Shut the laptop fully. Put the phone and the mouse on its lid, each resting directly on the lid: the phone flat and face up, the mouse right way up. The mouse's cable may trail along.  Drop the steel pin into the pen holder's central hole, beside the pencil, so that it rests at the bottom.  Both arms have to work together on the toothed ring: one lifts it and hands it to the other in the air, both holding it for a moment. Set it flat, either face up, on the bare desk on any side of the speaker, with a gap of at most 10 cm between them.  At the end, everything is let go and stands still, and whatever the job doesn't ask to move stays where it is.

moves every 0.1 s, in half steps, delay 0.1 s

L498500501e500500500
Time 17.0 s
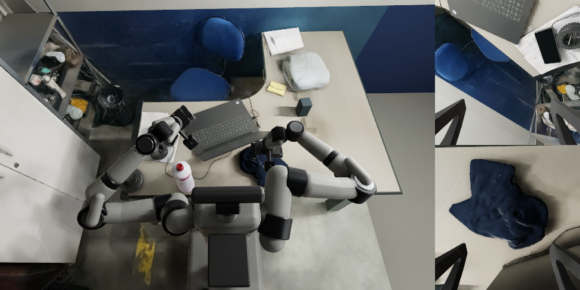C562 R551760373500600499400500501086e612696315 L461708388500580559423538449089e400700298

R498498494 L495498504e500500500
R498500494 L487498510499496498500e499498503
L477494518499494498500e497496503
L470488522500494500500e498496505
L465488525499492498500e498496505
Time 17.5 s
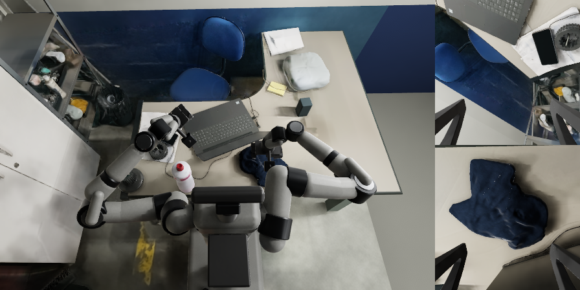C562 R551760373500600499400500501086e612696315 L457709391500582558426539445089e399700299

L457492528499490496500e496496506
L453494529497490499500e496496506
L448486531499490498500e497494508
L444492533497488497500e495494510
L442498532496488495500e495494510
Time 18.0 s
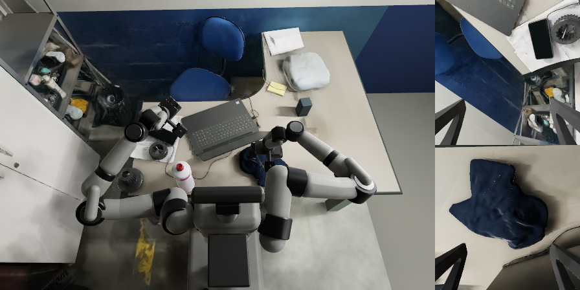C562 R551760373500600499400500501086e612696315 L445710400498584554433539436089e399699301

L440496532496488495500e495494510
L438496533496488495500e496492512
L441500530494488496500e494492513
L444506526493488494500e494494513
L445508524493490494500e494496513
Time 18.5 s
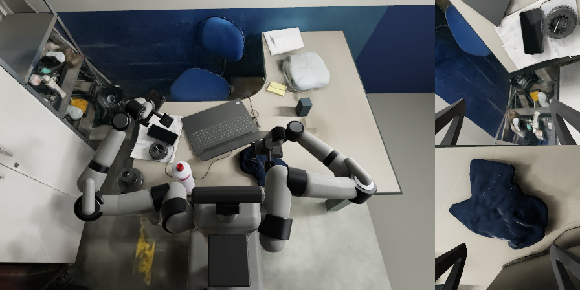C562 R551760373500600499400500501086e612696315 L430714408497589546443536426089e398697304

L447508523493490494500e495496515
L454510520492492497500e498494516
L460512518492494497500e498492516
L467516515492494497500e500492517
L472524511490496495500e500492517
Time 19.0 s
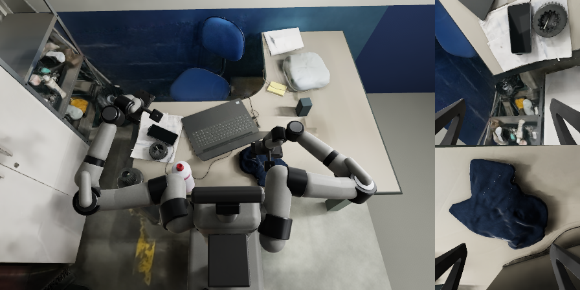C562 R551760373500600499400500501086e612696315 L419721412498593537451531419089e397696308

L480530508488498496500e502492516
L483528507488498498500e503490518
L493528503487502501500e505490517
L496528500487504501500e505490517
L499528498487504501500e506490515
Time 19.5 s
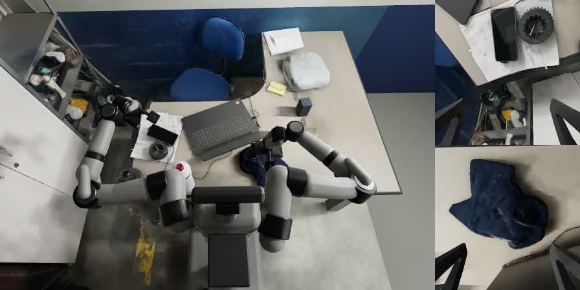C562 R551760373500600499400500501086e612696315 L415733412501597523453521414089e398694311

L502528495488504503500e506488515
L507528491488506503500e505488513
L507524491488506503500e507488512
L505524491489506504500e507490512
L507520491491506506500e506490510
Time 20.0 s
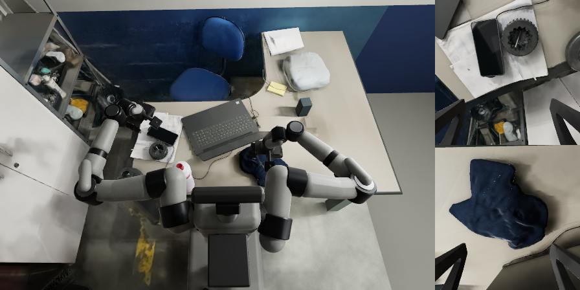C562 R551760373500600499400500501086e612696315 L416744409500599510450509414089e399691315

L509516490491506506500e506490509
L506516489491506504500e506490509
L505512491493506503500e505492507
L502506495495506504500e504494505
L503502497497504503500e503496503
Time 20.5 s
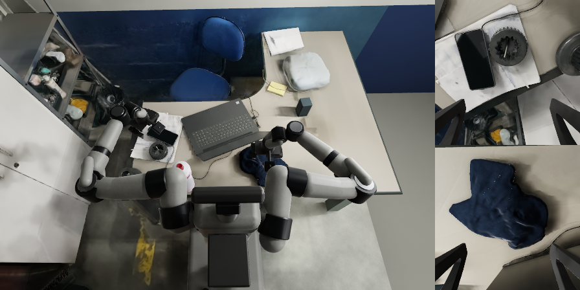C562 R551760373500600499400500501086e612696315 L417750405498600501446500416089e400689316

L501500497e501498502
Le501498502
hold
hold
L499494503
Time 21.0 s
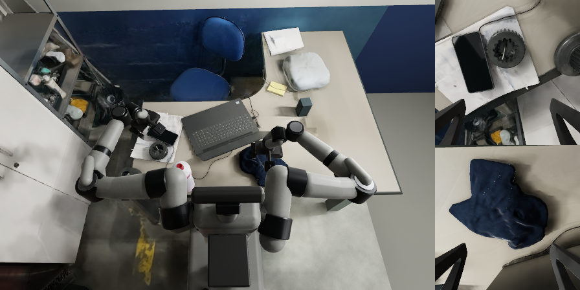C562 R551760373500600499400500501086e612696315 L418751405497600500446499416089e400689317

L499494503
L499496503
hold
hold
R498498505503504503500
R497498510507508506500
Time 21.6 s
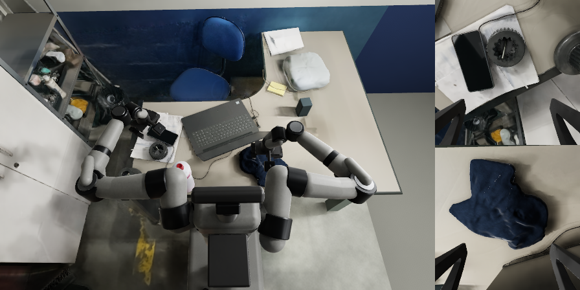C562 R551761373499600499400499502086e612695314 L417751405497600500445498416089e401689317

R495498519514520509480
R494500528522528513480
R494500533526534518464
R495502536530538521475 Le503486503
R495492543531538518464 Le505484502
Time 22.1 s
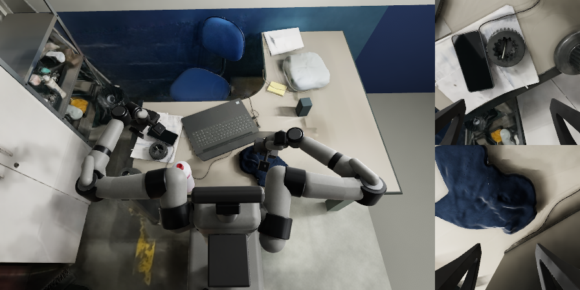C562 R548764378485597518406481528043e612684310 L417751404496600499445497416089e401689317

R490474556537536518477 L501494504
R489476549532530515476 L503498503
R490484534525524514487
R490482530519516510492
R489484521510508505500
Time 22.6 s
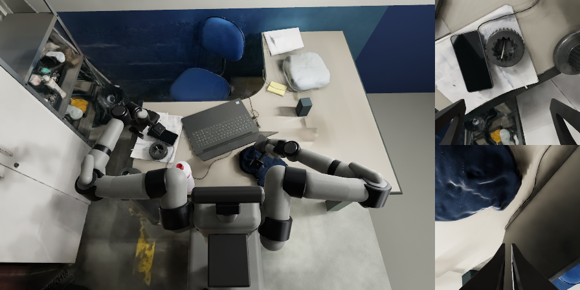C562 R547762386482589542418463544006e610678307 L417751405496600500445498416089e401687317

R492482523507504502495
R490484517 L499504498e505486502
R494484517 Le505484502
R494480522e491490510 L497492503
R494482522e489486511 L501494502
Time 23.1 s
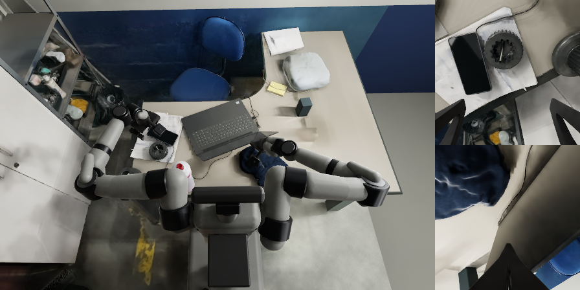C562 R545759390482588545420460545000e610679308 L417752404496600499446497416089e402685317

R493472531506500500500
R485466534507498502500 L499504498
R484466536
R477458550505498502500
R473456556505498502500
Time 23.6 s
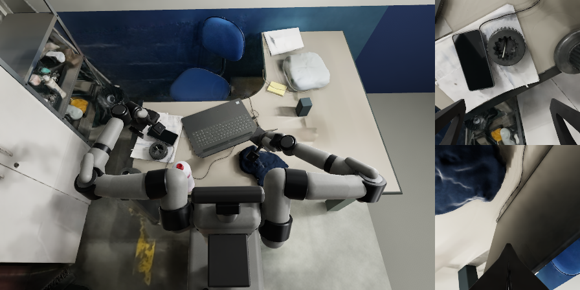C562 R544757395483588544420461547000e609679312 L417750405496600501445498416089e402685317

R467456569507498502500e482504548
R464458577506498500500e477508556 Le505488502
R461464586506498500500 Le505486502
R457472588 L499492503
R457492588 L501494502
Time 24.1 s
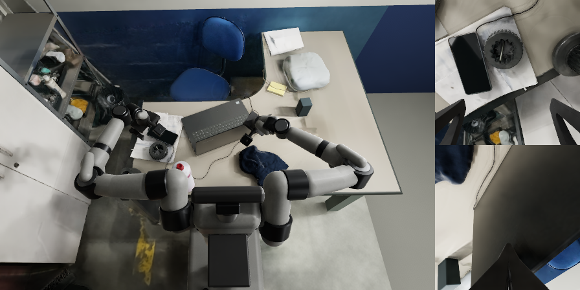C562 R537749412482587546420460545000e604684324 L417752404496600499445497416089e402684318

R458504590
R454520591
R455538587
R460562574
R463576564 L499504498
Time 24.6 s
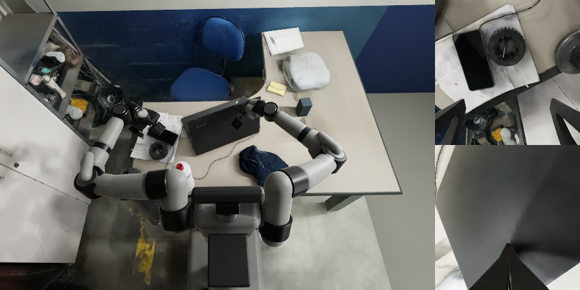C562 R528753435482586548421459545000e593696341 L418750405496600501445499416089e402683318

R466586554 L500516500500504500493
R466594546e437570536 L500528500500506500493
R473604530e441568525 L504564499497512499474
R477614518 L505598496497518497478
R484606504 L507620495496520495465e508558527
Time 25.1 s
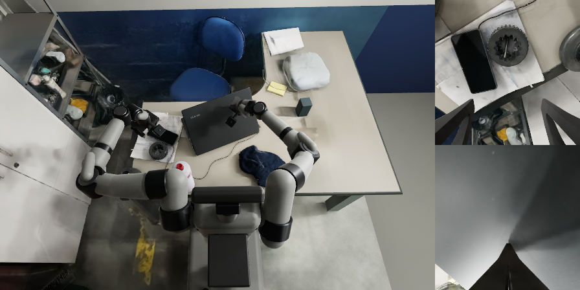C562 R523774449483586549421459544000e579711351 L417757406496600502440499420064e403686319

R488592498 L509622494496522495477e511564528
R493576494 L508598499497520497473
R494572490 L512584497497516497486
R496554491 L508552503501510497488
R498542490 L505532502501506497500
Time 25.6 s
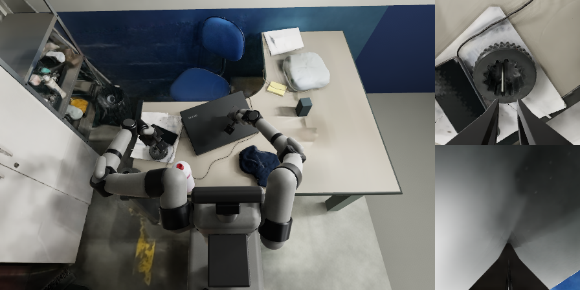C562 R522793450482586548421459544000e570719353 L418784404499600498427498431018e405700325

R499522492 L501512504
R498510494 L500504504
L501500502
hold
hold
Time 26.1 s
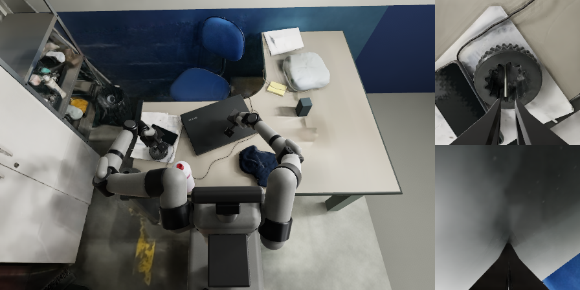C562 R522797449482586547420459545000e568721353 L418786404499600499426499433014e405702325

hold
R499506498
R499508498
R499512498
R499512498
R499512498
R499510498
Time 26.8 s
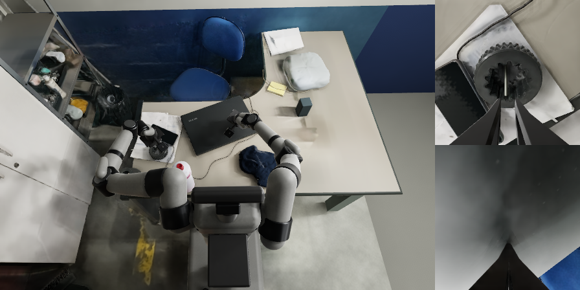C562 R522799449482586547420459544000e568721353 L418786405499600499426499433014e405702325

R499512498
R501512497
R501512497
R502512499
R502512499
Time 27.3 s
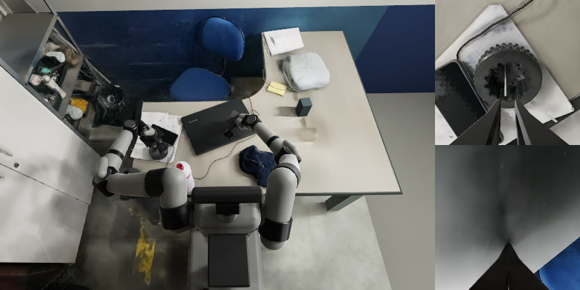C562 R521801449482586547420459544000e566722353 L418786405499600499426499433014e405702325

R501512497
R501514497
R501518497
R500500500
R500500500500500500500
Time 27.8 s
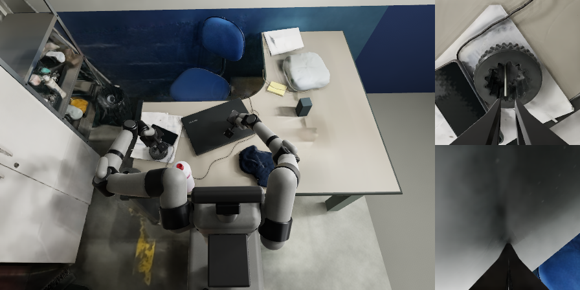C562 R521801450482586548420458544000e565722353 L418786405499600499426499433014e405703325

R503498503
R505498502
hold
R502484499 L500512500
R500472496 L500524500
R503444486498502505514 L504540500
R506422478495502509506 L504550499
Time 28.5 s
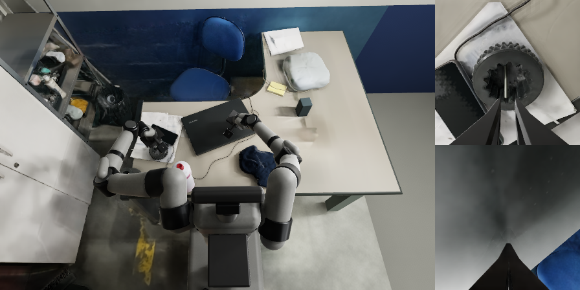C562 R520798447480586546421458544000e569721352 L418789405499600500426499433014e406704326

R511416472484504524508 L507542497
R511416468474506538505 L507530497
R508420460469506547510 L504520500
R509428458467506547510 L503516501
R502428456468506549515 L504514499
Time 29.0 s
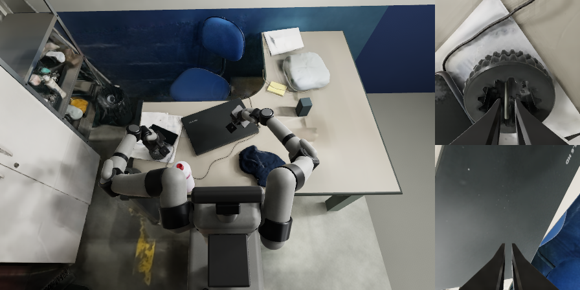C562 R518779437454584529438446557008e582716347 L418797405499600500426499433014e408709327

R496432452466506550512 L504512499
R499438449463504549516 L502510499
R501436452465504548512 L502508499
R499434453466506550516e531514469 L502508499
R498432451466504550512e529516465 L503508501
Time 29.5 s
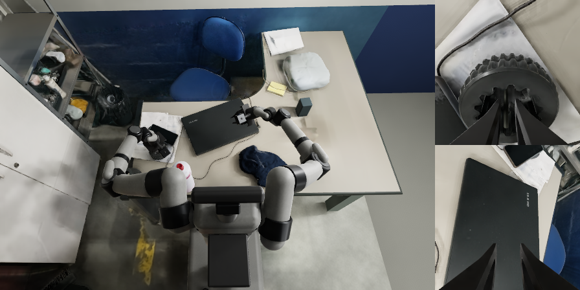C562 R516759424417555507470445578028e591716341 L418799405499600500426499433014e408711328

R499438449463504549515 L503508501
R500438451463504549512 L503508501
R500440457468504545514 L503508501
R499448460469504540511 L503508501
R499460466475504534511 L503504501
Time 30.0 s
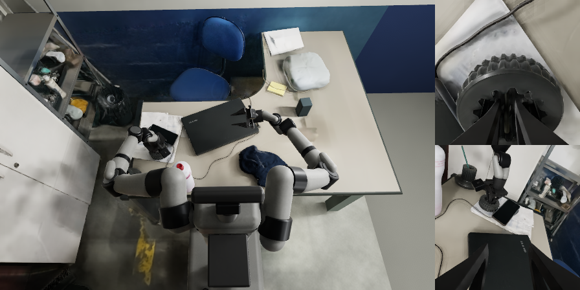C562 R515741412401515499494463593044e597718333 L418801405499600500426499433014e409712328

R499470470481502527508
R500480483485502517508
R500486489491502510506
R500490496495502504505 L502500499500500500485
L502500499500500500485
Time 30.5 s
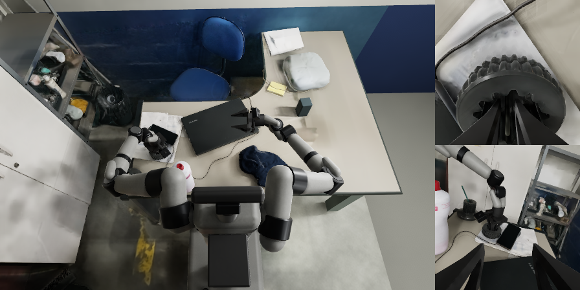C562 R514737408400501500499472596049e599719329 L418801405499600500426499433009e409712328

hold
hold
hold
hold
hold
hold
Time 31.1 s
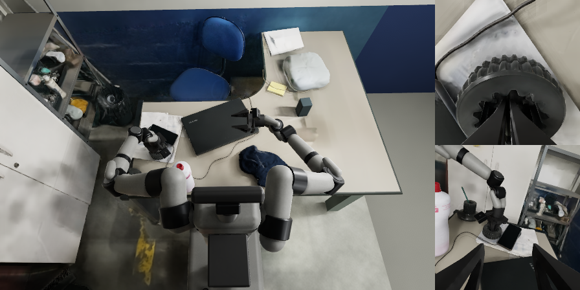C562 R514737408400501500500474596049e600718329 L418801405499600499426499433004e409712328

hold
L499496503
L497490503
L496486506
L496486506
L495480509
L491474510
L490470513
L489468515
L488470513
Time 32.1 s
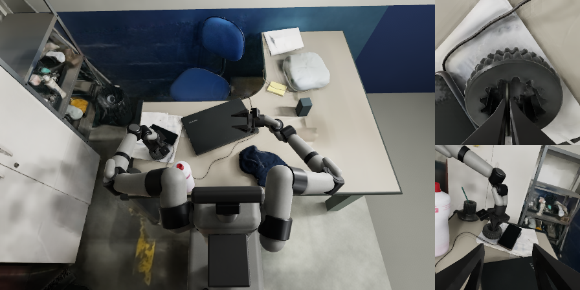C562 R514737408400501500500474596049e600718329 L418797407500600499425499434004e409710329

L489472511
L493468509
L491462510
L486446508501496502496
L485432506500494504496
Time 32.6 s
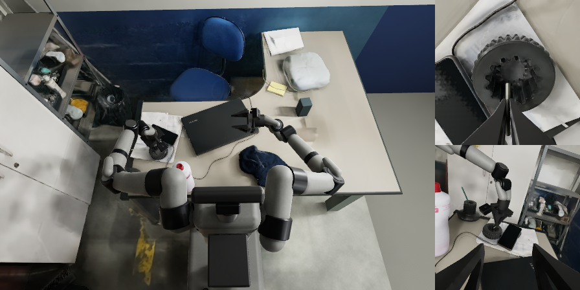C562 R514737408400501500500474596049e600718329 L417790408500600499426499433004e408707329

L476446492499482513496
L470464479499468520496
L463482461494460524496
L454486454492454529496
L455482456494452528496
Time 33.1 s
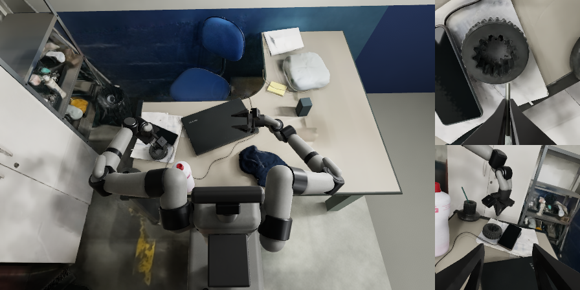C562 R514737408400501500500474596049e600718329 L410780405486599496446489417004e404698324

L460480458494452528496
L460480458494452528496
L462482459494454528496
L460480458495454530496
L460480460495452530496
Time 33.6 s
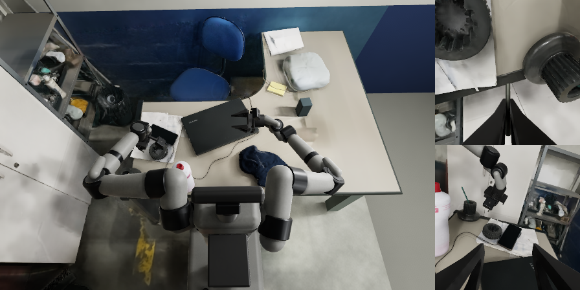C562 R514737408400501500500474596049e600718329 L401777393467592480491475404004e403693321

L463480461496452527496
L466482462496454527496e514484518
L469484460496454527496e529464536
L467474470497454529496
L471462486500454528496
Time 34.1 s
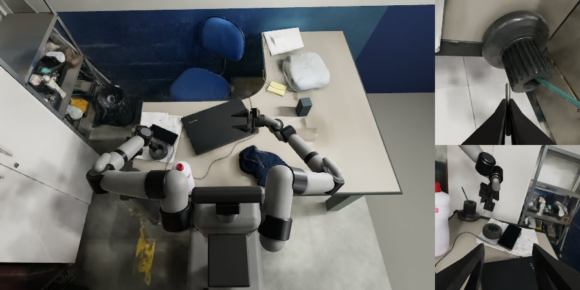C562 R514737408400501500500474596049e600718329 L390775379457579456539473412004e407690324

L475468486501458525496
L483478485501468519496
L489488483500474515496
L498504473499484509496
L505514468501494502496
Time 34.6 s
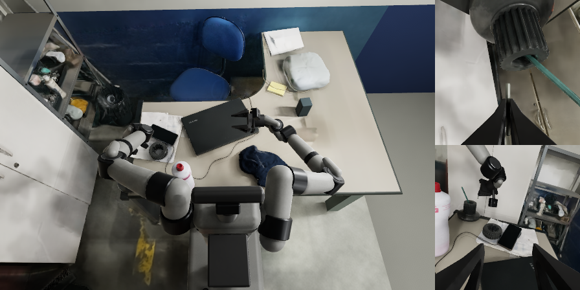C562 R514737408400501500500474596049e600718329 L383770373458571443568483429004e415684333

L506516472
L495510472e507486502
L496508480e511488506
L496496501
L503490518
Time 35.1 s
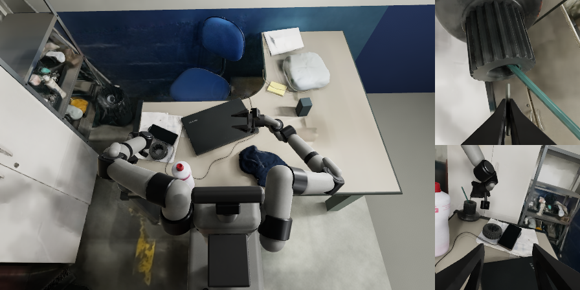C562 R514737408400501500500474596049e600718329 L384775364460570440570481431004e415683332

L501494508
L500496504
L499496503
L499496503
hold
hold
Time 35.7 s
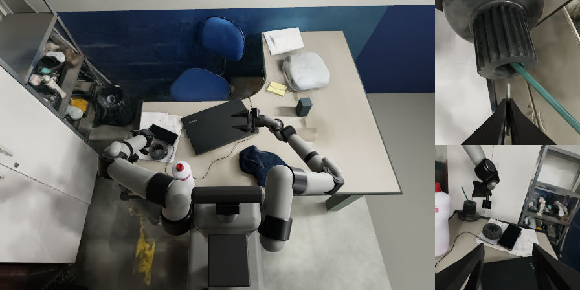C562 R514737408400501500500474596049e600718329 L384774366460570442570482430004e415683332

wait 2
L498508501
L499518503
L499520503
L502524499e516508518
L502522499e518506519
L506518500
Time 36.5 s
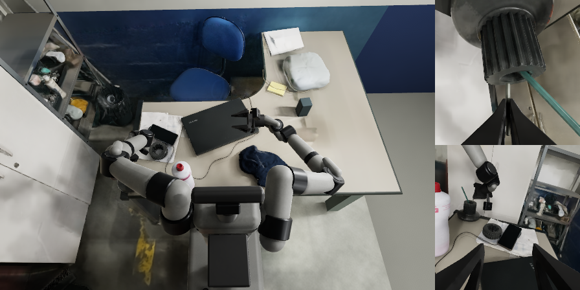C562 R514737408400501500500474596049e600718329 L384777366460570442571484431004e417684334

L506516504
L502518499
L501514497
L506510498
L504506500
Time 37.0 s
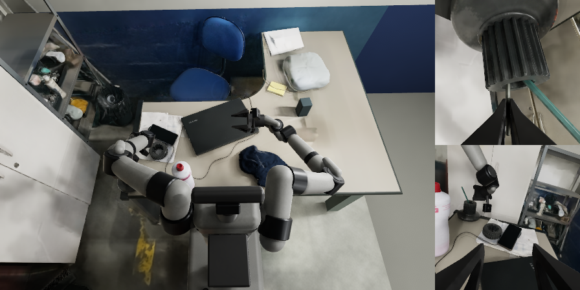C562 R514737408400501500500474596049e600718329 L383779367458570442570485430004e418685336

L504504500
L504504500
L504504500
L504504499
hold
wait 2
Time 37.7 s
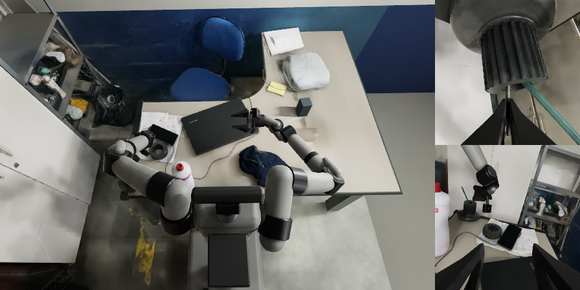C562 R514737408400501500500474596049e600718329 L384779367459570442570484430004e418686336

hold
L502504499
L503506497
L505506496
L505504496
L504504499e509498507
Le509498507
L499496503499500503514
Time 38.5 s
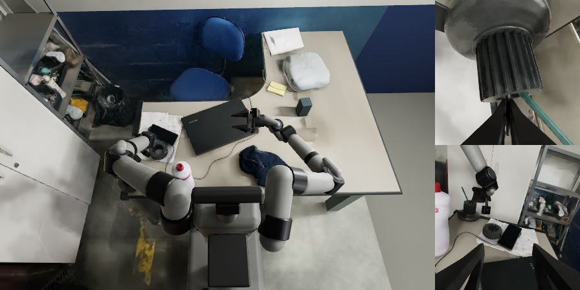C562 R514737408400501500500474596049e600718329 L385782366460571442570483430004e418686336

L495492504501500502510
L496494501501500502507
L497496499
L497498499
hold
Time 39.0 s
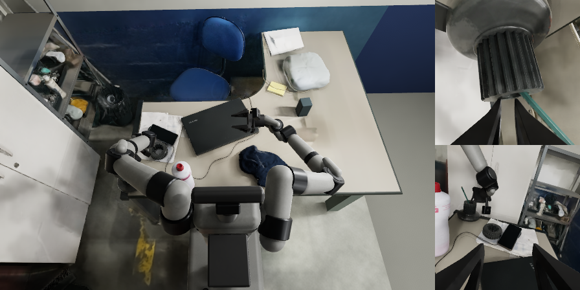C562 R514737408400501500500474596049e600718329 L385781367460571442570483430014e419686337

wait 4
L491488504
L483476507
L485470517501506497500
L485468523500512496500
L506482526499528487500
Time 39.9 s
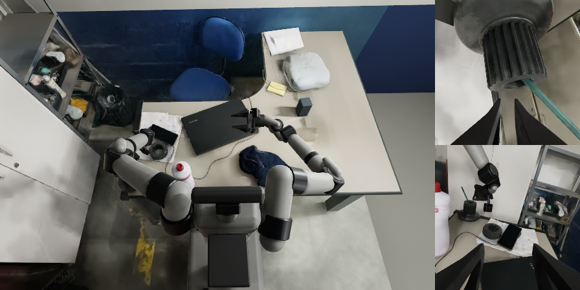C562 R514737408400501500500474596050e600718329 L384777369459572443567482428014e419683336

L527496530498542479500
L540504536499550477507e499470486
L539502538501550476507e499472486
L540500540501550476508
L541502540501552474505
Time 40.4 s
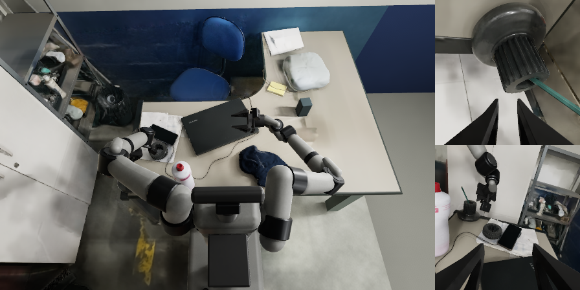C562 R514737408400501500500474596050e600718329 L391777377454579459531471409020e418677332

L540504540501552476506
L536502537501550476500
L541502540501550476506
L541502540501550476500
L543502543501550474506
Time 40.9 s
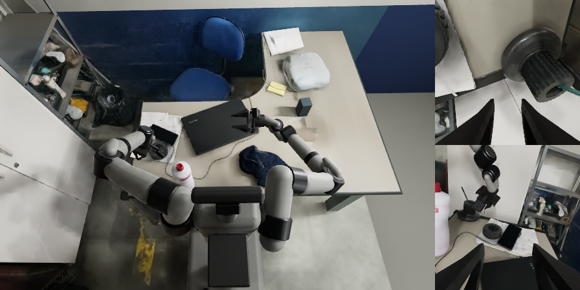C562 R514737408400501500500474596050e600718329 L402779385459589478479467408029e416674329

L542502541501550474500
L538502541501550476506
L541506540501550476500
L543508539501550474506
L550510539499552475500
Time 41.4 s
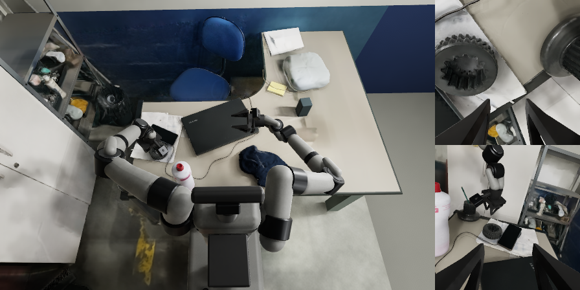C562 R514737408400501500500474596050e600718329 L414779397477597495430480432038e417675332

L549510537499552475505
L551510536498552473500e511540534
L545512532498544477505e511542532
L539518521496538480500
L527538509497526486500
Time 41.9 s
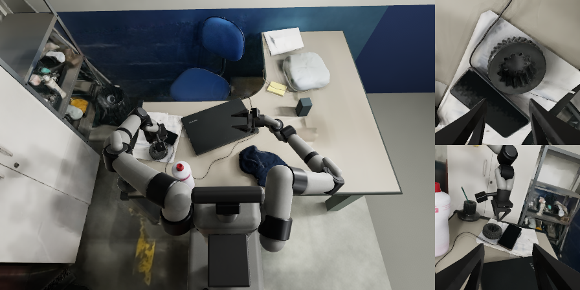C562 R514737408400501500500474596050e600718329 L423779406495600501407495465045e420682338

L518556502499512492500
L512548497
L506536498
L503516503
L503504507
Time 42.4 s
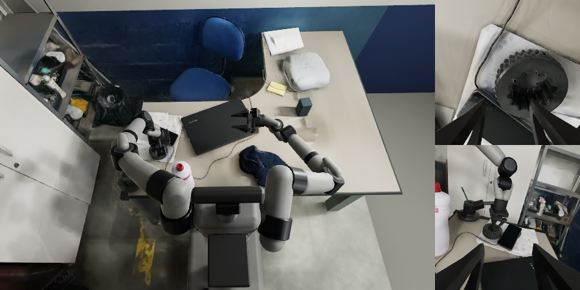C562 R514737408400501500500474596050e600718329 L426789405499600499403499474046e422689342

L505500507
L504500505
L501500504
L501500504
hold
hold
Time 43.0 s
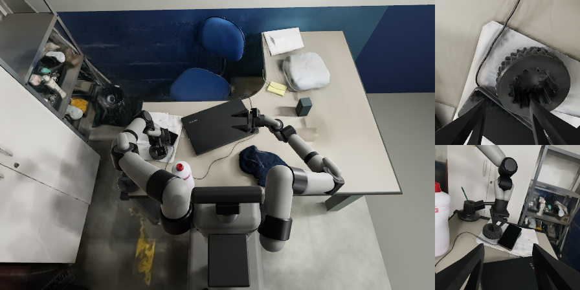C562 R514737408400501500500474596050e600718329 L426789406500600499403499474046e422689342

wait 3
L502510499500504500500
L504518499500508500500
L504528494498512501500
L506532493498514501500
L504528494497510499500
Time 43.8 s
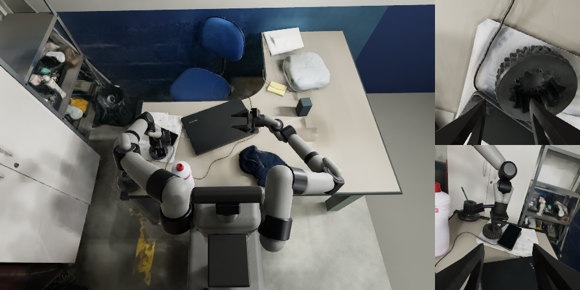C562 R514737408400501500500474596050e600718329 L426793407499600501402499480046e423691344

L505524496497506499500
L503520497
L503520497
L501518497
L501516497
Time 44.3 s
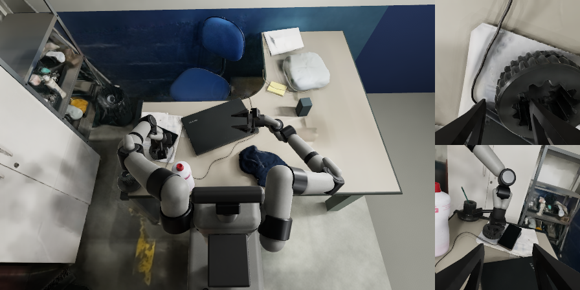C562 R514737408400501500500474596050e600718329 L427799406499600500401499484046e425696345

L501508497
hold
hold
hold
L500500500500500500460
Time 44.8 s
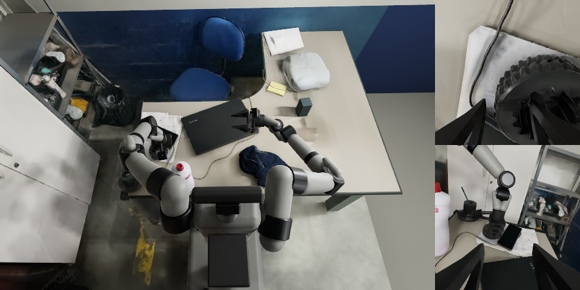C562 R514737408400501500500474596050e600718329 L427800406499600499401499484046e425697346

L500500500500500500460
L499500498500500500469
L500500500500500500476
L500500500500500500476
L500500500500500500476
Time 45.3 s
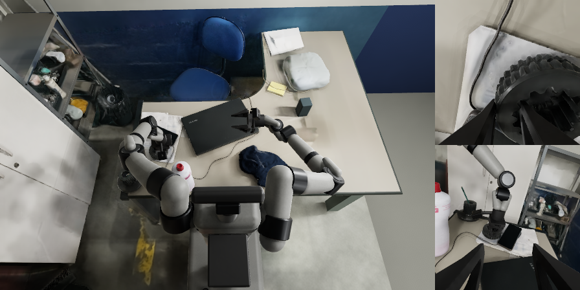C562 R514737408400501500500474596050e600718329 L427800406499600499401499484025e425696345

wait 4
L499486496
L498474494
L500456494
L492434501
L493422509503494497490
L499422513504488494490
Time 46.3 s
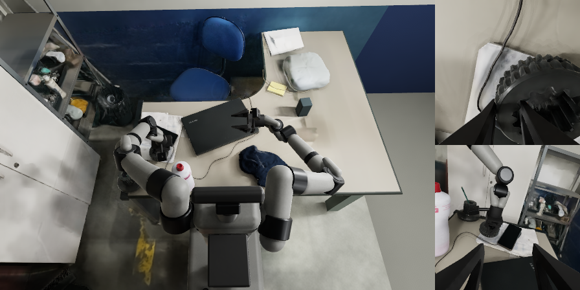C562 R514737408400501500500474596050e600718329 L428795402501600497401500484025e422692343

L521428511499478486490
L541428512495468476490
L556424517494462468490
L554420517494460468490
L552420516491460467490
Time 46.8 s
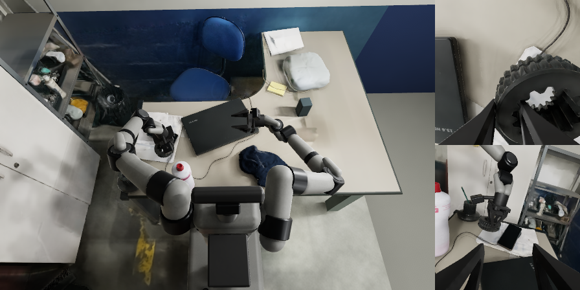C562 R514737408400501500500474596050e600718329 L439780403523597494411518459025e421685340

L552422518491462465490
L562424525490466463490
L569424527486468460490
L572426530485472456490
L572428530484476455490e494516500
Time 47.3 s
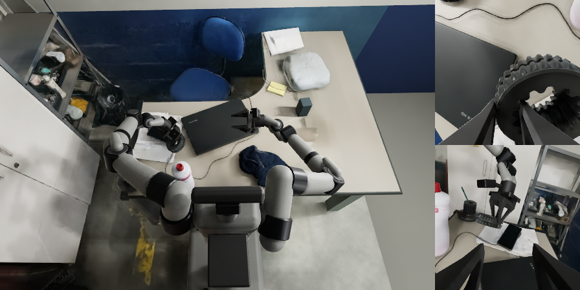C562 R514737408400501500500474596050e600718329 L454765406554584493438534430025e419683338

L578432534482480453490
L582432532480484450490
L580432533480486450490
L584430538479484448490
L586426537481486447490
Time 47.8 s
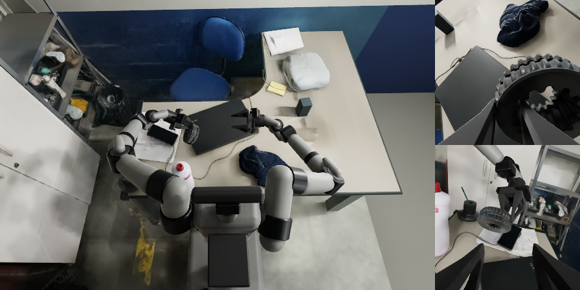C562 R514737408400501500500474596050e600718329 L472752412583555492467537413025e420690341

L587424536483486446490
L584426534482488449490
L580428533483488451490
L565434528488490458490
L553440524492490464490e507526508
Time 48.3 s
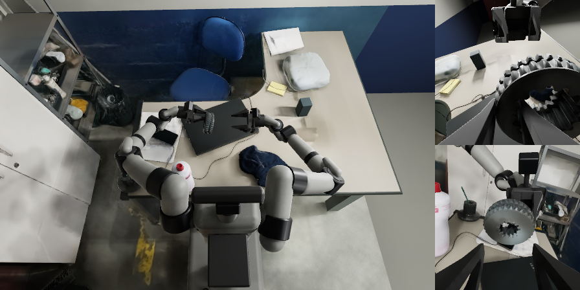C562 R514737408400501500500474596050e600718329 L490741419598518497492527404025e422698344

L536450520496494474490
L524456516499496481490
L513464512500498489490
L508466510503498490490
L508464510505498491490
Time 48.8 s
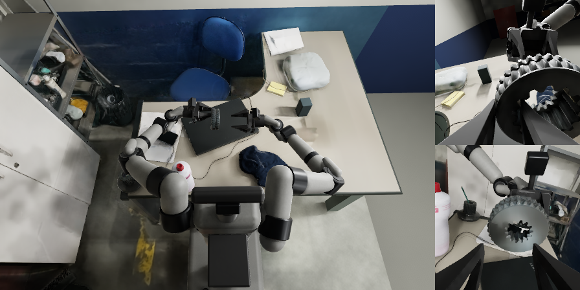C562 R514737408400501500500474596050e600718329 L496738422600505500499522402025e423702344

L508464510505498491490
L508464510505498491490
L507464508505500491490
L507470506504500494490
L505482502
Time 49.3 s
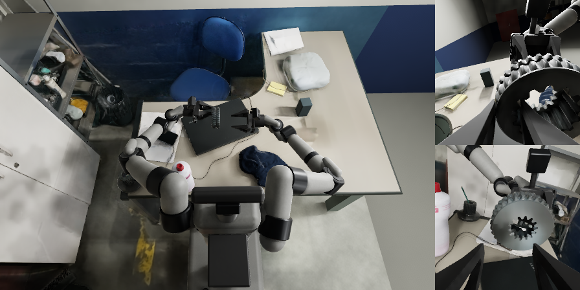C562 R514737408400501500500474596050e600718329 L497735423600503501500523403025e424702345

L503492501
hold
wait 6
R485502500500500500505
R471502498500500500505
R455504496501500502506
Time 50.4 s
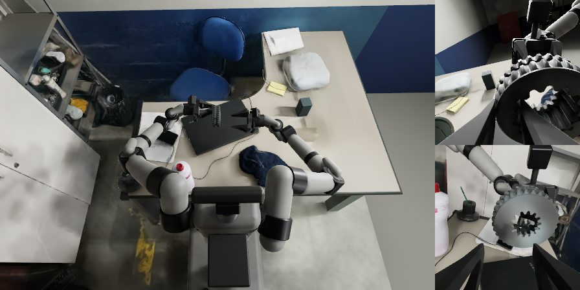C562 R514737408400501501501474597050e600719329 L497734423600502501500524403025e424702345

R444502494501498502505
R451500496500498500505
R465496499502498499505
R473494502503500501505
R471496503
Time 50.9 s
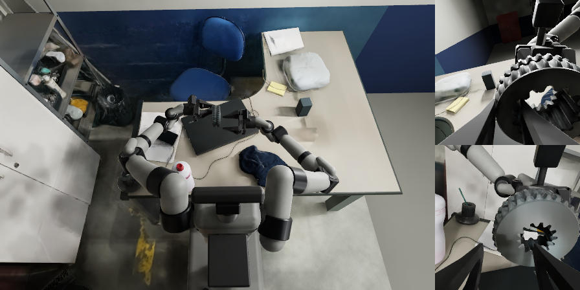C562 R504738407400500500500474597051e597721331 L497733423600502501500524403025e424702345

R472500500
R477498501
R486496501
R494498500
hold
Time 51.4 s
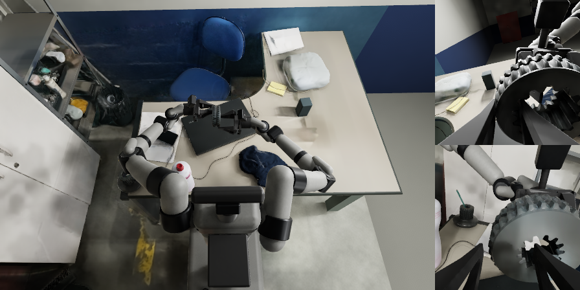C562 R499738407400500500500475597051e595723333 L497733423600502501500524403025e424702345

hold
R497498499499500498460
R496498500499500498460
R498498501502500499460
R501498502502500499468
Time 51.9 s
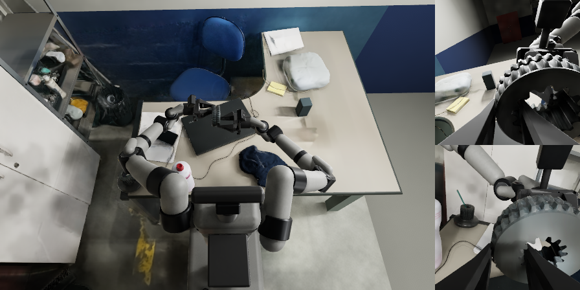C562 R499738407400500500500475597034e595722333 L497733423600501501501524403025e424702345

R501500502500500500468
R501500502500500500468
R500490500 L501510497
R500482500 L501516497
R501490502 L501512497
R497494499 L501506497
R496496500 L497506499
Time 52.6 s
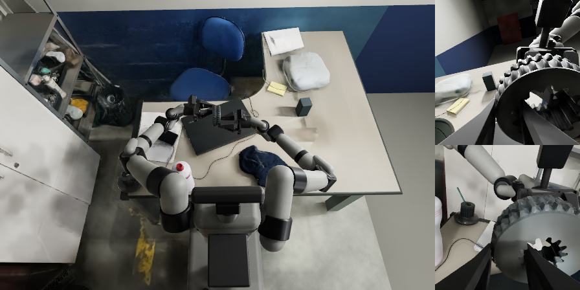C562 R499738407400502500500475597034e595722333 L497734423600500501501524403025e424702345

R496496501 L499506496
R496496501 L499506496
R498496501 L499506496
R498496501 L499506496
R497496499 L499506496
R497496499 L499506498
L501506497
L501506497
L501506497501500502524
L501504497501500502524
L499504498501500502521
R498490501 L496508501
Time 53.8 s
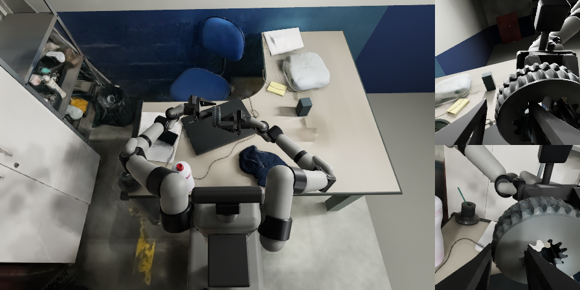C562 R499740406400502500500476597033e595722333 L498733423600501500500525403047e424702345

R499488503 L496508501
R498488501 L496508501
R498490501 L496506501
R499490503 L498504501
R499490503 L498504501
R513490501 L486504501
R526492501 L474502499
R547502505500502496490 L459506499499502503500
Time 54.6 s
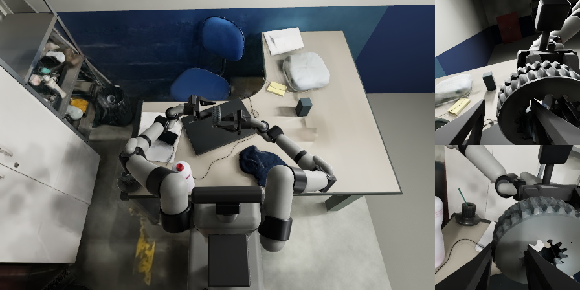C562 R500739406400502500499476597033e596721332 L497733423600501500500525403047e424702345

R561514508497506488490 L446506500500500506500
R588536515493510471490 L444522500500500522500
R608546522488512458490 L448532499501500534500
R624552531486516448490 L451532502503502542508
R631554532487518445490 L451530502502502544508
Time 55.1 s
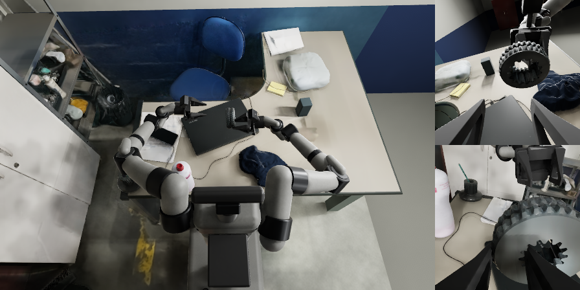C562 R519746409403523505501482598033e602712328 L485736423599516500496527404049e421698343

R632556530487516445490 L451534502502500544508
R633560527485516446490 L449532503502500542500
R634560529485518446490 L449532503502500542506
R634556529485518446490 L449532501502500542500
R637554530484516444490 L449532503503500542506
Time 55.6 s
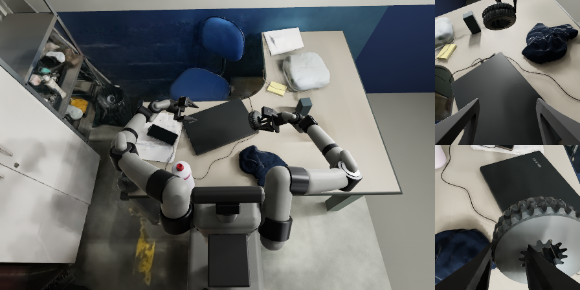C562 R550761415425566510508493599033e605699327 L474745424586552500484525405060e421688342

R637552530486516443490 L448532503503500542500
R632550530487518445490 L448532503502500542506e498478494
R633550527486518448490 L449530503502500544500e500480494
R635550526486518448490e478518532 L451528502503500542506
R637550526485518446490e472524537 L454524503503502542500
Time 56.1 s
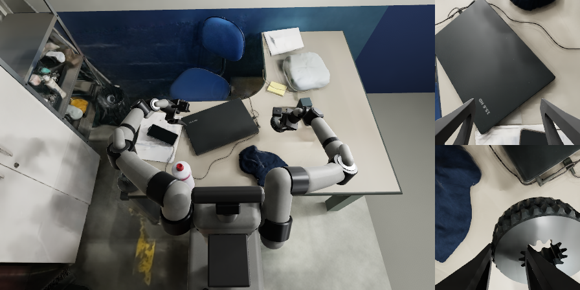C562 R581775421465593506519500598033e602698332 L461754424560580501475520405069e422682341

R619544524488518453490 L453530501502502542506
R602542518488516459490 L455530501503502542500
R573534512493510471490 L458528503503502540506
R552528512499508481490 L458528503503502542500
R533536508502506488490 L458528503503502542506
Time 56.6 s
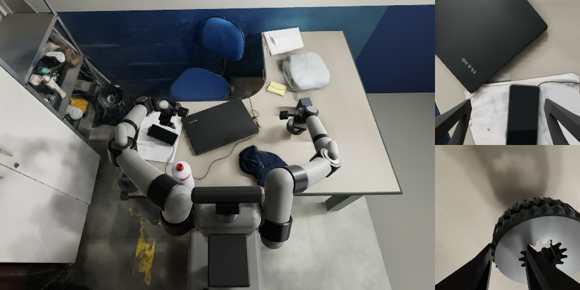C562 R602788425496600498528503596033e593705341 L447761424527596503468512406078e425677341

R533548502501506491490 L460528501503502542500
R526552490498504494490 L458526503503502542506
R527544487497504493490 L460528503503502540500
R531524492497506493490 L465524503503502535505
R532510498500506494490 L470520501502502532500
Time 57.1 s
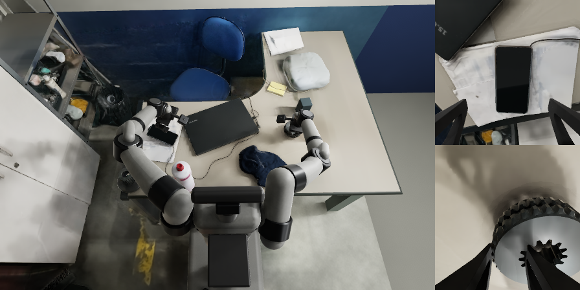C562 R601799427497600498528503596033e588711345 L435770425488599506465501406086e429675343

R529506497502504493490 L482512503502502523500
R529510493501504491490 L490508502501502514500
R531514490499504492490 L494502502500500506500e496506501
R531514490497504493490 Le493506498
R532510488498504494490
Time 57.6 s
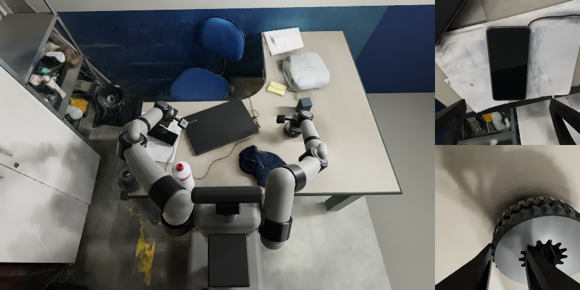C562 R601800428497600500528501596033e587712346 L432771426477597508463499407088e431676345

R528510485497504493490 L493506492
R528508485497504493490 L493504494
R528508485497504493490 L494502496
R530508484497504493490 L495502498
R530508484497504493490
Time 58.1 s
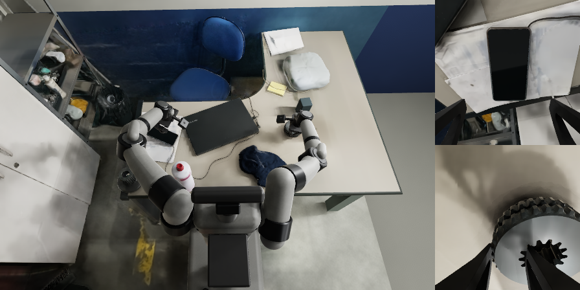C562 R601800428497600500527500596033e586712346 L432771425477597507463498407088e431676345

R526508485496504495490
R517506489
R507504495
R503504497
hold
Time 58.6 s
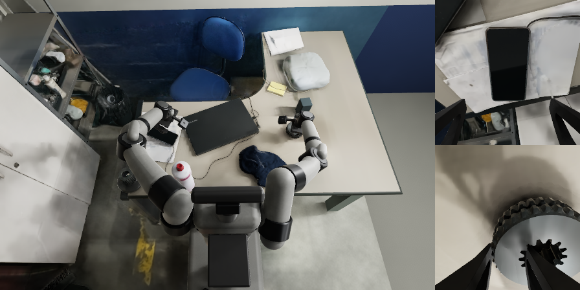C562 R604800427500600500529500596033e587712346 L432771425477597507464498407088e430676345

hold
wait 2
L503506501e498506501
L509524505499504498500e491526504
L511546506499506496500e483550507
L505568502496506495500e477572507
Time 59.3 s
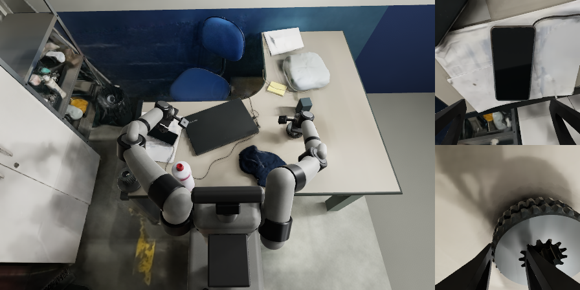C562 R604800427500600500529500596033e586712346 L432773427477597509463499407088e429680345

L487580499496504495500e473584502
L467582494496500500500e473586496
L452576487495496504500e474580489
L455564483497496503500e480564487
L472544483e487540490
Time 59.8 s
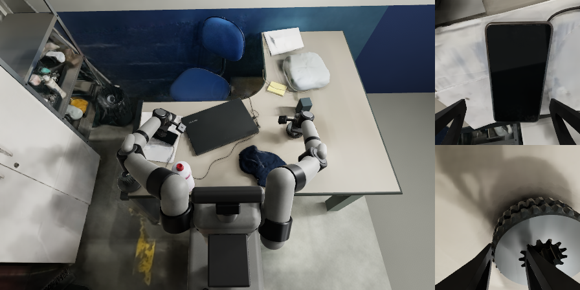C562 R604800427500600500529500596033e586712346 L426788429477597508463499407088e423698345

L490520491e496516495
L504506499
L506496504
L508496503
L505496502
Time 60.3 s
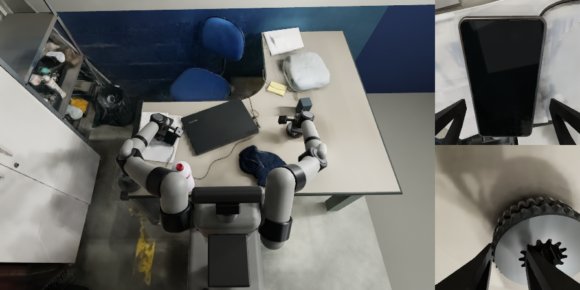C562 R604800427500600500529500596033e586712346 L422794427476597507464498407088e422702344

L505498502
L505498502
L504498500
hold
hold
hold
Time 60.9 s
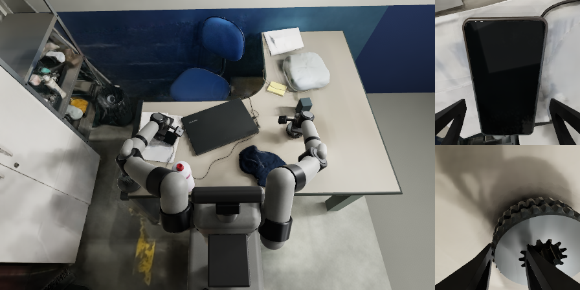C562 R604800427500600500529500596033e587712346 L423793427477597507464498407088e422702344

hold
R499500498500500500523 L500506500
R500500500500500500523 L499510503500498500500
R502500499500500500521 L498514501
R498500501500500500507 L498514501
R498488501 L498516501
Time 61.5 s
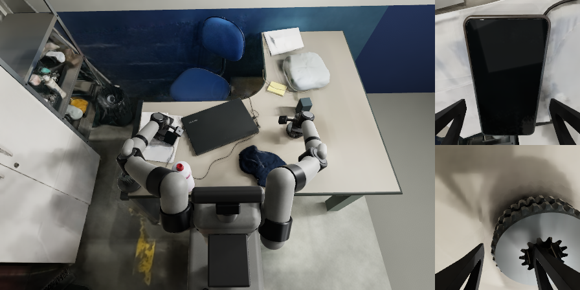C562 R605800427500600499529501596050e587712346 L423794428476597507464498407088e423703344

R498476501 L497518499
R502462499 L498516501
R500452500 L499516503
R497444486 L499516503
R493438472 L498516501
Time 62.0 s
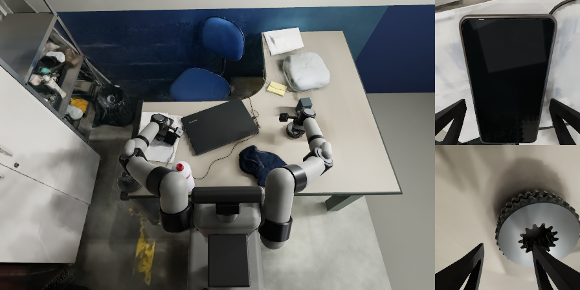C562 R603791426500600499529501596050e592706342 L422797428476597507464498407088e424705345

R493426455 L498514501
R492414447 L498514501
R495422455 L498510501
R499434466 L500506500
R499462475 L500504500
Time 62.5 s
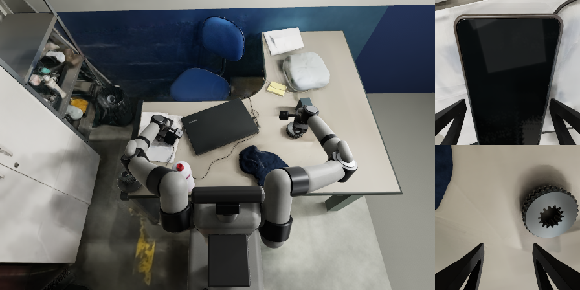C562 R600773416500600500529500596050e602693332 L421799428476597507464498407088e425706345

R499480481
R498492490 L500504500501500502471
R498498494 L501504497501500502472
L502504499500500500483
R499502496 L500502500500498500483
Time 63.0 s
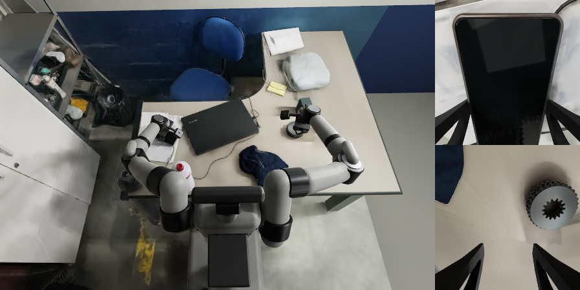C562 R600770414501600500529500596050e603690329 L421799428476597507464498407078e425706345

R499502496 L501502497500500500483
R499502496 L501502497
hold
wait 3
L502488499
L502474499
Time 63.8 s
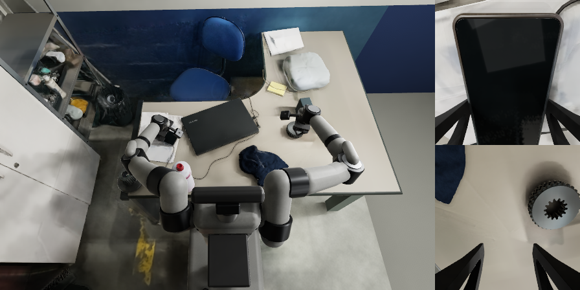C562 R599770413500600499529500596050e603690329 L422799429476597508464499407078e424705345

L503452501500498500490
L500434504
L519434510502490499490
L540446510503486497490
L581470505502478493490
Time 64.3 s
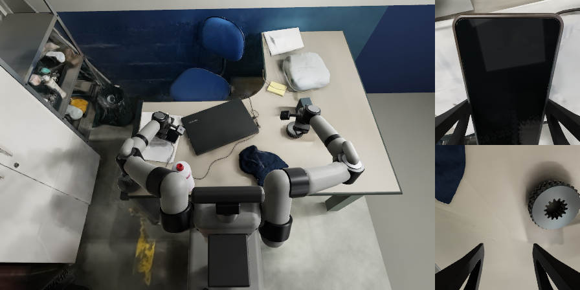C562 R599770413500600499529500596050e603689329 L426790428477597507468499405078e423702344

L611488499499472492490
L638496501500470489490
L650494503501472487490
L646496500501470487490
L643500497499468487490
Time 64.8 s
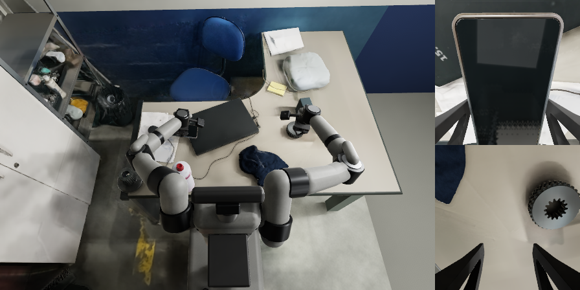C562 R599770413500600499529500596050e603689329 L453788429484599503496503400078e431705350

L646498499499468486490
L647500498499470486490
L639496499499470487490
L633496499499470487490
L615496502502476488490
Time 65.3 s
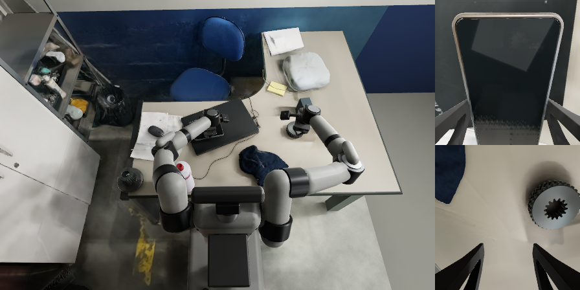C562 R599770413500600499529500596050e603689329 L487790426494600498526500404078e451712357

L592500505503482492490
L553518503500490496490
L527532502501496497490
L510536503
L501536502
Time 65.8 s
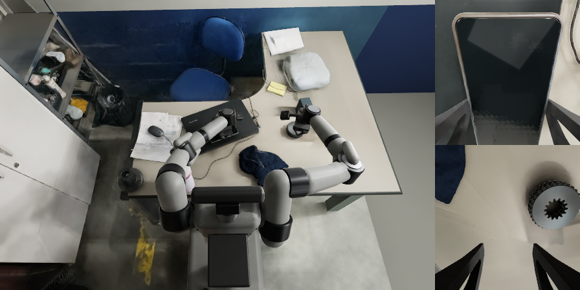C562 R599770413500600499529500596050e603689329 L503796426499600499538500408078e466717358

L501522504
L507508506
L509500507
L504504505
L500500506
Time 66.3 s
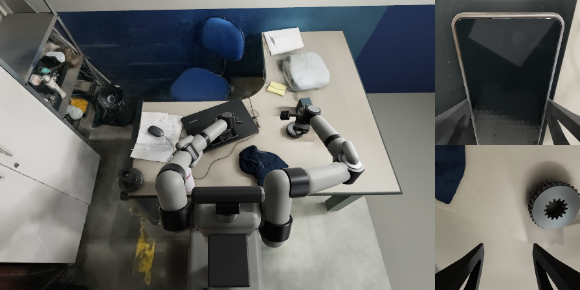C562 R599770413500600499529500596050e603689329 L503800426499600499538500408078e468719358

L502498506
L501496504
L501496504
L500498504500500500514
L500498504500500500513
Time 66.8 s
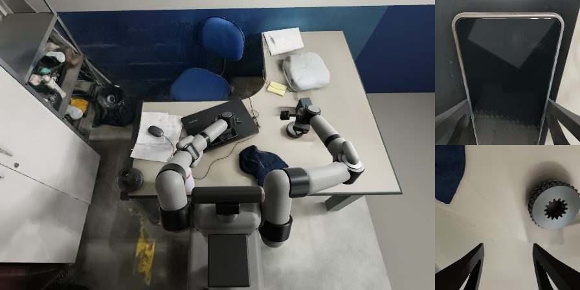C562 R599770413500600499529500596050e603689329 L503800427499600500538500408078e468719358

L501496504500500500511
hold
hold
hold
hold
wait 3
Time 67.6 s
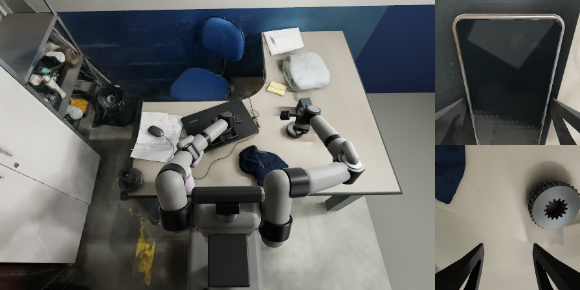C562 R599770413500600499529500596050e603689329 L503800427499600499538500408089e468718358

hold
L500486500
L500474500
L496452501500502500500
L485442500501502502500
L460452503500508506500
L439464503501514508500
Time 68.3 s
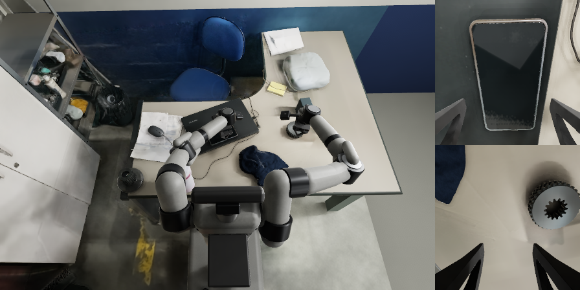C562 R599770413500600499529500596050e603689329 L503789428498600501534502406089e462714358

L396484504500524511500
L365496506500532515500
L341500507499534520500
L339498505499536520500
L343496506498538518495
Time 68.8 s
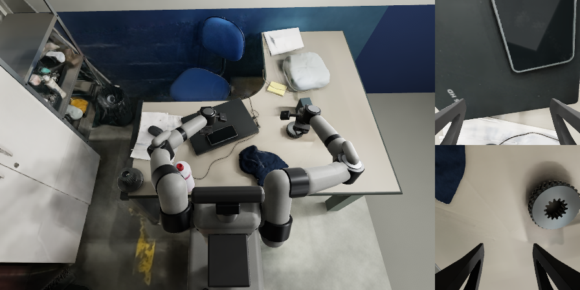C562 R599770413500600499529500596050e603689329 L476787430488599503508504400089e444708355

L343494506500538517495
L341496507503538518495
L342496508504540520500
L356496505501536519500
L366496503500530517500
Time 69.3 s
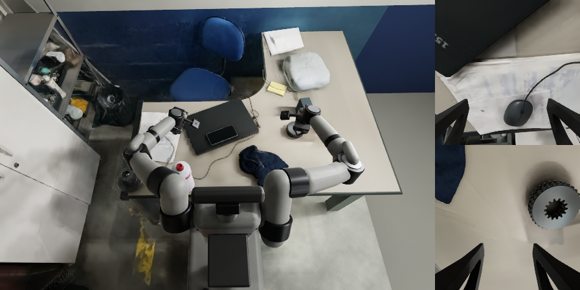C562 R599770413500600499529500596050e603689329 L440786432476597510470503405082e427701348

L394496505501524513500
L417498503501520508500
L446494506502514506500
L467498502501508504500
L486498501
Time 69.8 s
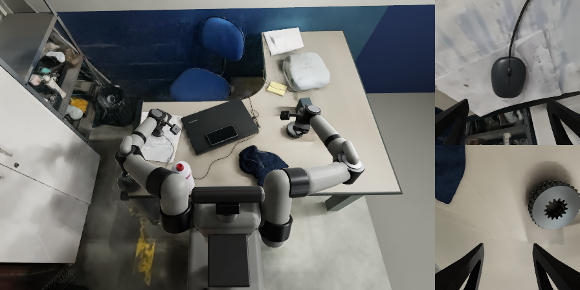C562 R599770413500600499529500596050e603689329 L418786432470594515452499412082e422698344

L494498500
hold
hold
hold
hold
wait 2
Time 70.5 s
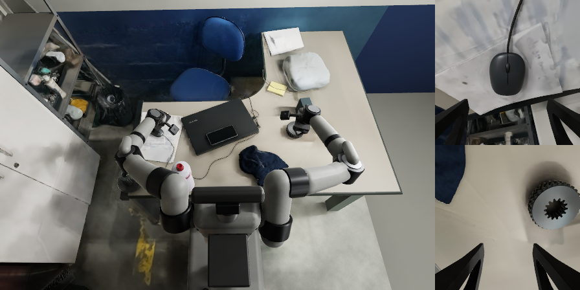C562 R599770413500600499529500596050e603689329 L417786433470594516451499413082e422698344

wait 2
L497510503
L491522506
L483538511500502500500
L487558510499506498500
L495558504497504499495
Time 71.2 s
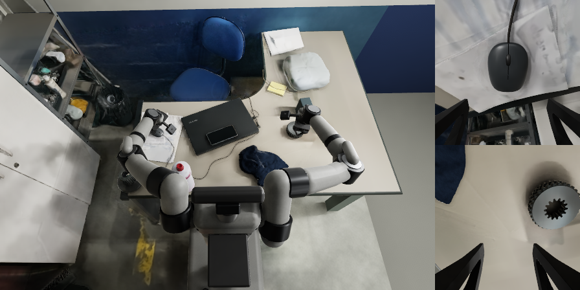C562 R599770413500600499529500596050e603689329 L412791435469593518450500413082e425701346

L501546502497502499495
L505536507
L500532506
L501530504
L504530500
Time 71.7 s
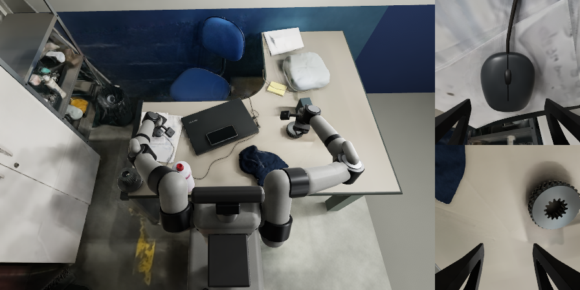C562 R599770413500600499529500596050e603689329 L409798437469593518450500414077e430707350

L509518501
L510510498
L506504500
L504502500
L504504500500500500464
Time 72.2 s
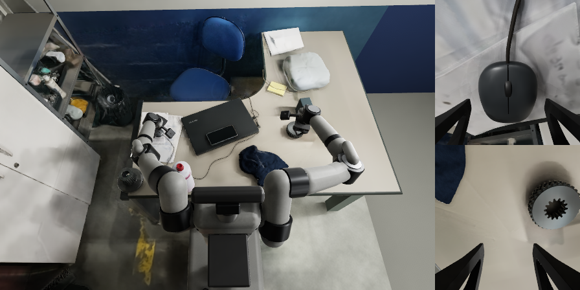C562 R599770413500600499529500596050e603689329 L410801437470594517449500414077e433709351

L504504500500500500464
L504502500500500500479
L504502499500500500489
L502502499500500500489
L500500500500500500489
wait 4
L497486499
L500472500
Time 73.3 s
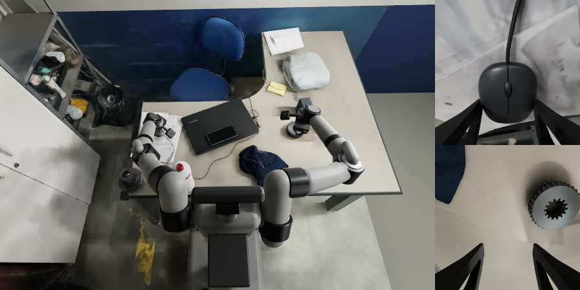C562 R599770413500600499529500596050e603689329 L411801437470594518449500414053e431707351

L505452502500502500490
L503434503
L523434504503506503490
L542448498503510503490
L584470490500518500490
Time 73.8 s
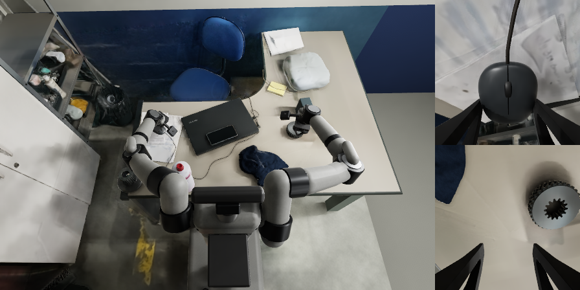C562 R599770413500600499529500596050e603689329 L416791436471594519445500416053e426702347

L611484486500524500490
L630486485502528499490
L632486485502528499490
L628486486500526500490
L627486489501526502490
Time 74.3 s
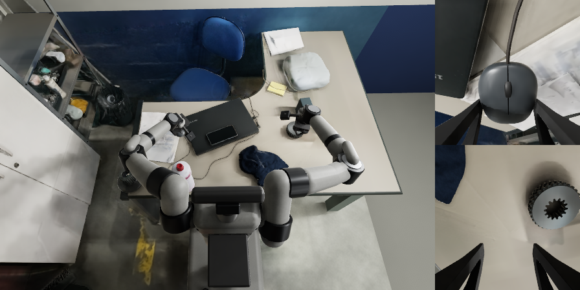C562 R599770413500600499529500596050e603689329 L446790431476594524428500431053e425699346

L614488489503524501490
L596492492503520501490
L553510498503512501490
L527526502503506501490
L505538502
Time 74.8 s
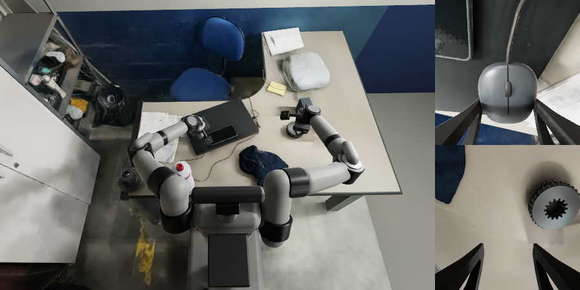C562 R599770413500600499529500596050e603689329 L470790429481594529417501444053e431701349

L499544498
L500532500
L505516502
L504508505
L500508506
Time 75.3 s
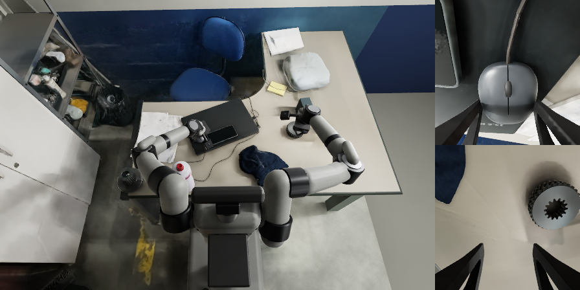C562 R599770413500600499529500596050e603689329 L470798427481594528417500444053e433705350

L498504507
L499502503
hold
hold
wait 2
L499500503500500500521
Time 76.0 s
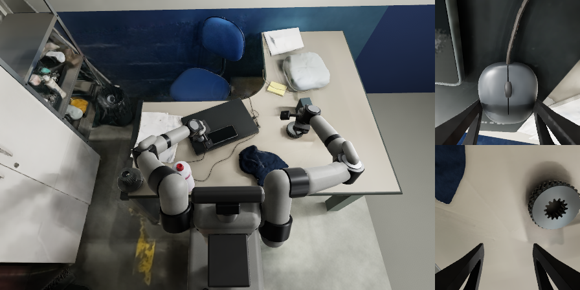C562 R599770413500600499529500596050e603689329 L470798428481594529417500444053e433705350

L498502501500500500521
L498502501500500500515
hold
L501496502
L501496502
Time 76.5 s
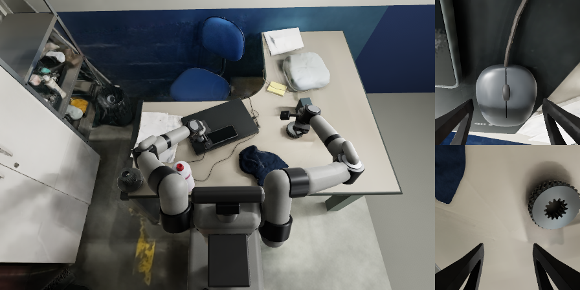C562 R599770413500600499529500596050e603689329 L470799428481594528417500444072e433705350

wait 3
L500488500
L500476500
L502456499
L495442498
L496428489
L499424481
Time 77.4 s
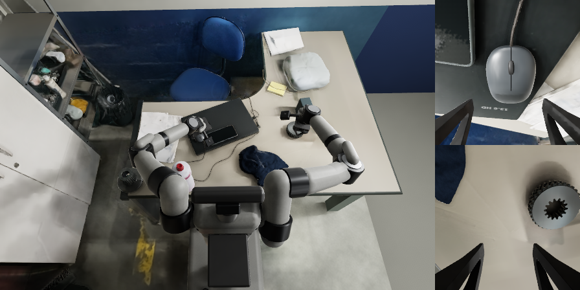C562 R599770413500600499529500596050e603689329 L471788427482594529417501445072e430699349

L501412474
L499404470
L498416473
L498432477
L495460483
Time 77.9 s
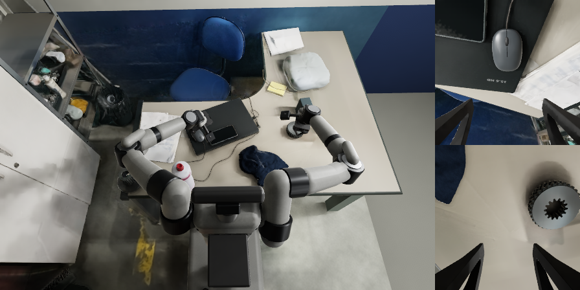C562 R599770413500600499529500596050e603689329 L473768422482594530416501445072e425688345

L497476486
L496490491
L496496495
L497500497
L496502495
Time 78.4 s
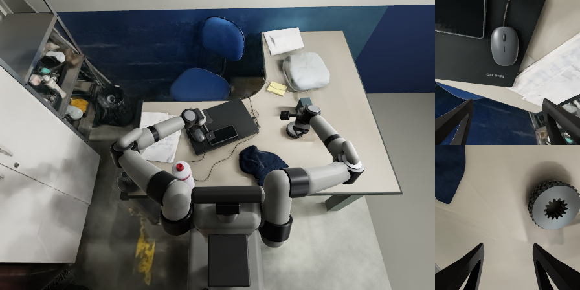C562 R599770413500600499529500596050e603689329 L473764420481594530417501445072e423684343

L496502495
L497502497
hold
hold
hold
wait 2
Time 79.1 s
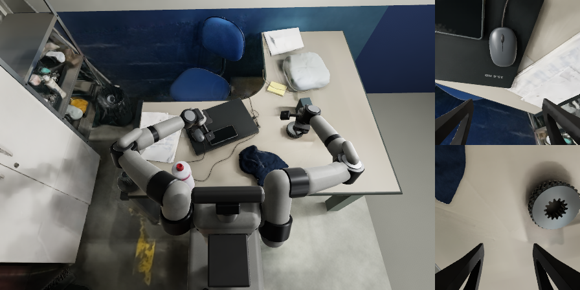C562 R599770413500600499529500596050e603689329 L473764420481594529417501444072e423684343

hold
hold
hold
hold
hold
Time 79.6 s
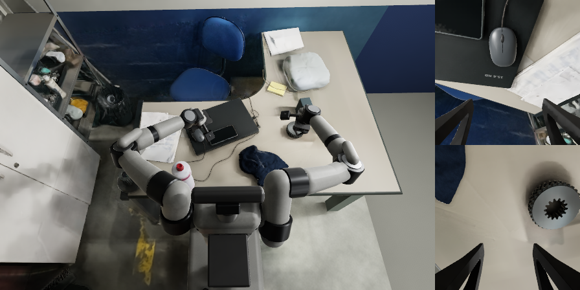C562 R599770413500600499529500596050e603689329 L473764420481594529417500444072e423684343

hold
hold
hold
hold
hold
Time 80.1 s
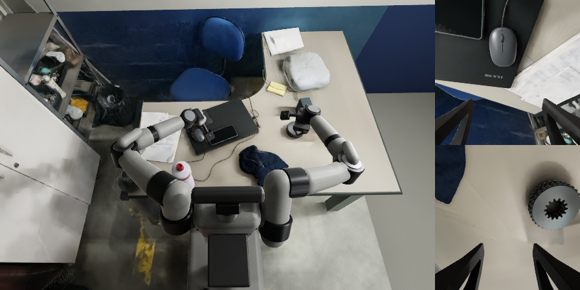C562 R599770413500600499529500596050e603689329 L473764420481594529417500444072e423684343

done
